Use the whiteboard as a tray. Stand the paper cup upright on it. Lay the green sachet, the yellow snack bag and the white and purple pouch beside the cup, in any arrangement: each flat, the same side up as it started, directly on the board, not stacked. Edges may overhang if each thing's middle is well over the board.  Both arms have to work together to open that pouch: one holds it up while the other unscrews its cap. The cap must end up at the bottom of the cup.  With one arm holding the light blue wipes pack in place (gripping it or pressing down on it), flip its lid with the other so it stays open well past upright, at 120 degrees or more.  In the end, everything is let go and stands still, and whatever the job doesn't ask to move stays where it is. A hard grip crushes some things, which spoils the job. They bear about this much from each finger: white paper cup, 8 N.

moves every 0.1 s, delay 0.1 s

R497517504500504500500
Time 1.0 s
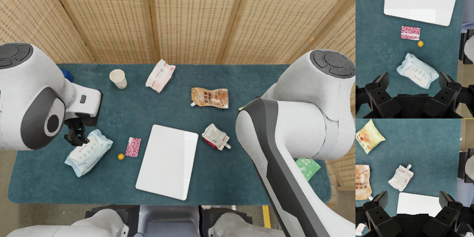C569 R559645298497600499494498400085e556561181 L433647301498600497496497400085e432560185

R494534508500509500500
R489559514500515499500
R484580517499520499500
R481592519498523500500
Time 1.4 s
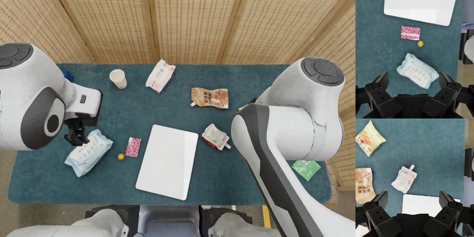C569 R559653301498600502486501401085e556559185 L433647301498600497496497400085e432560185

R481597520497524500500
R483597521496524500500
R483596522496524500500
R483589523497523501500
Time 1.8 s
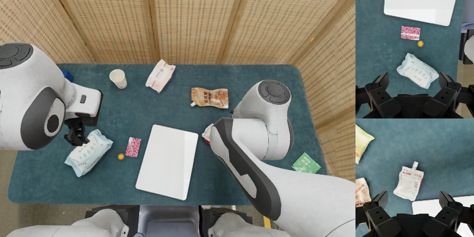C569 R553679307500600503464503407085e555554205 L433647301498600497496497400085e432560185

R482584523497522501500
R484567522497518501500
R486553522498514500500
R490536519499510500500
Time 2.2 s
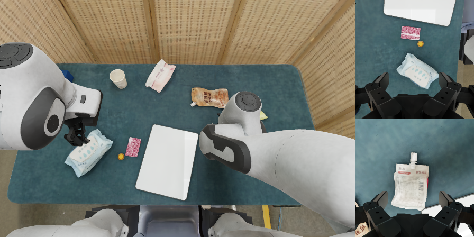C569 R549701312500600501446501416085e555554232 L433647301498600497496497400085e432560185

R493525516499507500500
R496514510499504500500
R498508506
R499504504
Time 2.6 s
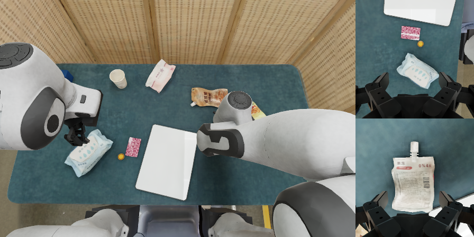C569 R546708315499600500440500420085e556557244 L433647301498600497496497400085e432560185

R500503502
R500504501
R500504501
R500504501
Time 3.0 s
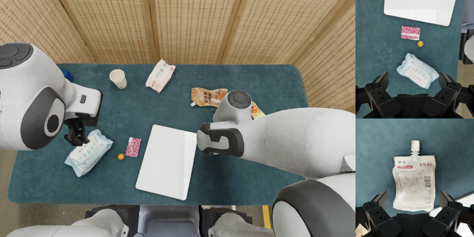C569 R546708316500600500440500420085e556557245 L433647301498600497496497400085e432560185

R499504501
R499503501
R499502501
hold
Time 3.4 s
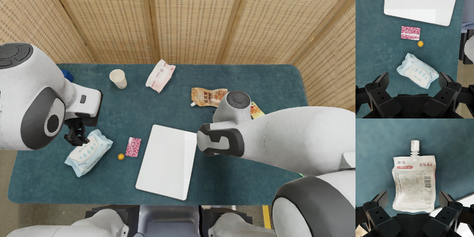C569 R546709316500600500439500421085e556558245 L433647301498600497496497400085e432560185

hold
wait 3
R501504500
R501509501
R501513501
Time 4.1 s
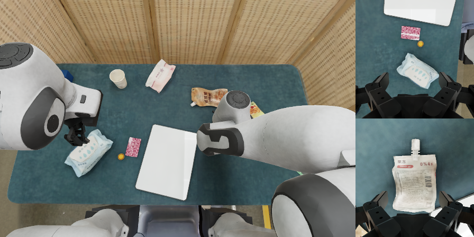C569 R546710316500600500439500421085e556558246 L433647301498600497496497400085e432560185

R502516500
R502516500
R503516501
R503511502
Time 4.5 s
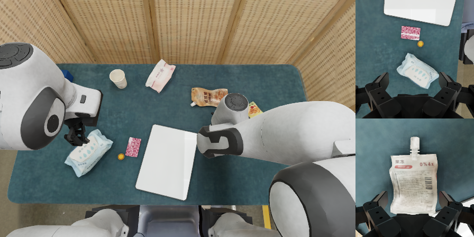C569 R546713316500600500439500420085e557559250 L433647301498600497496497400085e432560185

R503510502
R502509502
R502507501
R502508501
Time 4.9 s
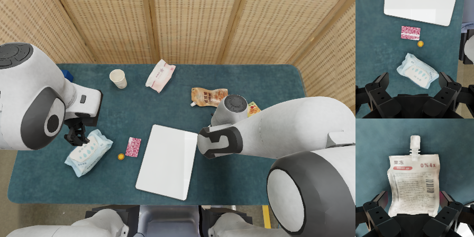C569 R546716316499600500439499420085e557561253 L433647301498600497496497400085e432560185

R502510502
R502509502
R502507502
R502504502
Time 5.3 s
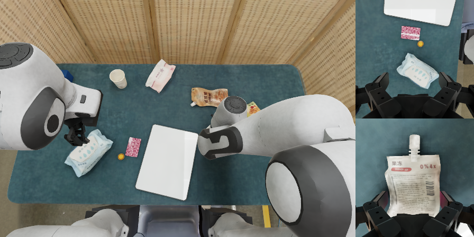C569 R546718316499600500439499421085e558562255 L433647301498600497496497400085e432560185

R501502502
R501501502
R501501502
hold
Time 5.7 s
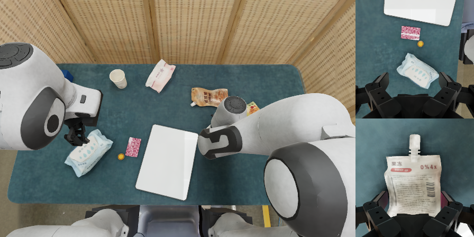C569 R547719316500600500439499421085e557562256 L433647301498600497496497400085e432560185

hold
hold
hold
hold
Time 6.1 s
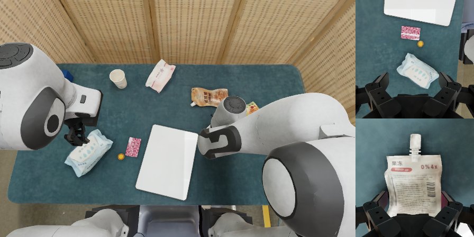C569 R547719317500600500439500421085e557562256 L433647301498600497496497400085e432560185

hold
R500500500500500500460 L510505513502508492460
R500500500500500500460 L521510527503517484460
R500500500500500500460 L533517541505526475460
R500498498500500500460 L539524550504531470470
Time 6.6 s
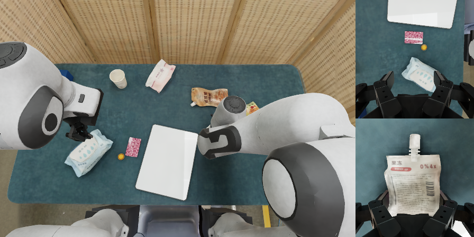C569 R547719317500600500439500420074e557562256 L436647305506600501487502401060e430560187

R500499497500500500460 L541528556504533469486
R500499497500500500460 L541529560503534469495
R500499497 L541530563504534470500
R500499497 L540529565505534471500
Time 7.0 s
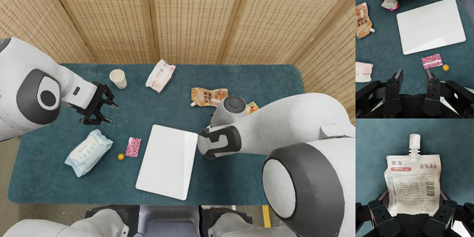C569 R547719317500600500439500421074e557562256 L449653318540592500458519411038e423555205

R500486498500498500490 L539529565505534472500
R499473498500496500490 L539529564505535472500
R496464500500481500490 L539529565506536471500
R494457502500468500490 L539530566507536471500
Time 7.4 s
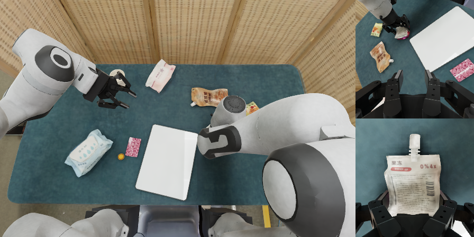C569 R546718317500600500442500419074e557562255 L462658333566574488440541431038e428555235

R492454503500458500490 L538531565507536471500
R492455503500454500490 L536531563506535470500
R492458502499452500490 L530528555505530474500
R491460502499451500490 L524524547504526477500
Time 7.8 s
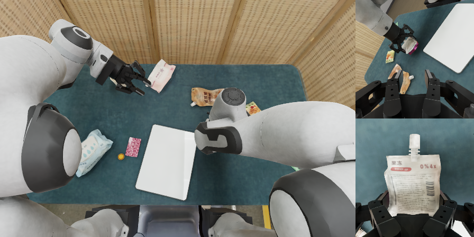C569 R543708320500600501480501402074e556558247 L474664349577555468437564457038e439568267

R490464502499451501490 L517517536503519483500
R488466503499451501490 L512509527503514487500
R485470505499451501490 L506502517502508491500
R483473506499451501490 L502498510501505494500
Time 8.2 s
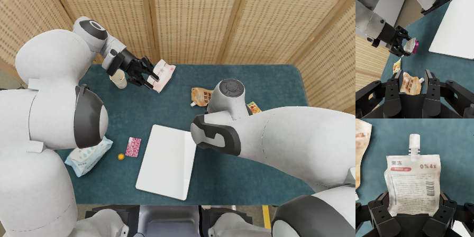C569 R540700322501600501530501405074e554556241 L480671358577544454440575470038e440584284

R479477508499450501490 L500497506501503495500e489509507
R475480508498450501490 L499498503500502496500e488505505
R472482509498450501490 L499500502500501497500
R471484510498450501490 L497502500
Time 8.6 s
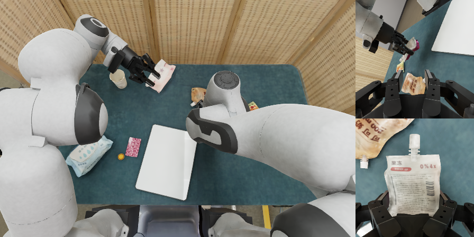C569 R535696326501600501573500432074e554556240 L481669360578541453443577472038e438587286

R470487512498450501490 L497504500
R471489513498450501490 L499504500
R471492515498450501490 L500503500
R472493515498449501490 L501502500
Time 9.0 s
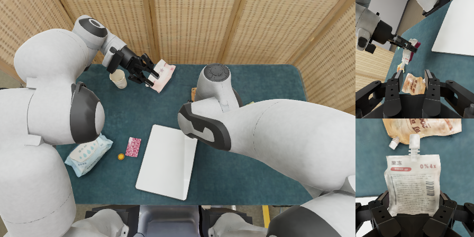C569 R528692330500600502597500477074e552556241 L480670360578541453443577472038e437587287

R471493516501450502490
R471492517503450503490 Le493500500
R471491517507453505490 Le492499500
R471490517511456508490
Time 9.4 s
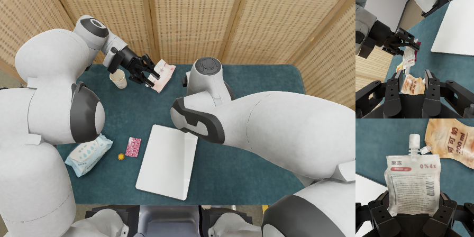C569 R520690335498600504596501527074e552557244 L480670360578541452443577473038e436588287

R471490516514459511490
R474490514515461513490
R478491512516464513490
R481491511516467513490 L502499499
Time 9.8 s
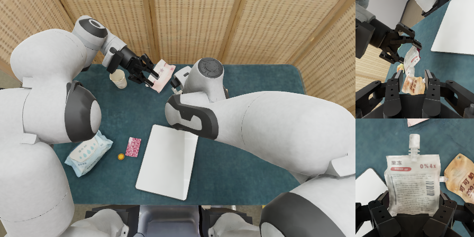C569 R510688341483597514576504565074e552558246 L479670360578540452443578473038e435588287

R485493508513474511490 L502499499
R488494506511479508490 L501498499
R492496503507487505490 L500498499e493498499
R494496502504493503490 L500498499e493498499
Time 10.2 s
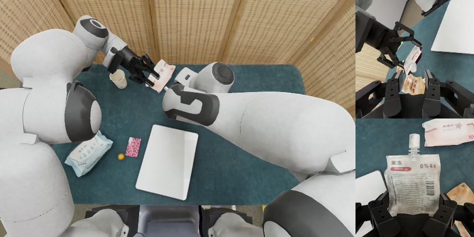C569 R506687344469593520556501583074e552558246 L480671360578541452443578474038e435588287

R496496501502496503490 L500498499
R496495501501498503490 L499498499
R496495502501498503490 L498500498
R497495502 L500501498
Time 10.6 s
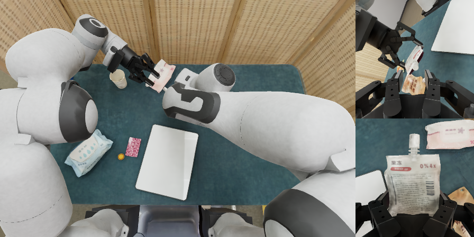C569 R506687344467592520553500585074e553558247 L480670361578541453443577473038e433587287

R497496501 L501501498
R498498500 L501501498
hold
hold
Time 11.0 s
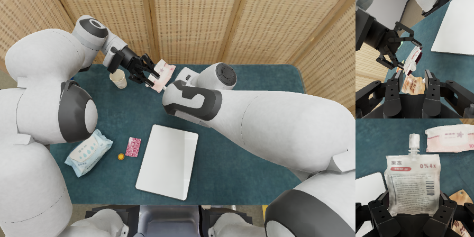C569 R505686345465591521552500585074e553558247 L480670360578541452443577473038e433587287

hold
hold
hold
hold
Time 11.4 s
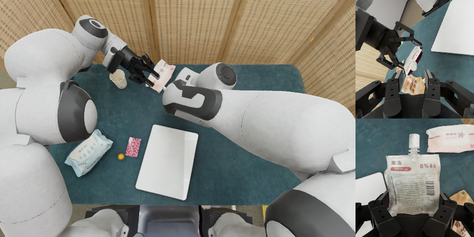C569 R505686344465591520552501586074e553558247 L480670360578541453443577473038e433587287

hold
L507503495502501498500
L513506492504502498500
L513506491504502497500
L514506490505503497500
L512506490504502498500
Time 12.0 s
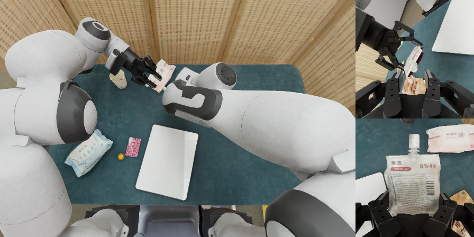C569 R505686344465591520552501586074e553558247 L483671359578540452444578474038e434586286

L509505493504502498500
L508504494503501499500e497495497
L508504495503501498500e496496497
L507503495503501498500
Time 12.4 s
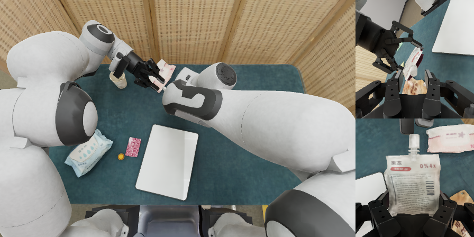C569 R505686344465591520552501586074e553558247 L486673357578541452444579476038e434585286

L506503495
L505504495
L504504495
L503503497
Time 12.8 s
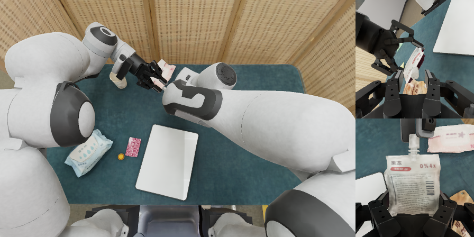C569 R505686344465591520552501586074e553558247 L488674355578541452444579476038e434584285

L501502498e496499499
Le496499500
hold
L498500500
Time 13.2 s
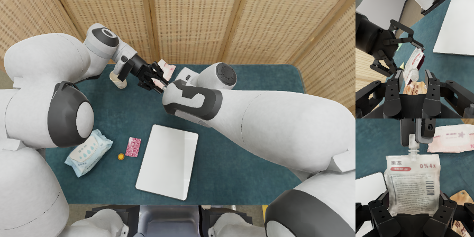C569 R505686344465591520552501586074e553558247 L489674355578541452444579476038e433584285

L498501500
hold
hold
hold
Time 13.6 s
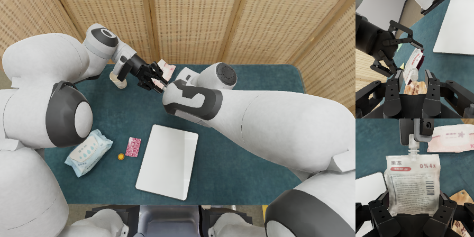C569 R505686345465591520552501586074e553558247 L489674355578541453444580477038e433584285

hold
hold
hold
L500500501500500500462
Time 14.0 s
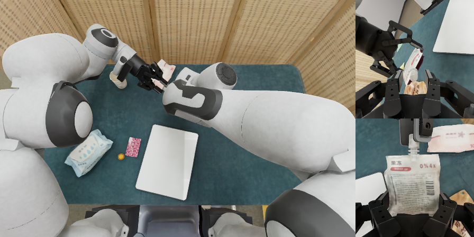C569 R505686345465591520552501586073e553558247 L489674354578541453445580478038e433584285

L500500500500500500462
L500500500500500500463
L500500500500500500479
L500500500500500500486
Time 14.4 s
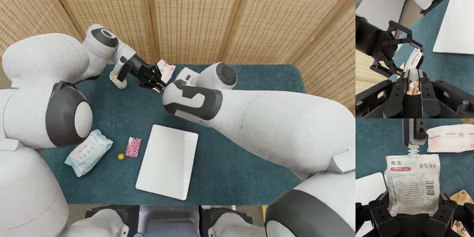C569 R505686344465591520552501586073e553558247 L489674355578541453445580478014e433584285

L500500500500500500486
L500500500500500500486
hold
L500500501482491511490
L500500501465481522490
L500500501450474531490
L500499501443470534490
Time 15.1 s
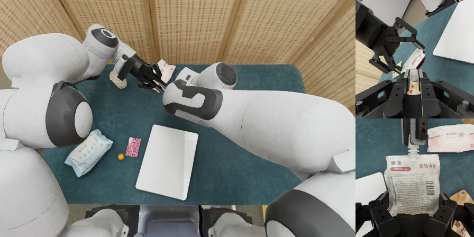C569 R505686344465591520552501586073e553558247 L488674355578541453439567458014e433584285

L500499501441469535490
L500499501440468535490
L500499501440468535490
L500499501440468536490
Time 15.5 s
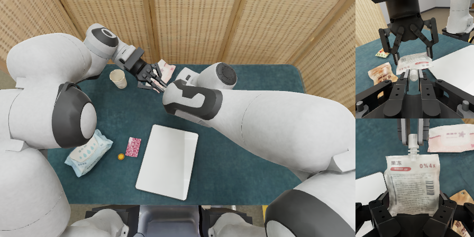C569 R505686344465591520552501586073e553558247 L488675355578542453446507416014e435584284

L501499501439468536490
L501499501439468535490e506502501
L502499501439468535490e506503502
L502499500439468535490
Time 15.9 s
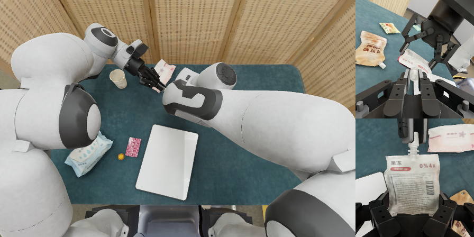C569 R505686344465591520551501586073e553558247 L488675355578542453484441421014e437583284

L503499500439468535490
L503499500439468535490
L504499500439468535490
L505499499439469535490
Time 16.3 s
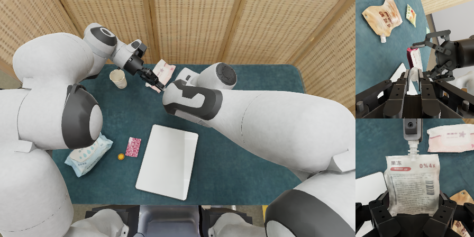C569 R505686344465591520551501586073e553558247 L487674355578543454533410472014e438583284

L505499499439469534490
L505499499439468534490
L505499499438468534490
L505500499438468533490
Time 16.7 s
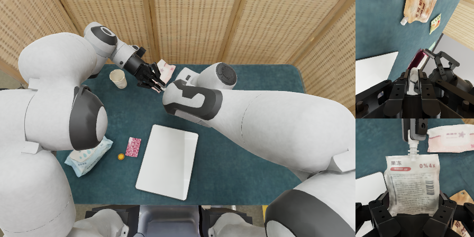C569 R505686344465591520551501586073e553558247 L487674355577544454562432539014e440583284

L505500498438468533490
L504500498438469533490
L504500498438469533490
L504500498438469533490
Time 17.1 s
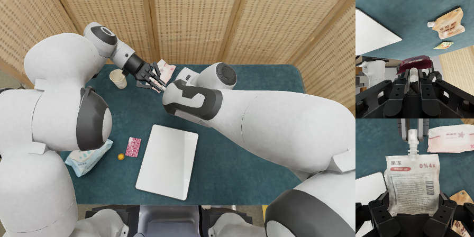C569 R505686345465591520551501586073e553558247 L487674355578543455553493584014e442583284

L505500499438469534490e507508505
L505500499438469534490e507508505
L505500499438469534490
L505500499437469534490
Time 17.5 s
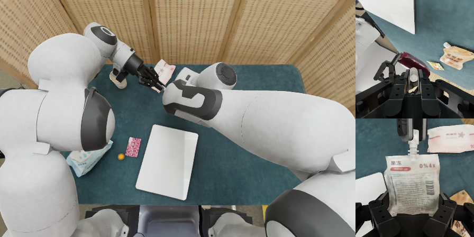C569 R505686345465591520552501586073e553558247 L487674355578543455514558580014e444584284

L505500499455478523490
L505500499473488513490
L505500500486495505490
L504500500491498502490
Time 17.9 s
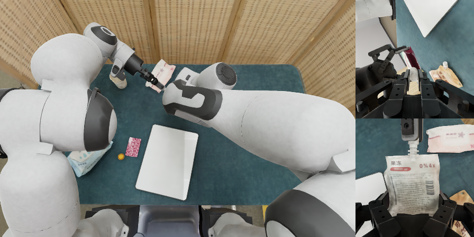C569 R505686345465591520552501586073e553558247 L487674355578543455482585550014e445584284

L505500500493499501490
L505500500494500500490
L504500500496501500490
L504499500
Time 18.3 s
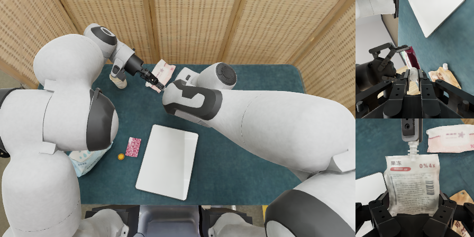C569 R505686345465591520552501586073e553558247 L487674355578542454480587545014e445585284

L502499501
L501498502
L498497503
L495496504
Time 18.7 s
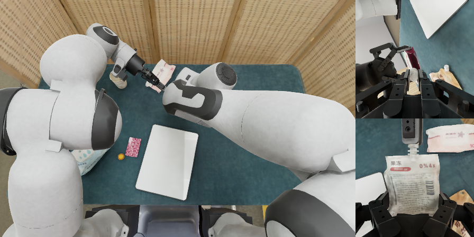C569 R505686345465591521552501585073e553558247 L488674355578541452481588544014e446586285

L494496504
L492495505
L491495506
L492495505
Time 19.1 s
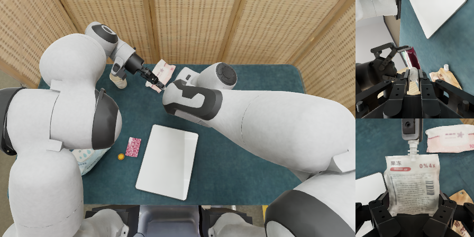C569 R505685345465591521552501585073e553558247 L487673355577541452481588544014e446586285

L491495506
L490495506e500504503
L491495506e501504503
L493497505
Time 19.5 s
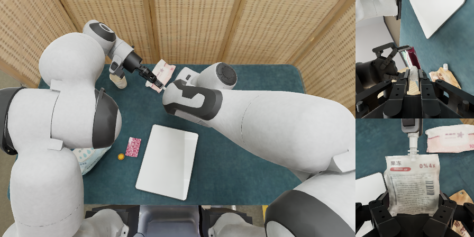C569 R505685345465591521552500585073e553558247 L485672356577541452481588544014e446587286

L497500505
L500503505
L500504505
L500504505
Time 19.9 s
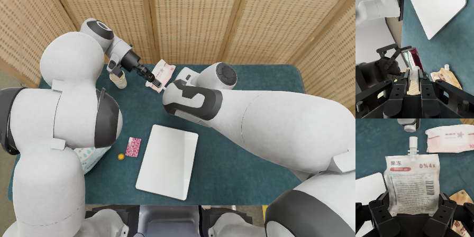C569 R505685345465591521552500585073e553558247 L484671356577540451481588543014e446587286

L499504505
L498503505
L499502504
L499501503
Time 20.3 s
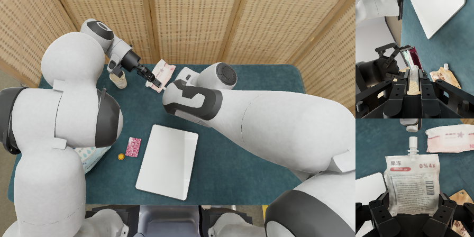C569 R505685345465591521552501585073e553558247 L484671357578540452481588543014e446588286

hold
hold
hold
hold
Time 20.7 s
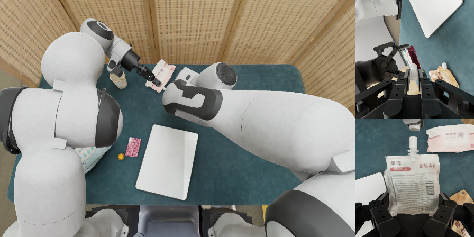C569 R505686345465591520552501585073e553558246 L484672358578541452480588544014e446588286

hold
R494503484498506499490 L495497502
R487505469495513498490 L490494506
R477508447492522496490 L487493507
R471508431491528494490 L486493507
R470507421491531492490 L476501510510507503490
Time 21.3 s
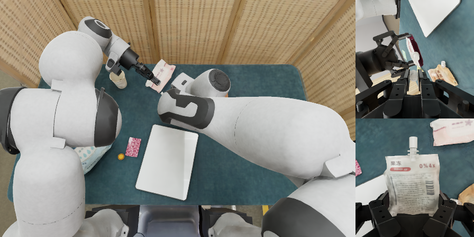C569 R500689336468593517563508577073e551558244 L482671359578542454480587545014e445588286

R472506417491533492490 L467508513519514506490
R475505418491533492490 L457516517529520511490
R477505420491534492490 L452519521534523514490
R477506422491534492490 L450520522536525515490
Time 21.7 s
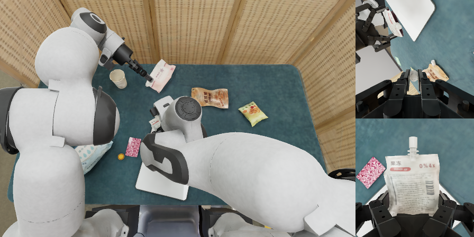C569 R489693311479597513585512551073e545555233 L473673364571555456482575564014e445588287

R476507423491533492490 L451519521536527516490
R476511426491534492490 L452518519534529517490
R475514428491534492490 L452515517533530517490
R479526441493532492490 L451514515530531518490
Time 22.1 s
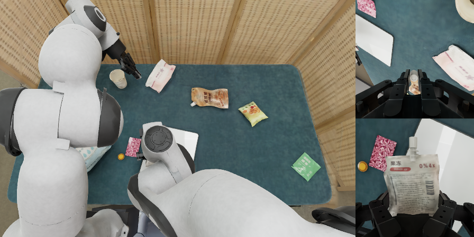C569 R479697286489599505598510517073e541554224 L458680374549580466494542590014e447587286

R483536454494529492490 L450514512528532519490
R487540470495524495490e502514577 L450513510525533520490
R487543477493521498490e500519588 L451513509524534520490
R485542483492515502490e497522585 L457511506520531518490
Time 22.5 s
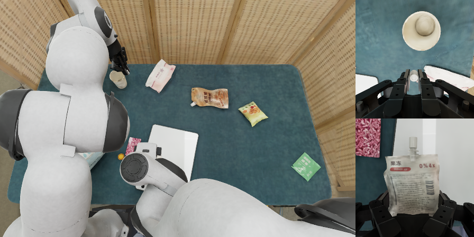C569 R477703272501600507600499491073e540555228 L443686383523596482520513597014e451585283

R483538487491510503490 L463510503517527516490
R483531493493505503490 L472506497512520513490
R485523498496503503490 L479503494508515510490
R486514500499501503490 L487499490504510506490
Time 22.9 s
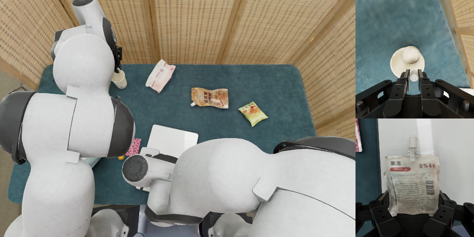C569 R477714269502600500598498481073e539560245 L432690388504600498543501590014e454584281

R487507500 L493496489501506503490
R489503500 L496495488500503502490
R489502501 L497495488
R490502501 L497495488
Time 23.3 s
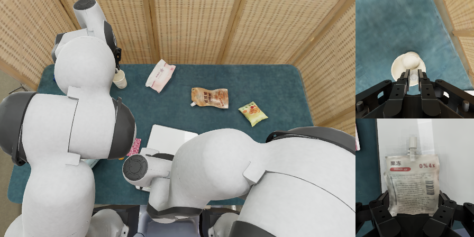C569 R476716268501600500598499481073e538561249 L431691388501600500547499588014e455583280

R491502502 L497495488
R492502501 L498496489
R494503500 L499497492
R497503499 L500498496
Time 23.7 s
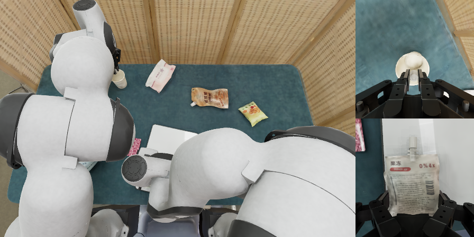C569 R474716269500600501598500481073e538562249 L430690386500600500548500588014e455581279

R498502499
hold
L500502502
L499502502
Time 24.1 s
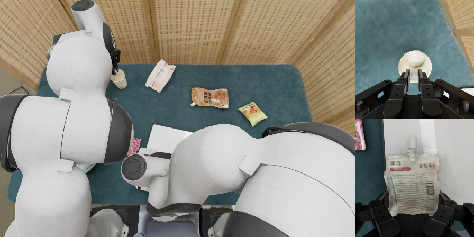C569 R473717269499600500598501480073e537563251 L430689385500600500548500587014e454580277

L499502502
L499502502
L499502502
L499502502
L499502502
L499502502
L499502502
L499501502
L500501502
L500500502
L500499502
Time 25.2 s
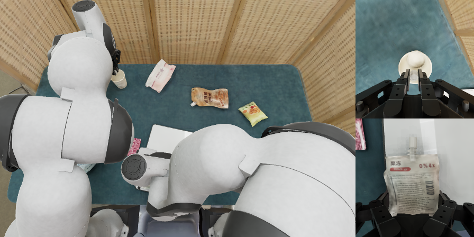C569 R473717269499600500598501480073e537563251 L430690385500600500548500587014e455580278

L500499502
L500499502
hold
hold
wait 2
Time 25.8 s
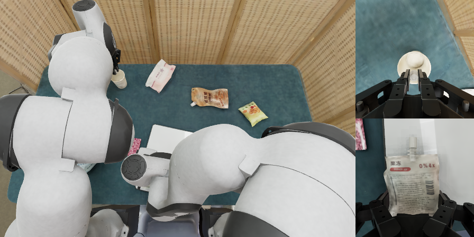C569 R473716269499600500598501480073e537563251 L430690385499600500549500587014e455580278

R502500500
R502500500
R502501499
R502501499
R502501499499500499514 L501506500
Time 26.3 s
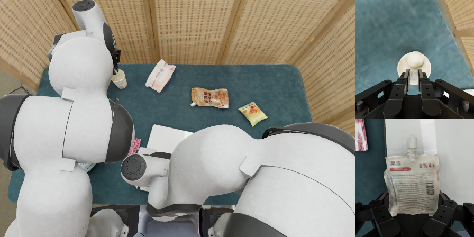C569 R473716269499600500598501481073e537562251 L430690385499600500549500587014e455581278

R502500499499500499513 L501512500
R502500500500500499513 L501517500
R501500500500500500509 L501521501
R502497500 L502522503
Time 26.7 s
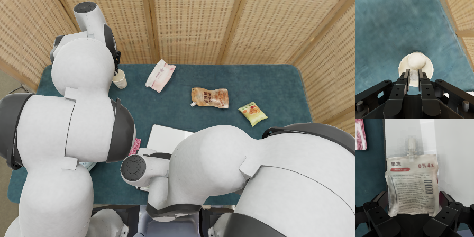C569 R473716269499600500598501481085e537562250 L429692385498600499549502587014e455582279

R502494500 L504521504
R502493500 L505517505502500497490
R502492500 L505514505502501497490
R502492500 L505511505502501497490
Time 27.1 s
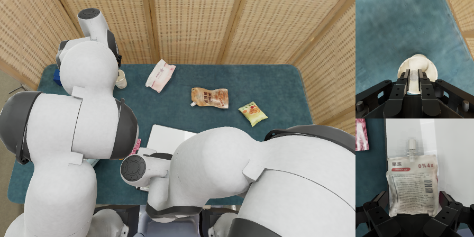C569 R473715269499600501598501481085e538562249 L429698384497600498548503587014e456584281

R502492499 L505511505502500497490
R502494499 L506508504502500497490
R501494499 L506506504502500497490
R501493500 L506504504502500497490
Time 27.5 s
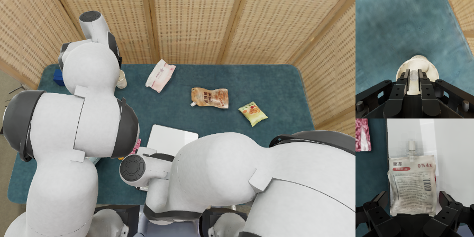C569 R473713269499600501598501481085e539560247 L428700384497600498549503587014e456586282

R501493500 L506502504503500497490
R501495500 L506502504503500497490
R501497500 L506502504502500497490
L505502502
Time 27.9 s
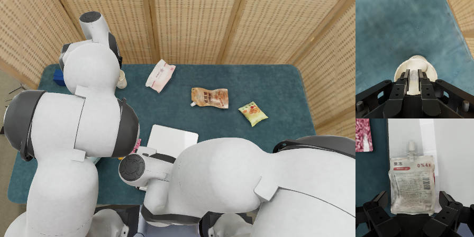C569 R473711269500600501598501481085e540559245 L429701385498600499549502587014e456586282

L503501501
hold
hold
hold
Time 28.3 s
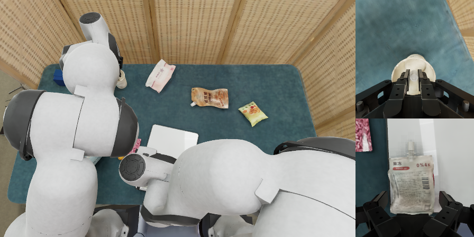C569 R473711269500600500598500481085e540559244 L430701386500600500549501587014e455586282

hold
hold
hold
R502487501 L500499499500500500514
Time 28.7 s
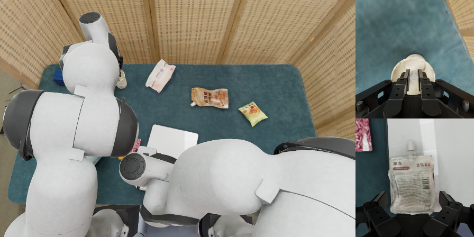C569 R473711269499600500598501481085e540559243 L430701386500600500549500587014e455586282

R504474502500499500500
R526474517501495499500
R550479533504490498500 L500499499500500500496
R573489546506487497500 L500499499500500500489
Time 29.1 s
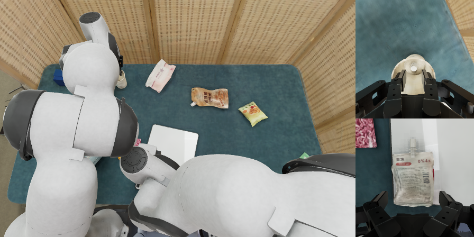C569 R474706269497600495598502483085e541557236 L430701386500600500549500587028e455586282

R583495552506486498500 L500499499500500500490
R584497551504486498500 L500490499
R580498549502486500500 L500480499
R575499548501486501500 L500476499
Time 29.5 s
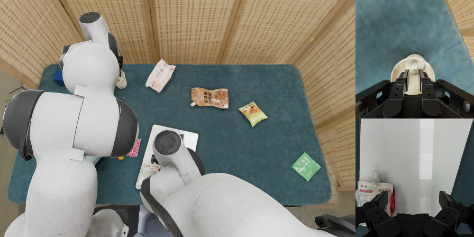C569 R500704284501600499600499497085e541554223 L430701386500600500549500587017e455586282

R573500548500486501500 L499474497
R573500548500486501500 L498481495
R573501549501485501500 L497488493
R573503549500484501500 L497494493497501502500
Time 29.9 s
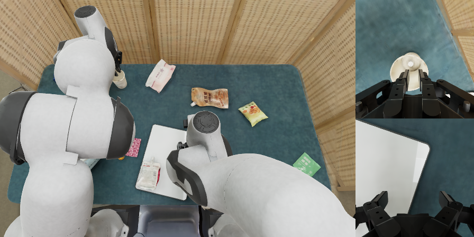C569 R525703298501600500599499511085e545554225 L431695387502600502548497588017e454583280

R571505552500484501500 L497497492497501503500
R570508553499484502500 L497498492497501503500
R569511554498484502500 L496498493497501503500
R570513555497484502500 L497498494498500502500
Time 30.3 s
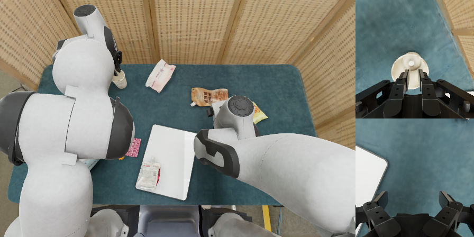C569 R549700311502600503596497526085e552554231 L430694387502600501549498587017e454583280

R572514556496485502500 L498498496
R574515556496485502500 L499498497
R576515557497484502500 L500499498
R574516555497485502500
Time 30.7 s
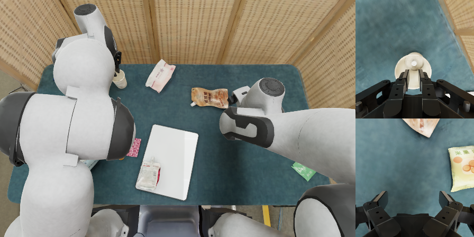C569 R572700325501600502591498541085e563556241 L430694386500600500550500587017e455583280

R572517552497486501500
R557523542497488500500
R543529533497490500500
R527532522497492500500
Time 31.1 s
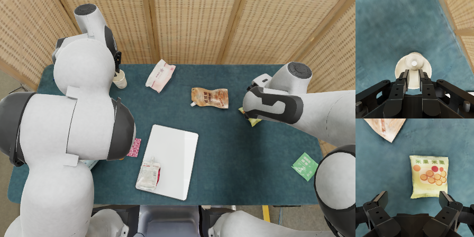C569 R591700338500600502585499552085e573561250 L430694386500600500549500587017e455583280

R517533514497494500500
R511527509497496499500
R509521506498497499500
R509516504498498498500
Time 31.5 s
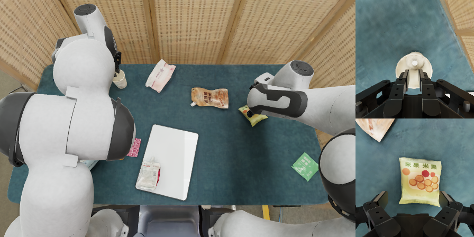C569 R595704342498600501583501556085e579565255 L430694385500600500549500587017e455582279

R509514503
R509514503
R509514503
R508514503
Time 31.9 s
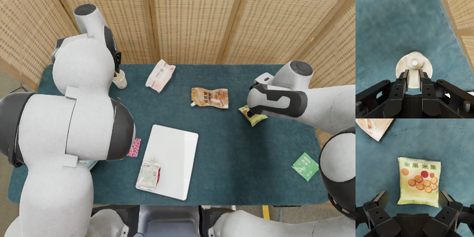C569 R595705342499600501582501557085e579566256 L430694385500600500549500587017e455582279

R504512503
R501508503
R498503503
R498498502
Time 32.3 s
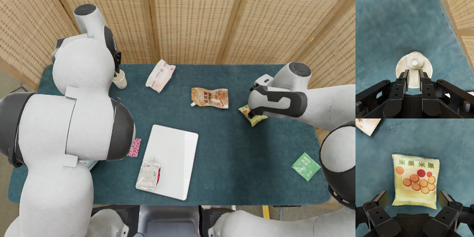C569 R597709343499600499582501557085e581568258 L430694385500600500549500587017e455582279

R499495500
R500495499
R501496497
R501496496
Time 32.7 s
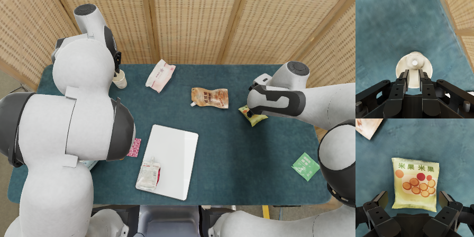C569 R597709344500600499582501557085e581568259 L430694385500600500549500587017e455582279

R501496497
R500496497
R500497497
R499498496
R499499496
R499500496
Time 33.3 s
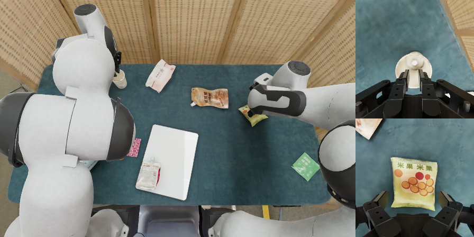C569 R597708344500600499582500557085e581568258 L430694386500600500549500587017e455582279

R499500497
hold
hold
hold
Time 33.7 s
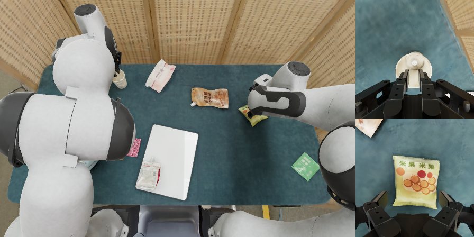C569 R597708343500600499582500557085e581568258 L430694385500600500549500587017e455582279

hold
hold
R501505503 L500500500500500500540
R502510505 L500500500500500500540
R503514507 L500500500500500500540
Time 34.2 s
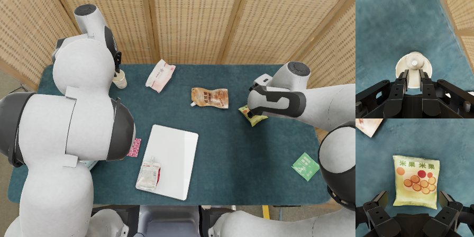C569 R597708343500600499582500557085e581568258 L430694385500600500549500587025e455582279

R503518509 L500500500500500500540
R502517509 L500500500500500500540
R500516510 L500500500500500500528
R500513511 L500500500500500500515
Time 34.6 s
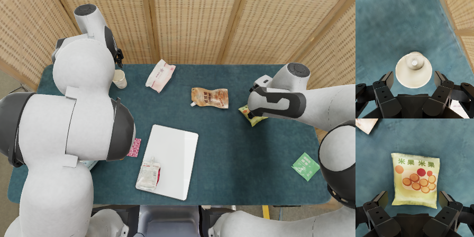C569 R598710342501600498582500557085e581568258 L430694385500600500549500587076e455582279

R500511512
R501513512 L500504500
R501516512 L500507500
R501519510 L500510500
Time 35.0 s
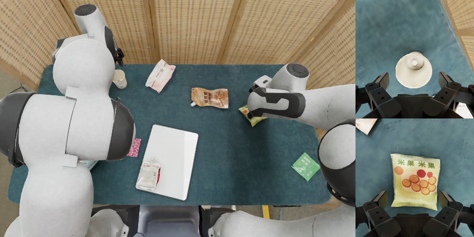C569 R598711342501600499582500557085e582569259 L430694385500600500549500587085e455582279

R500520508 L499511501
R500516507 L499509502
R500515507 L498507503
R501514507 L497505504
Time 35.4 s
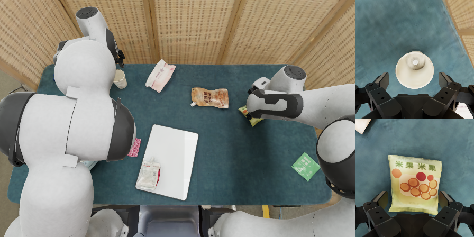C569 R598714343500600499582501557085e583571261 L430696385500600500549500587085e455582279

R501512507 L497505504
R501513507 L498504504
R501515507 L499503504
R501513507 L501502504
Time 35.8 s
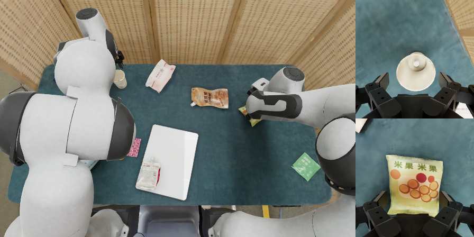C569 R598716343500600499582501557085e584572263 L429697384500600500548500588085e455583280

R500511507 L502500504
R500509507 L502499504
R500507507 L502499503
R500507507
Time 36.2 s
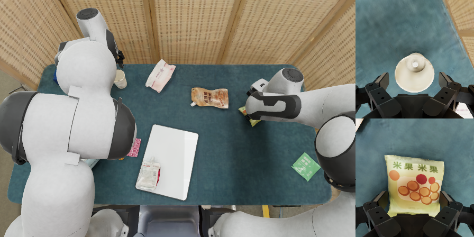C569 R598718343500600499582501557085e584573263 L430697385500600500548500587085e455584280

R501507507
R501506506
R500505504
R500504502
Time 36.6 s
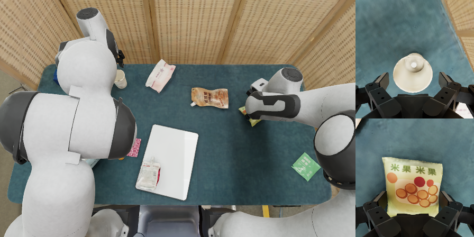C569 R598719344500600499582500557085e585574264 L430697386500600500548500588085e455584281

hold
hold
R501498500
R501497499
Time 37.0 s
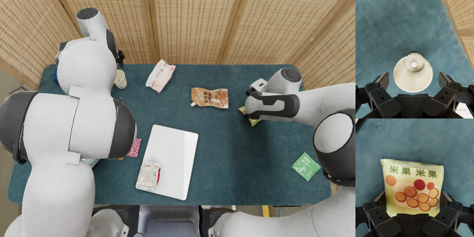C569 R598720345500600499582501557085e585575265 L430697386500600500548500588085e455584281

R500497499
R500498499
R500498499
R500498499
R500498499
R500498499
R500498499
R500498499
R500498499
R500498499
R500498499
R500498499
R500498499
R499498498
R499499498
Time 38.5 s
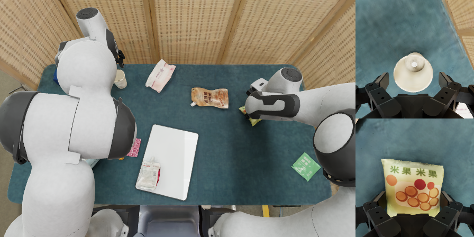C569 R598720345500600499582500557085e585575265 L430697386500600500549500587085e455584281

R499500498500500500460 L500505500
R499500497500500500460 L500510500
R499500497500500500460 L499515499
R498503497500500501460 L499520499
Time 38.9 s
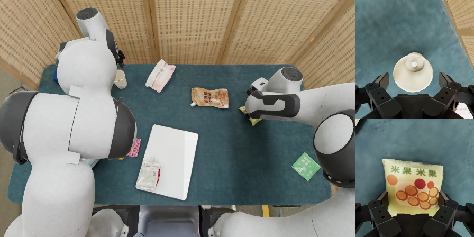C569 R598719345500600500582500557076e585574265 L430697386501600500549500587085e455584281

R499504498500500501460 L499523500
R499503499500500501460 L500524501
R500502500 L500523503
L500522504
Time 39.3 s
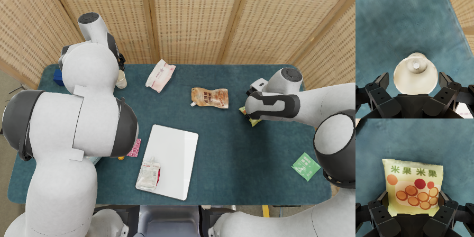C569 R598719345500600499582500557076e585574265 L430702384501600498548501587085e455586282

R498489500 L500516505
R497476499500501500490 L500511505
R482458493500507500490 L500506505
R468443485500512500490 L500504506
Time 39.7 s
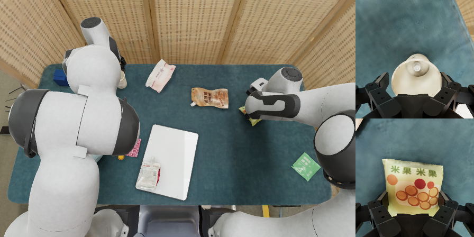C569 R597717345500600500582500557076e584573263 L430706384501600498548501587085e456588283

R444448472500517501490 L500504506
R427460461499519501490 L500504505
R416476453499520500490 L500504504
R412488451499521500490 L500504502
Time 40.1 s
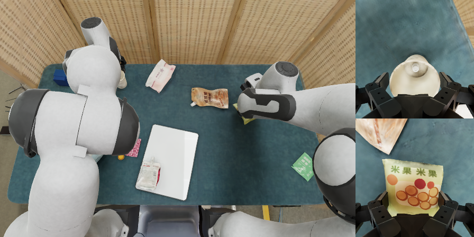C569 R583705340500600500590500543076e575564255 L430706385501600499549500587085e456588283

R412493454500521501490 L500503501
R413494457501521501490
R416493459501521501490
R417492461502521500490
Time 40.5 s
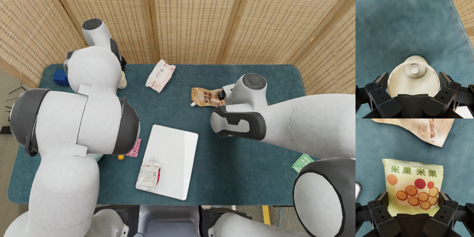C569 R555705326500600498597501524076e563559248 L430707385500600500549500587085e456588284

R417491462502521500490
R417491462502521500490
R423498466502520500490
R430506469502519500490
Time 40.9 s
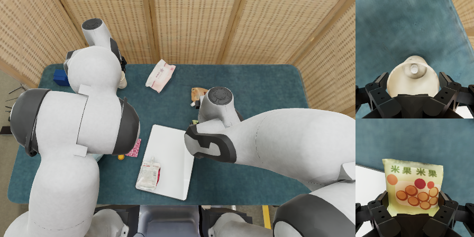C569 R529705314500600498600500503076e554557243 L430707386500600500549500587085e456588284

R449516479501516501490
R465525487501512501490
R480530496500508502490
R487533501499505503490
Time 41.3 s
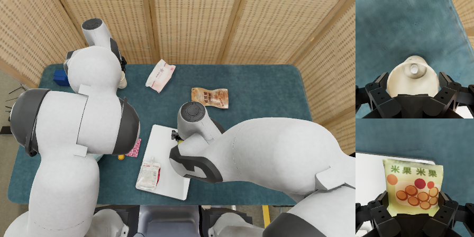C569 R514708306502600501599498488076e551557243 L430707386500600500549500587085e456588284

R492531503498503503490
R492526505498501503490
R491517508
R490510509
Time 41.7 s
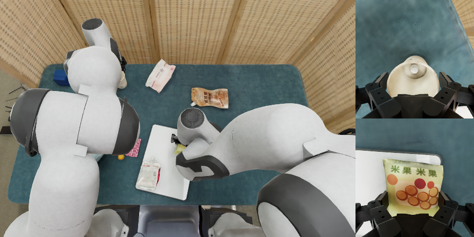C569 R514716304501600500599499485076e552560251 L430707386500600500549500587085e456588284

R491505510
R492502509
R493502509
R493502508
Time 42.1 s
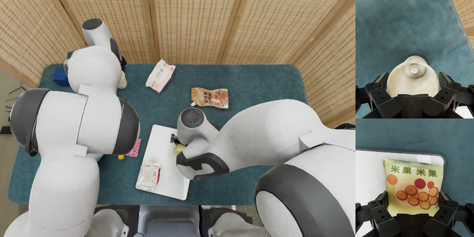C569 R513717305500600500599500485076e552561254 L430707386500600500549500587085e456588284

R494503507500500500514
R495503504499500500509
R498503502499500500509
R500502500499500500507
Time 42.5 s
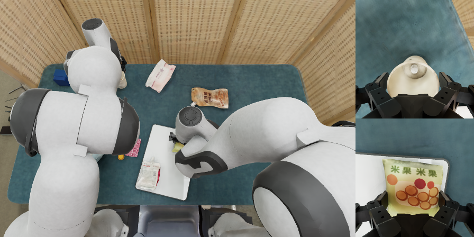C569 R512717306499600500599501485082e552562255 L430707386500600500549500587085e456588284

R502498499
R502494499
R502491499
R502488499
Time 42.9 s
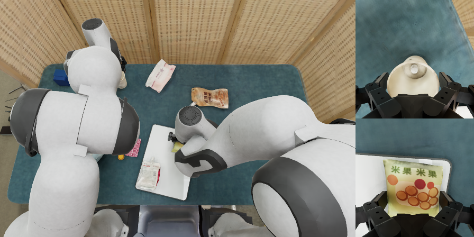C569 R511718307499600500599501485085e552563256 L430707386500600500549500587085e456588284

R502485499
R504483499
R506481499
R508480498
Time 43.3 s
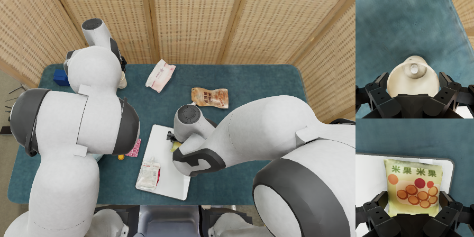C569 R510717307499600499599501484085e552562256 L430707386500600500549500587085e456588284

R508482498
R509485497
R509488496
R509490495
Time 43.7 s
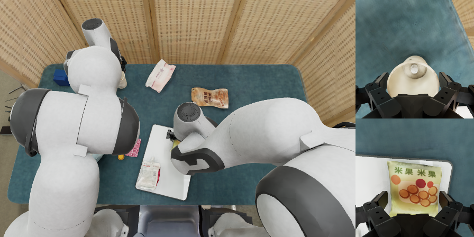C569 R510714308499600499599501485085e552561253 L430707386500600500549500587085e456588284

R509490494
R508491495
R507492496
R505495497
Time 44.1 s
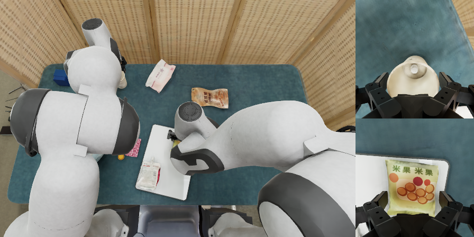C569 R511713307499600499599501485085e552560251 L430707386500600500549500587085e456588284

R502497499
hold
R498501501
R498502501
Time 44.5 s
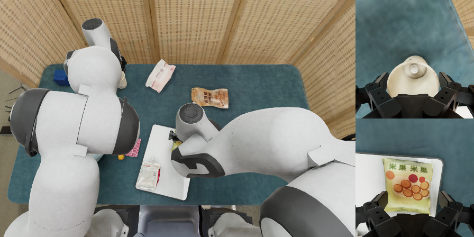C569 R512711306500600500599500485085e552559248 L430707386500600500549500587085e456588284

R498503501
R498503501
R498503501
R498502501
R498503501
R498502501
R498502501
R498502501
R498502501
R498502502
R498501502
R499501502
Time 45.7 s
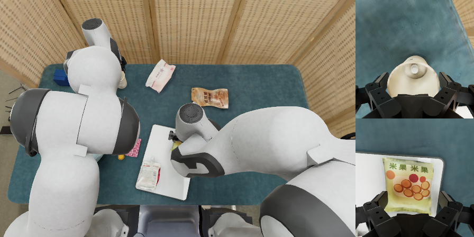C569 R512712306500600499599500485085e552559249 L430707385500600500549500587085e456588284

hold
hold
hold
hold
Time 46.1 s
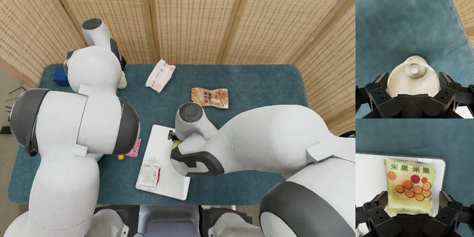C569 R512712306499600499599500485085e552559249 L430707385500600500549500587085e456588284

R503487500500502500500 L500499500500500500483
R505474500500504500500 L500499500500500500483
R529472496501514499470 L500499500500500500484
R555472493502524497470
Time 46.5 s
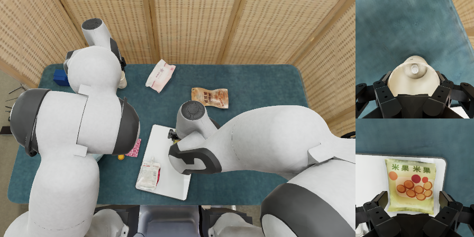C569 R511710307496600497598503481085e552559248 L430707385500600500549500587068e456588284

R582479487503532495470
R597486481502537494485
R603491478502539494500
R602492478502540495500
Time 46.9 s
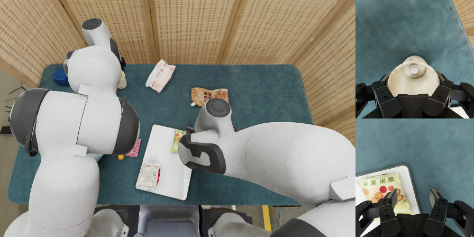C569 R531706306496600497587502451055e552555238 L430707385500600500549500587068e456588284

R598493479502541496500 L501488499500501500500
R595493481502542497500 L502476498500502500500
R593493482502543497500 L509461488500511501500
R591494483502543497500 L516451478500519501500
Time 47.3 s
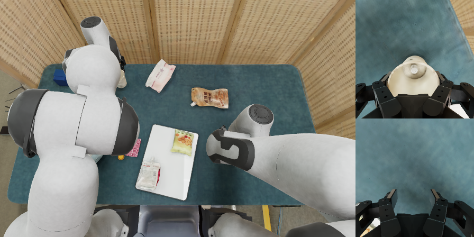C569 R561706301497600498561500421055e555554232 L430704386501600500549500587068e455586282

R590494483502543497500 L527459460500526501500
R589494483501542496500 L536472445500529500500
R589495485501542496500 L541488433499531500500
R589496488500542497500 L543498429500531501500
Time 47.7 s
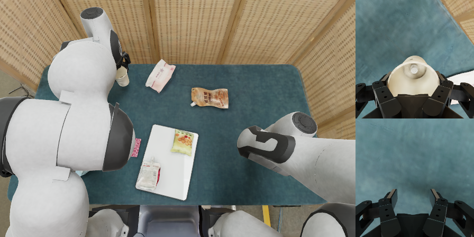C569 R590705296498600500521500402055e561554232 L438692378501600499569500573068e456577273

R589499490500541498500 L542502429501532501500
R589502491499541500500 L542502430502532500500
R589505491499541500500 L542500432502532500500
R589506492498541501500 L543498433502532499500
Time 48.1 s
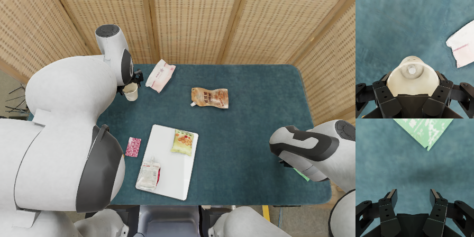C569 R618704291500600502478502402055e570555232 L451692359499600498588502548068e454566260

R585506493498539501500 L544497434503532499500
R581505495498537501500 L545497435503532498500
R565504497498530500500 L545497435503532498500
R551503499498524500500 L545497436503533498500
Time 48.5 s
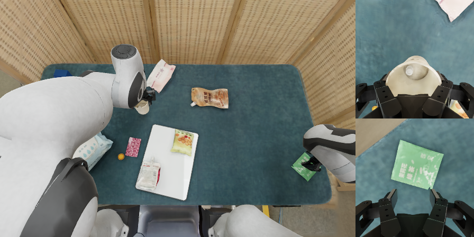C569 R644705287499600502442501419055e582559236 L465692340498600497598502519068e449560249

R533502502498517500500 L543502439503533498500
R522500503498513500500 L542507442503533498500
R511498504499508499500 L533518454503529498500
R505497503499505499500 L525528465503526498500
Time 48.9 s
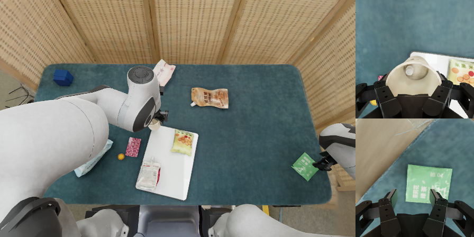C569 R655706287499600501429500430055e588562238 L478694322499600497599501488068e444556241

R501496502 L514530480503519499500
R500496502 L508530490502513499500
R500496502 L504527498502507500500
R500496502 L503524503503504501500
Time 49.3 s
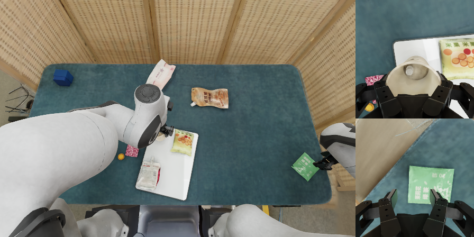C569 R656706287499600501427500432055e589562239 L482700314501600498595499470068e446556241

R500496502 L503518505503503501500
R499496501 L503513505502502501500
R498497501 L504509505
R498497501 L504506505
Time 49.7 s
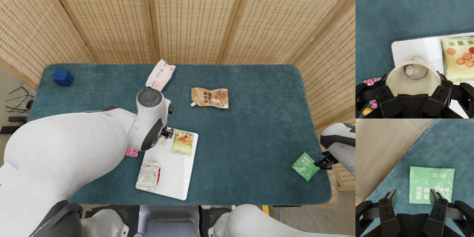C569 R657706287500600501426500433055e589562239 L482704313500600498595500468068e449557243

R498498501 L504505506
R498498501 L504505506
R498498500 L503505505
R499498500 L502505505
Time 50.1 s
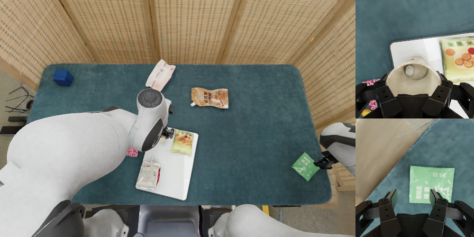C569 R656706287500600500426500433055e589562239 L483704314500600499594500467068e450558243

R499498499 L500503504
R499498499 L500501503
R499498499 L499500502
hold
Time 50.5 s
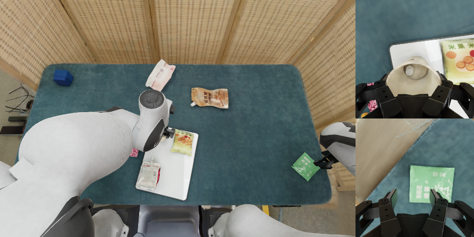C569 R656706288500600500426500433055e589562239 L483706315499600500594501467068e452558244

hold
L500498499
L501498498
L501498498
L501498498
L501498499
L500498499
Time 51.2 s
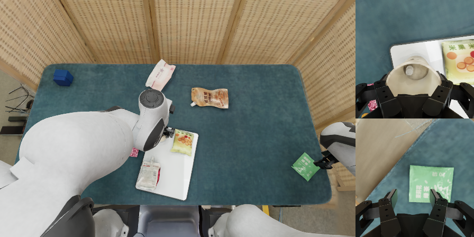C569 R656705287500600500426500433055e589562239 L483706315499600500594501467068e452558244

L500498499
L500498499
L500498499
L500498499
L500498499
L500499499
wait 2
L499500498
L499500498
R501511500500501500500 L499500498500500500517
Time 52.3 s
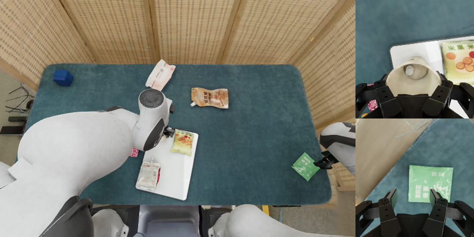C569 R656705287500600500426500433055e588562239 L483705315500600500594500467068e452558244

R500521500500503500500 L499500498500500500517
R500528500500503500500 L499500498500500500516
R501532501500503500500
R503532502
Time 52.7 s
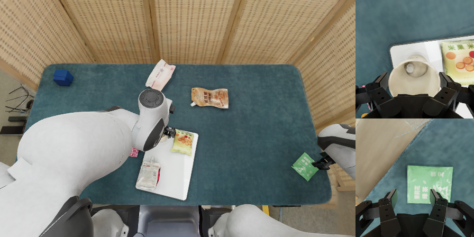C569 R655708287500600501425501434055e589562239 L483705315500600500594500467084e452558244

R504530503
R505526503 L500489500
R506522504 L500481500
R506518504 L500479500
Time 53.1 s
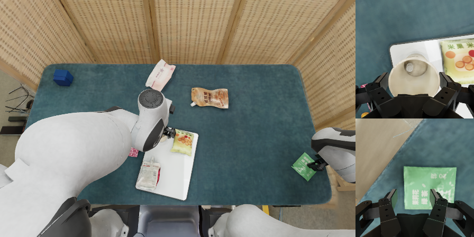C569 R654714286500600501424501435055e593565241 L483705315500600500594500466084e450558243

R507514504 L499477500
R507511504 L499479499
R508510505 L498483498
R508509505 L498486498
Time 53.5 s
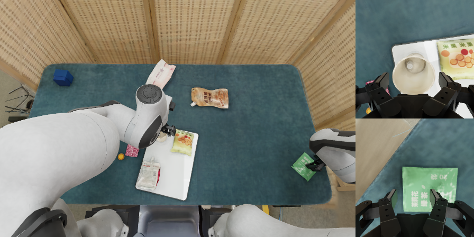C569 R654716286500600501424501435055e594566242 L484698315501600500594499465084e445556240

R507509504 L498489499
R505508503 L498490499
R503505501 L498490500
R501502500 L497490500
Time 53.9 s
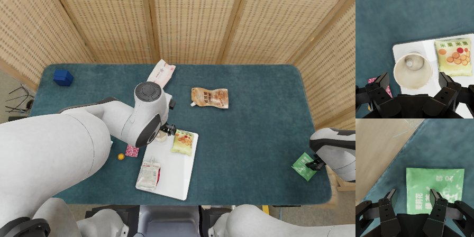C569 R656718287500600501424501435055e596567244 L484695315501600500594499465084e442555238

L497492500
L497494501
L497497501
L497499501
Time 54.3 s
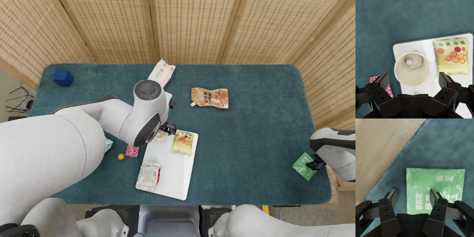C569 R656718288500600501424501435055e596568244 L484693314502600500594498465084e440554237

L496500501
L496500501
L497500501
hold
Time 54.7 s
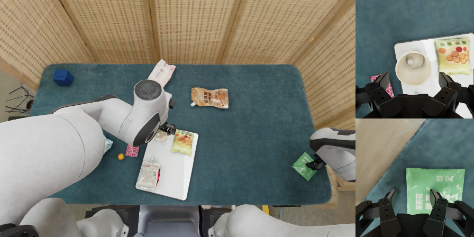C569 R656718288500600501424501435055e596568244 L483693314500600500594500466084e439554237

hold
L502499501
L502499501
L502499501
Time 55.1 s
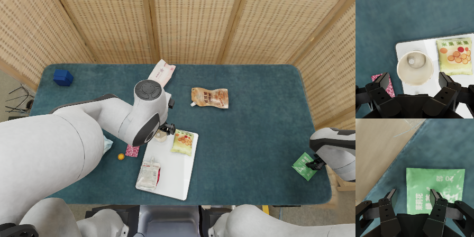C569 R656718288500600501424501435055e596568244 L483693314500600500594500467084e439554237

hold
hold
hold
R500500499500500501460
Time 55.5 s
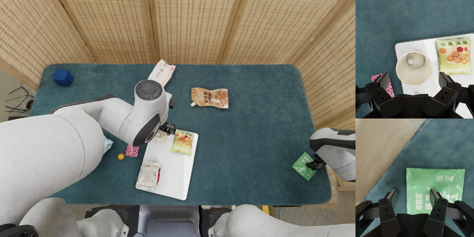C569 R656718288500600501424501435055e596568244 L483692314500600500594500467084e439554237

R500500499500500501460
R500500499500500501460
R501500501500500500460
R500501501500500500476
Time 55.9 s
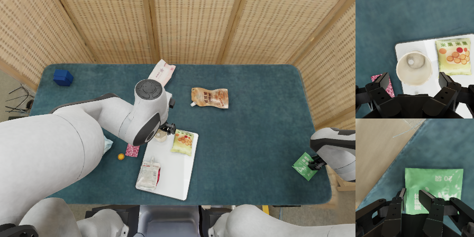C569 R656718287500600500424500435020e596568244 L483692315500600500594500467084e439554237

R498500500500500501485
R498500500500500501488
R498500500500500501488
R498500500500500501488
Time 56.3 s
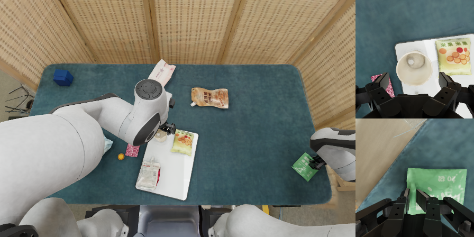C569 R656718287500600501424501435012e596568244 L483692315500600500594500467084e439554237

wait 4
R498489500
R498487500
R498487500
R498487500
R499488500
R499488500
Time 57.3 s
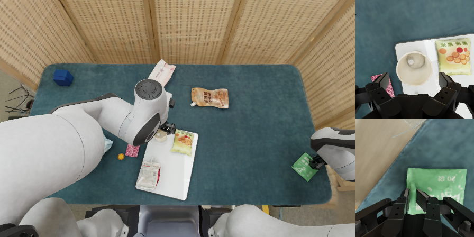C569 R656718287500600500424500435012e596568244 L483692315500600500594500467084e439554237

R499488500
R500491501
R500495501
R499500500
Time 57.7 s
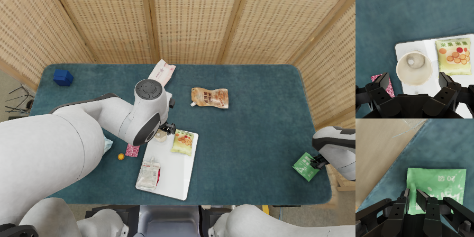C569 R656715287500600500424500435012e595567243 L483692315500600500594500467084e439554237

R500500500
R500500500
hold
hold
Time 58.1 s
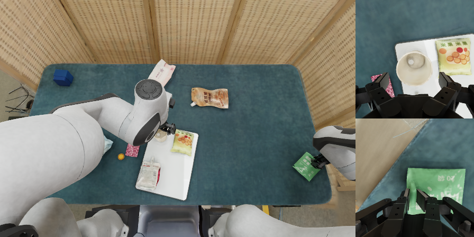C569 R656715287500600500424500435012e595566243 L483692315500600500594500467084e439554237

hold
R499501500500500500490
R499502500500500500491
R499502500500500500491
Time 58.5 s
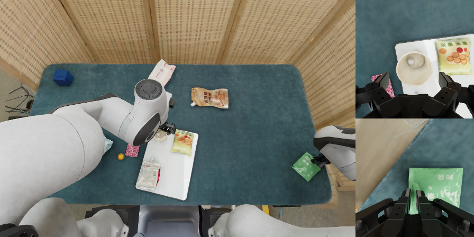C569 R657714288500600500424500435009e594566243 L483692315500600500594500467084e439554237

R499502500500500500491
hold
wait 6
R500488500 L483499500502505498460
R498476500 L466498500503509497460
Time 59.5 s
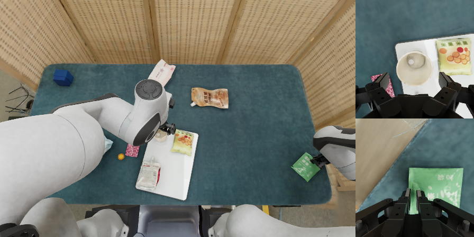C569 R656715287499600500424500435009e594566243 L483692315499600500594501466084e439554237

R484457500500497500491 L441497499505516494460
R470440500500494500491 L423493496506521491460
R444444503500491500491 L414489491507524489460
R423453505500489499491 L414486487508525487460
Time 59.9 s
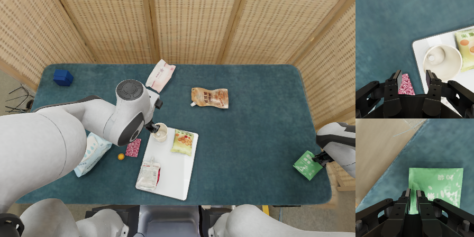C569 R653707289499600500425499434009e588562239 L466694317500600503588502453035e433554235

R408471508500488499491 L419484485509526486472
R400484509500489499491 L423485485510526486488
R400491511500490499491 L426486487510527486500
R404494513501491499491 L428487489510527486500
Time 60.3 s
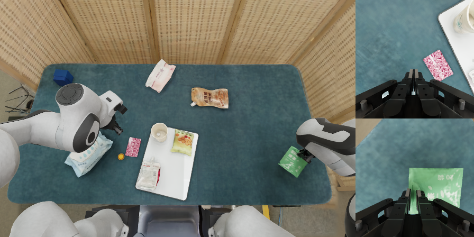C569 R629699292499600499434498425009e572555232 L437692316509599507574498432001e416555226

R407494515502492499491 L428488491510527487500
R408493516503492499491 L429488492509527488500e451521456
R409492516503492499491 L432487486511526486499e451527449
R409492516503492499491 L434487480512525483499
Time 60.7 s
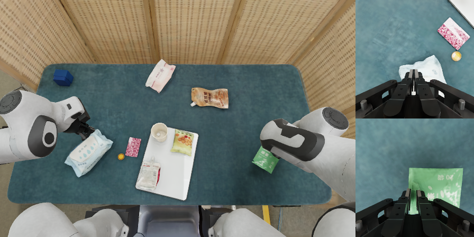C569 R600699297499600498443498418009e561553228 L411691313521597510553497415001e401559214

R409492516503492499491 L456489462514519478499
R410492516503492499491 L478491447515514473499
R410492511503491499491 L503492437517508470499
R409493506502491500491 L519491433518505469499
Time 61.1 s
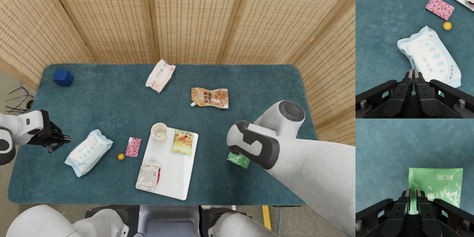C569 R573699302500600498452498412009e553553225 L392691300539592510537495407001e393567199

R411494492502491500491 L529494442518502471499
R413494480502491500491 L532498452518501475499
R416493467502491500491 L531505475515501483499
R419492459502492499491 L529512493511502490499
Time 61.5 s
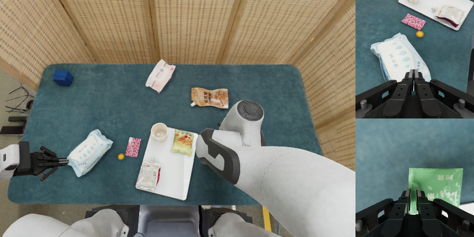C569 R546699301499600498462498408009e548553221 L395692280561576519536495407001e393578175

R421491455503492499491 L526512505508503495499
R422491454503491499491 L521511511506503498499
R431504463503491499491 L516506512505503500499
R440518472502492499491 L512502510505503500499
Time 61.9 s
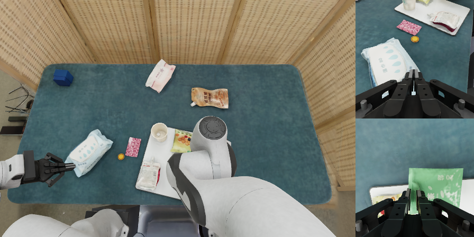C569 R521699288500600499471499404009e544554213 L400696278566571522535496407001e392583171

R456527485501495501491 L509500507505502500499
R467535493499496502491 L508500505504501500499
R478536498498498503491 L507500505504501500499
R483534500496500504491 L507499505504501500499
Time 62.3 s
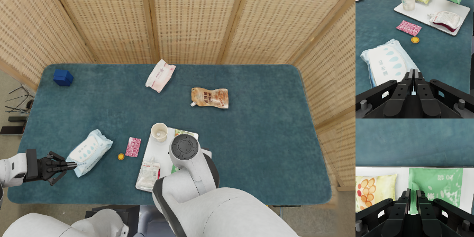C569 R510705283504600504479505402009e542554217 L401697279566571522534497406001e391583172

R485528500496501506491 L507499505504501500499e498509492
R485523501496501506491 L506499504504501499499e498510492
R486514502497501505491 L505498504503500499499
R488508503497502503491 L503497504503500499499
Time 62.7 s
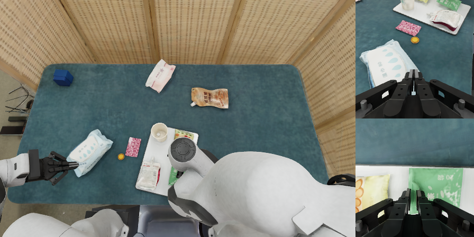C569 R509713282503600502480503402009e546555234 L402697279566572522533499406001e391583172

R490504503498501502491 L501497503
R491501503 L499498501
R493500503
R494500502 L498500498
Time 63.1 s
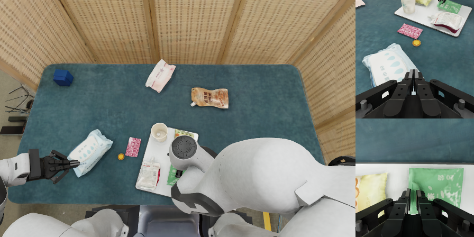C569 R507714282501600500479500402009e548556240 L403696280567570524533501406001e390585170

R494501502 L498500498
R495501500 L498500498
R497502499 L498500498
R499502499 L499500498
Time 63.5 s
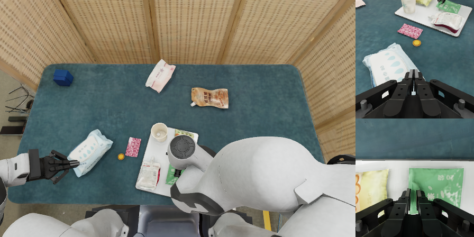C569 R506714283500600501479501402009e548556240 L403696280567570524533501406001e390586170

hold
hold
hold
hold
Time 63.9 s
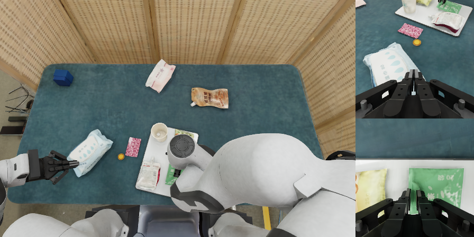C569 R506714283500600500479500402009e548557241 L403696280567570525534501406001e390586170

hold
R501499500501500500523 L500504499
R501499500501500500523 L500508499
R501499500501500500523 L500511500
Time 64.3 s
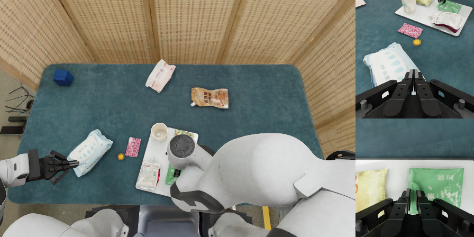C569 R506714283500600500479500402013e548557241 L403697280566571525534501406001e390586170

R501499500501500500514 L500513500
L500511502
L499509503
R500487501 L498506503
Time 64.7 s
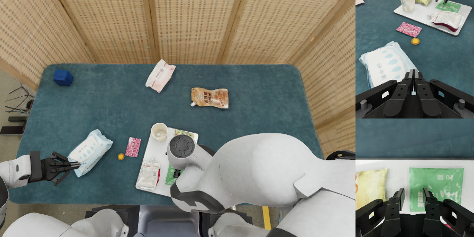C569 R506714283500600500479500402032e548557241 L403699279567570524534500406001e389586170

R499475501501498500500 L497505503
R492459501502486500468e471490408 L497505503
R490446502504474499468e473491389 L497505503
R480436503506462499469e481494384 L497505502
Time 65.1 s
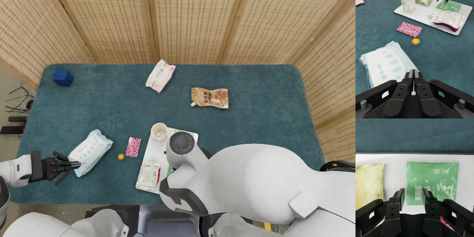C569 R503711282498600497482496402024e545556234 L403699280567570525534501406001e389586170

R468430502508454500484e492498390 L497504500
R455437502508451501500 L497503499e497502501
R451451500507452501500 L497502498e499502499
R446473498504453501500 L498501498
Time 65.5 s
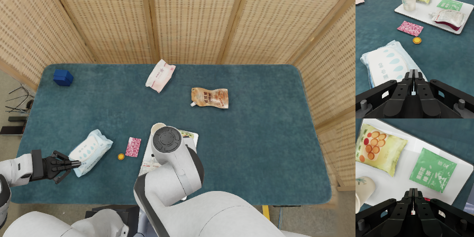C569 R493694283499600502526502403001e542554211 L403700280567570524533501406001e387587171

R443489499502453501499
R438499499501453500499
R432505498499452500499
R426508498498452501499
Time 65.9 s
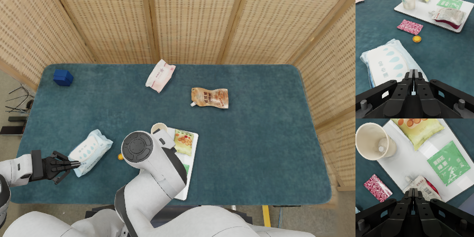C569 R477687283499600509568507427001e542554210 L402700280566571524533501406001e387587171

R424509500497452502499
R424509502497453502499
R423508502496453502499
R423508501496453501499
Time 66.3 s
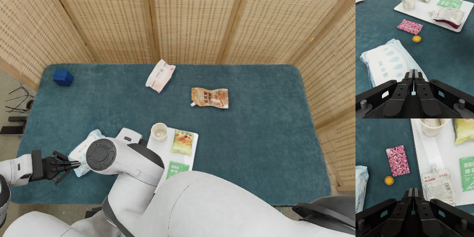C569 R457687283498599512594506467001e540556228 L402700280566571524533501406001e387587171

R423507499497453500499 Le499507494
R424507498498453499499 Le499508494
R425506498499453498499
R430511499500453497499 L501497502
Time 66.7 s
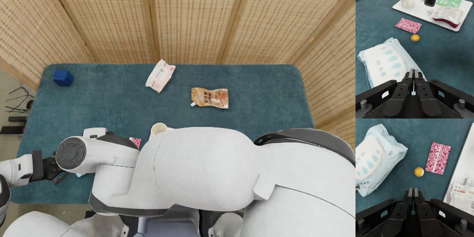C569 R436688283492599512599506515001e535562248 L402701279566572522532500405001e387587171

R434515501501454497499 L501497503
R449523502501461497499 L501497503
R461529502500467497499 L501497503
R475528502499476498499 L501498502
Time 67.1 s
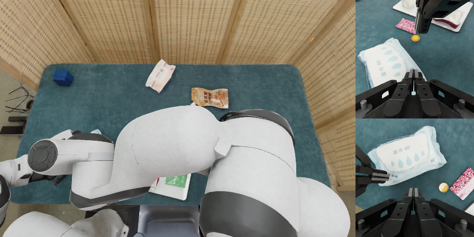C569 R419691282490599512583502555001e527572260 L402700279566571523533500406001e387587170

R482523502499482498499
R489513503499489499499
R492505503499493499499 Le498503499
R494500503500495499499 Le499502499
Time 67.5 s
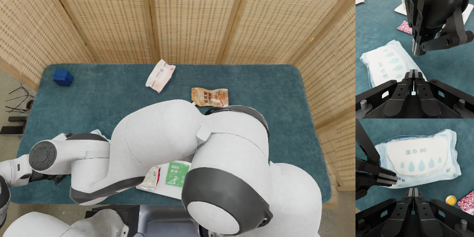C569 R415698282490599510574500568001e523578265 L403700280567570524533501406001e387589169

R496499502500496499499
R496499502500497500499
R497500501
R498500502
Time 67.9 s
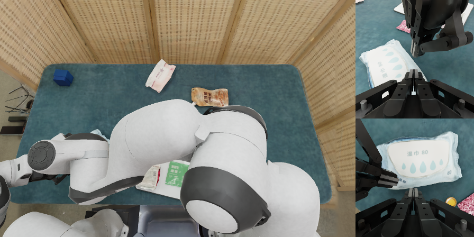C569 R414698282490599511572500569001e523578265 L403700280567571524533501406001e387589169

R498501501
hold
hold
hold
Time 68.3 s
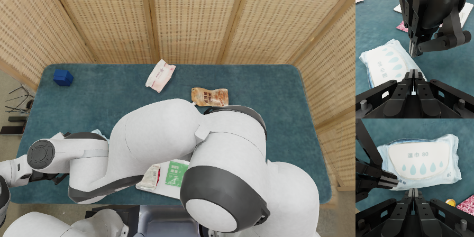C569 R413698283490599510571500570001e522579266 L403700280567571524533501406001e387589169

hold
hold
L500503501
L500508500
L500509500
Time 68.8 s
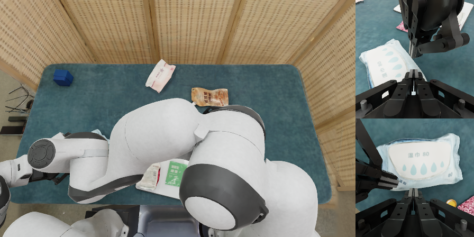C569 R413698283490599510571500570001e522579266 L403700280567571524533500406001e387590169

L500509501
L499507503
L499507504
L498507504
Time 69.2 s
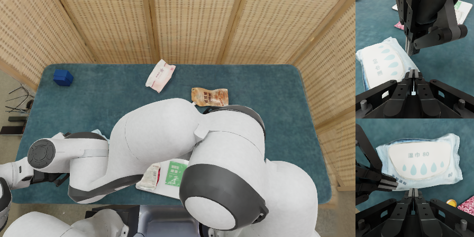C569 R413698283490599510571500570001e522579266 L403702278567570524534499406001e387591168

L498508503
L498510503
L497511502
L497513501
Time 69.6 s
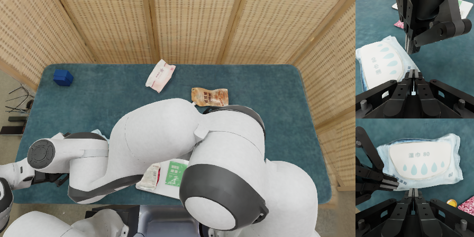C569 R413698283490599510571500570001e522579266 L403704278568570524534499406001e386591169

L497511500
L497512499
L497514499
L496516498
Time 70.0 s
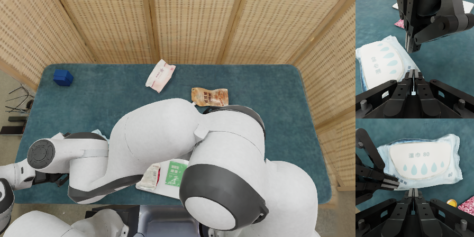C569 R413698283490599510571500570001e522579266 L403705278568569525535499406001e385592169

L496516497500502502499
L496516496500502503499
L496516496500502503499e498494507
L496516496500502503499e498493508
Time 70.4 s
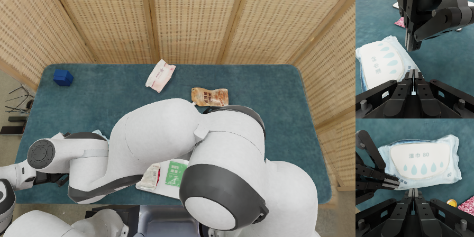C569 R413698283490599510571500570001e522579266 L403706278568569525535499407001e384593169

L496516496500502503499e498493508
L496516496500502503499e498493508
L496515496500502503499e498493508
L496515496500502503499e498492508
R500507502 L496515496500502503499
R499513503 L496514496500502503499
R498514504 L496514496500502503499
R497519503 L496514496500502503499
R495521502 L496514496500502503499
R493519501 L496514496500502503499
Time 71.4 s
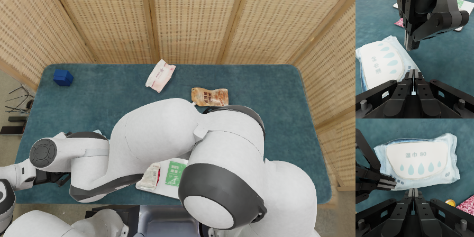C569 R414700284491599510571499570001e522580266 L403706278568569525536499407001e384593169

R491518501 L496514496500502503499
R491517502 L496514496500502503499
R491516502 L496514496500502503499
R490514503 L496514496500502503499
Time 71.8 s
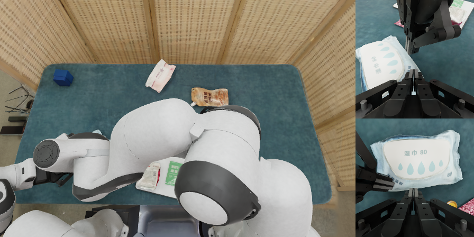C569 R414703284491599510571499570001e521581267 L403706278568569525536499407001e384593169

R489512504 L496514496500502503499
R487510505 L496514496500502503499
R487509506 L496514496500502503499
R488509505 L496515496500502503499
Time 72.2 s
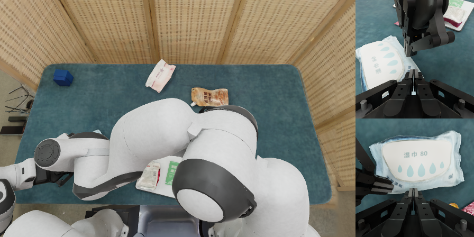C569 R414704284491599510571500570001e520582268 L403706278568569525536499407001e384593169

R490509503 L496515496500502503499
R492509502 L496515496500502503499
R493509502 L496514496500502503499
R493508502 L496514496500502503499
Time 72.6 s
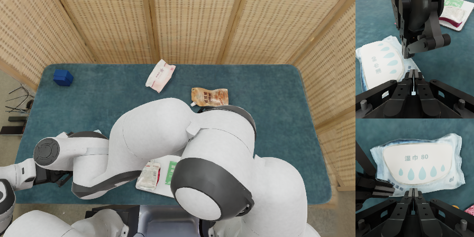C569 R413704285491599509571500570001e519583268 L403706278568569525536499407001e384593169

R493508502 L496514496500502503499
R494508501 L496514496500502503499
R495506500 L496514496500502503499
R497503500 L496514496500502503499
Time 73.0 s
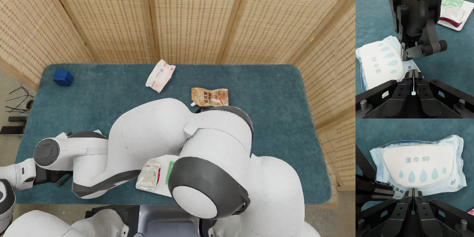C569 R411706285490599510571500570001e519584269 L403706278568569525536499407001e384593169

L496514496500502503499
L496515496500502503499
L496515496500502503499
R498498501 L496515496500502503499
R497496501 L496515496500502504499
R497492502 L496515496500502504499
R496489502 L496514496500502504499
R496485503 L496514496500502504499
R495482504 L496514496500502504499
R495479504 L496514496500502504499
R494476505 L496514496500503504499
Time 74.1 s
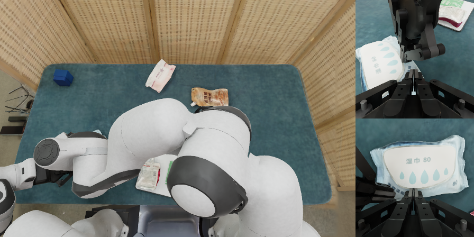C569 R411706285490599510571500570001e518585269 L403706278568568525536499407001e384593169

R493473505 L496515495500503504499
R494472505 L497516494500503503499
R494472504 L498518493500503503499
R495472504 L498518492499503503499
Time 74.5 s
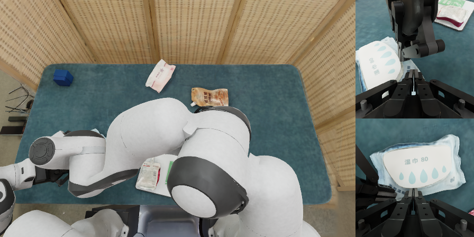C569 R410704287491599511572499570001e518585269 L402706279568568526536500407001e384594168

R500475499 L499519492499503504499
R504478495500498503499 L499519491499504504499
R509482491501498504499 L499519491499504504499
R514486488502498504499 L499519491499504504499
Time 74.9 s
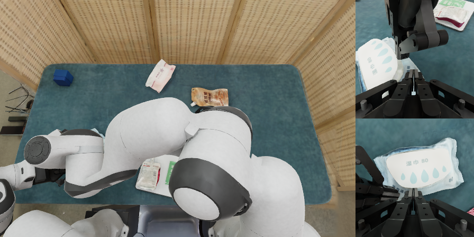C569 R408700287489599512572500570001e519584268 L402706279568568527537500407001e384594168

R519492489503499503499 L499519491499504504499
R523496492505500502499 L499519491499504504499
R523499496506500502499 L499518491499504504499
R521500499506500502499 L499518491499504504499
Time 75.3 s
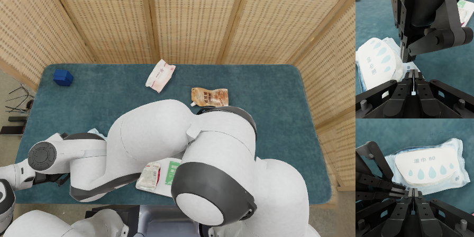C569 R407700284483598513571503571001e520582267 L402706279568568527537500407001e384594168

R519500500506501502499 L499518491499504504499
R517499501507501502499 L499518491499504504499
R516499500507501502499 L499518491499504504499
R515498500507501502499 L499518491499504504499
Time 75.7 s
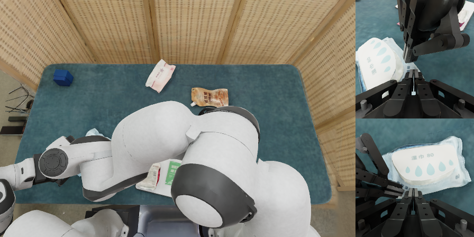C569 R409703284479596516571504571001e520581266 L402706279568568527537500407001e384594168

R515498500507500502499 L499518491499504504499
R515497500507501502499 L499518491499504504499
R515495501506501500499 L499518491499504504499
R514492501505501499499 L499518491499504504499
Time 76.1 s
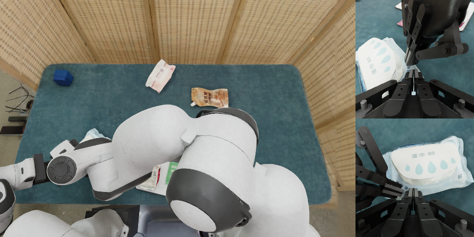C569 R409705283475595520571504571001e518581265 L402706279568568527537500407001e384594168

R513489501504501499499 L499518491499504504499
R513488502503501499499 L499518491499504504499
R514489502503501499499 L499518491499504504499
R514490503503501498499 L499518491499504504499
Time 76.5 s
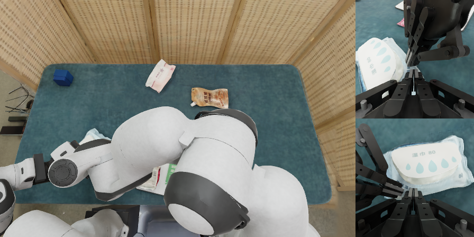C569 R409706283474594522571503571001e518580264 L402706279568568527537500407001e384594168

R513490502503501498499 L499517491499504504499
R509491501 L499517491499504504499
R505493501 L499517491499504504499
R502496500 L499517491499504504499
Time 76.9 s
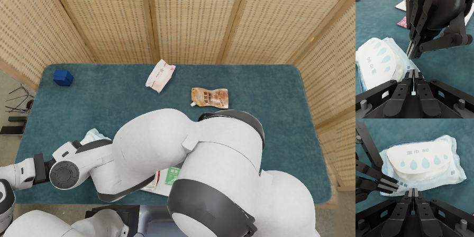C569 R412704283475594524571500570001e519578262 L402706279568568527537500407001e384594168

L499517491499504504499
R499503500 L499517492499504504499
R499504500 L499517492499504504499
R498504500 L499517492499504504499
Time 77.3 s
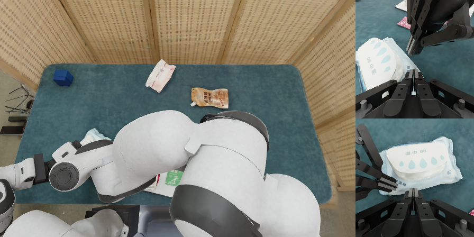C569 R413702284476594525571499570001e520576261 L402706279568568527537500407001e384594168

R498504499 L499517492499504504499
R497503499 L499517492499504504499
R497503499 L499517492499504504499
R497503499 L499517492499504504499
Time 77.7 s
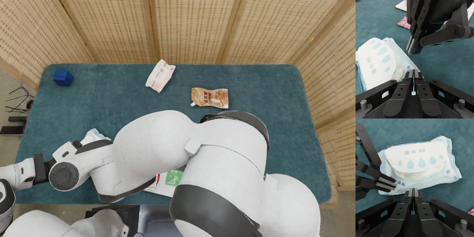C569 R413702284476594525572499570001e520576261 L402706279568568527537500407001e384594168

R497503499 L499517492499504504499
R497502500 L499517492499504504499
R496501500 L499517492499504504499
R496500501 L499517492499504504499
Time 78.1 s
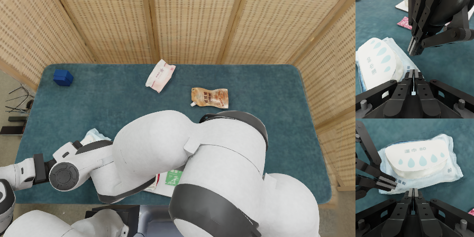C569 R413703283477594525572500570001e520577261 L402706279568568527537500407001e384594168

R497499501 L499516492499504504499
R498499501 L499516492499504504499
L499516492499504504499
L499516492499504504499
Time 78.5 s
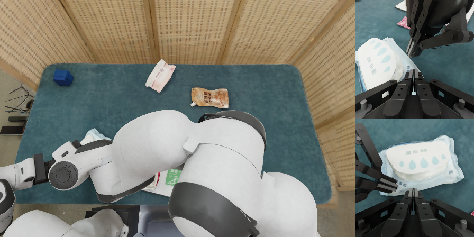C569 R412703284476594524572500570001e519577261 L402706279568568527537500407001e384594168

L499516492499504504499
L499516492499504504499
R496500505501497502499 L499516492499504504499
R491500510502494503499 L499516492499504504499
R486498515503492504499 L499516492499504504499
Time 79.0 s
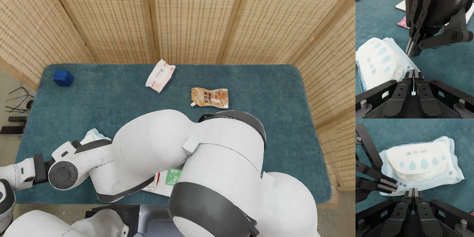C569 R412703284476594525571500571001e519577262 L402706279568568527537500407001e384594168

R483498519503491505499 L499516492499504504499
R481495520504493506499 L499516492499504504499
R480492520505495506499 L499516492499504504499
R477487522504497505499 L499516492499504504499
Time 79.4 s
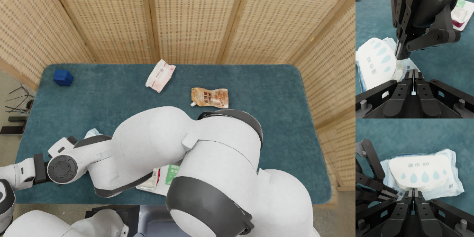C569 R408701288472593525566500575001e519579263 L402706279568568527537500407001e384594168

R473483523503497504499 L499516492499504504499
R470484525501498502499 L499515492499504504499
R468486526499499500499 L499515492499504504499
R467495526497499498499 L499515492499504504499
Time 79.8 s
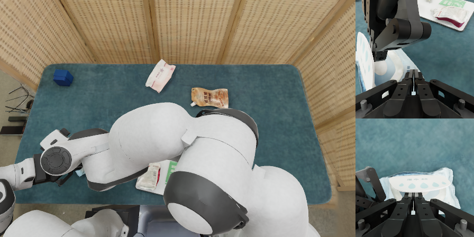C569 R401697295469591527565499576001e517582265 L402706279568568527537500407001e384594168

R465502526496499497499 L499515492499504504499
R468511524496500497499 L499515492499504504499
R470517522496500498499 L499515492499504504499
R475517517 L499515492499504504499
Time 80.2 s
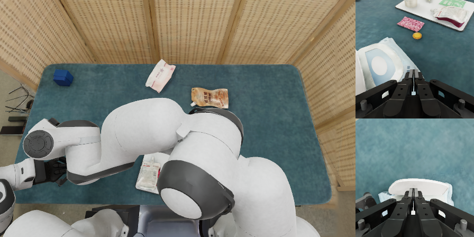C569 R393696302473593524564499577001e514588269 L402706279568568527537500407001e384594168

R479513513 L499515492499504504499
R486507509 L499515492499504504499
R491501506 L499515492499504504499
R500486500500500499499 L499515492499504504499
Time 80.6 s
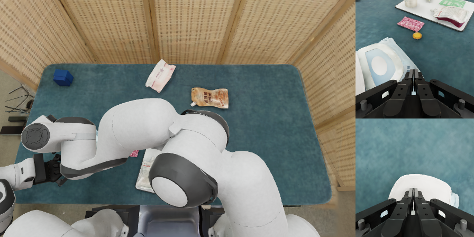C569 R388701305474594521564501577001e510596271 L402706279568568527537500407001e384594168

R506474495499500498499 L499515492499504504499
R512464491499500497499 L499515492499504504499
R517456490499500497499 L499515492499504504499
R521458492500500497499 L499515492499504504499
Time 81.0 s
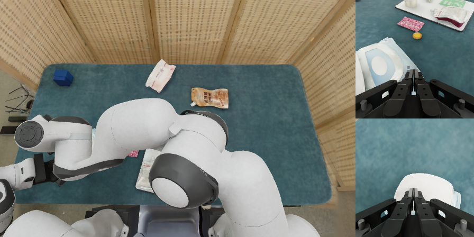C569 R387697303476595518564502577001e510595271 L402706279568568527537500407001e384594168

R524463493500500497499 L499515492499504504499
R524473495 L499515492499504504499
R522480496 L499515492499504504499
R518488498 L499515492499504504499
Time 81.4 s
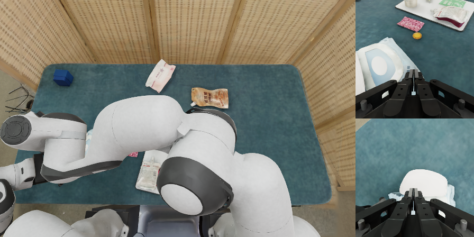C569 R390688300477596516564502577001e513589269 L402706279568568527537500407001e384594168

R515492500 L499515492499504504499
R513494501 L499515492499504504499
R512494501 L499515492499504504499
R512493501 L499515492499504504499
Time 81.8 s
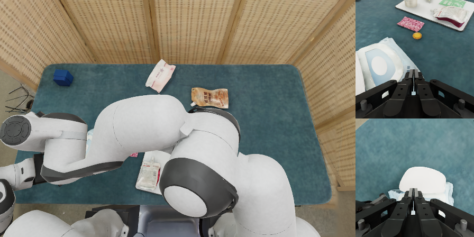C569 R391687300478596516564502577001e515588269 L402706279568568527537500407001e384594168

R512493502 L499515492499504504499
R511493502 L499515492499504504499
R508493501 L499515492499504504499
R504496500 L499515492499504504499
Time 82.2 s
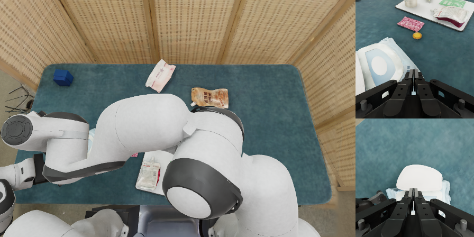C569 R394686300479596517564500577001e516586268 L402706279568568527537500407001e384594168

R500498498 L499515492499504504499
R497501498 L499515492499504504499
R496502499 L499515492499504504499
R496502501 L499515492499504504499
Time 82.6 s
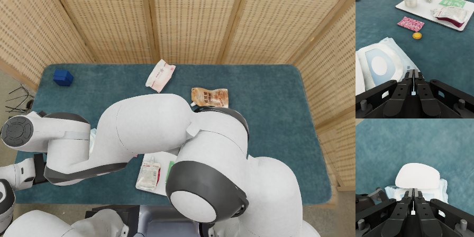C569 R395685300479596518564500577001e517584268 L402706279568568527537500407001e384594168

R497502501 L499515492499504504499
R497502501 L499515492499504504499
R497502501 L499515492499504504499
R497502501 L499515492499504504499
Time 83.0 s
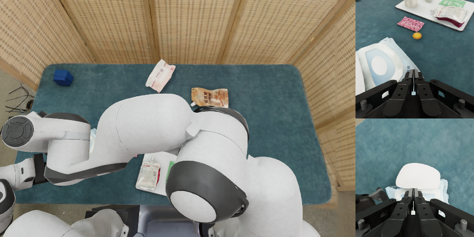C569 R395685300478596518564500577001e517584268 L402706279568568527537500407001e384594168

R497502501 L499515492499504504499
R497502501 L499515492499504504499
R497502501 L499515492499504504499
R497502501 L499515492499504504499
R497501501 L499515492499504504499
R497501501 L499515492499504504499
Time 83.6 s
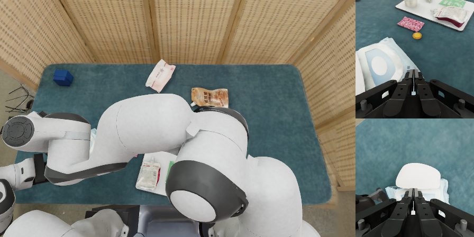C569 R395685300478596518564500577001e517585268 L402706279568568527537500407001e384594168

R498500501 L499515492499504504499
R498500500 L499514492499504504499
L499514492499504504499
L499514492499504504499
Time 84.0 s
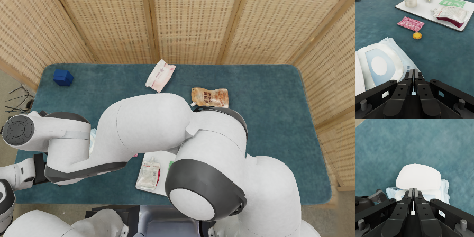C569 R394686300478596517565501576001e517585268 L402706279568568527537500407001e384594168

L499514492499504504499
L499514493499504504499
L499514493499504504499
L499514493499504504499
L499514493499504504499
L499514493499504504499
L499514493499504504499
R515493493497500496540 L499501493499504504499
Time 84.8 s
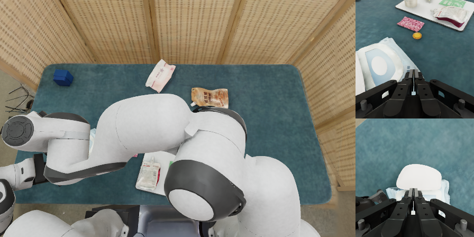C569 R394686300478596517564501576001e517585268 L402706279568568527537500407001e384594168

R529487486495500493540 L499488493499504504499
R544480478492500490540 L499474492499504504499
R556473473492499489540 L499462493499503503499
R566470471492499488540 L497453493499501502540
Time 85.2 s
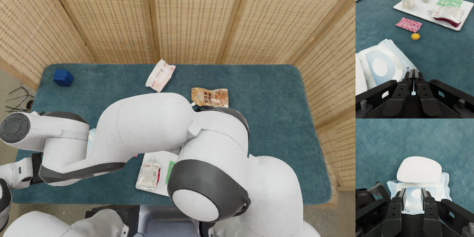C569 R398684297483598512565502576032e519583267 L401702278568569525534501406001e387593167

R571471470492499487540 L496450493499499501540
R566476472494499488534 L496454495500499500540
R559481476495499490522 L497459497500499499540
R547487481497499492510 L500468500501499498540
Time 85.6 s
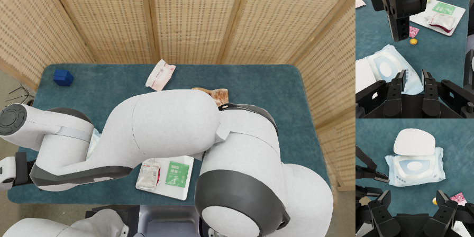C569 R412676289493600503565502576080e527575264 L398689275566572523533500406034e397590162

R538491485497499494500 L501474502501499498540
R528495489498499496500 L503482504501500498531
R521498492499499497500 L505488504501500498518
R517499494 L506492504500500498506
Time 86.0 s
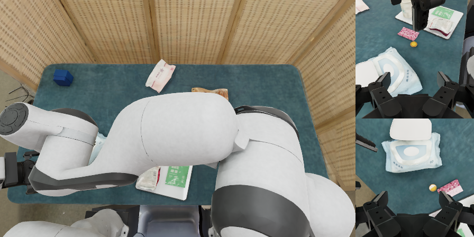C569 R419673286498600500565502576085e531570261 L396683274565572524534501406082e401590159

R515499495 L507494504
R514499495 L507494503
R514498496 L507494503
R513498497 L505496503
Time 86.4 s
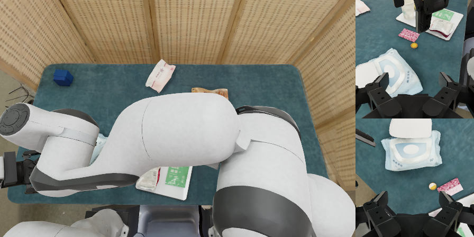C569 R421673285498600499565502576085e532570260 L397682275566571524534501406085e401591158

R510497498 L504499501
R506498499 L503501500
R502499500 L502503499
L501503499
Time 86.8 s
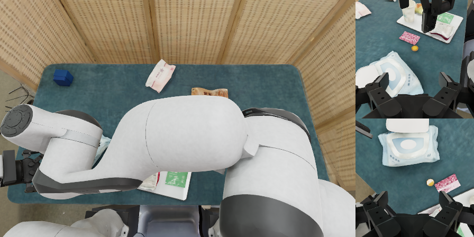C569 R424673285500600500564500577085e533568258 L397681276567570525534501406085e401590159

R497501500 L501503498
R497501500 L500503499
R497501500 L499503499
R497501500 L499503499
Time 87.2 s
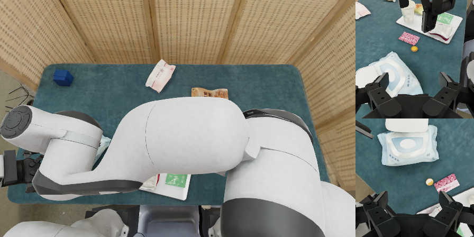C569 R424673285500600500564500577085e533568258 L398681276567570524534500406085e401590159

R497501500 L499502500
R497501500
R497501500
R497501500
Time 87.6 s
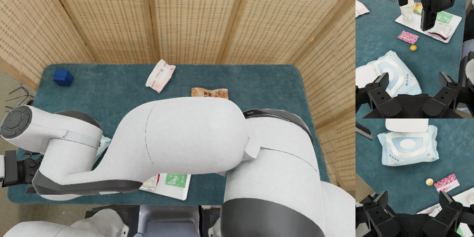C569 R424673285500600500564500577085e533568258 L398681275567571523534499406085e401589159

R497501500
R497501500
R497501500
R497501500
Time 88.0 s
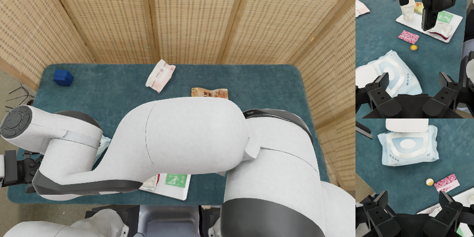C569 R424673285500600500564500577085e533568258 L398681275566571524534499406085e401589160

R497501500
R498501500
R498501500
hold
hold
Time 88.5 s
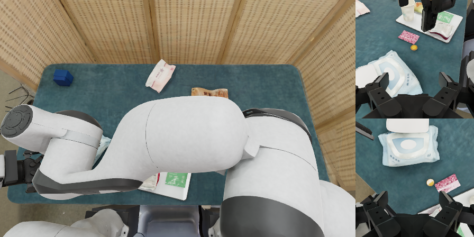C569 R424673285500600499564501577085e533568258 L398681276566571524534500406085e401589160

hold
hold
hold
hold
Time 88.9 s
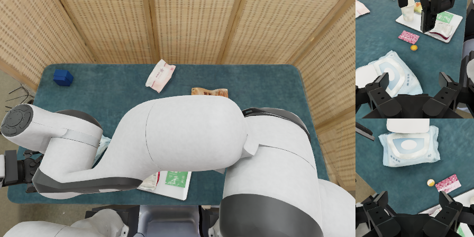C569 R423673285499600499564501576085e533568259 L398681276567571524534500406085e401589160

hold
hold
hold
hold
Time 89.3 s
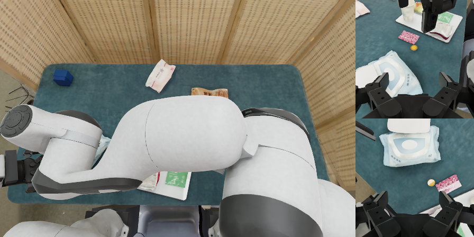C569 R423673285499600499564501577085e533568258 L398681276567571524534500406085e401589160

done
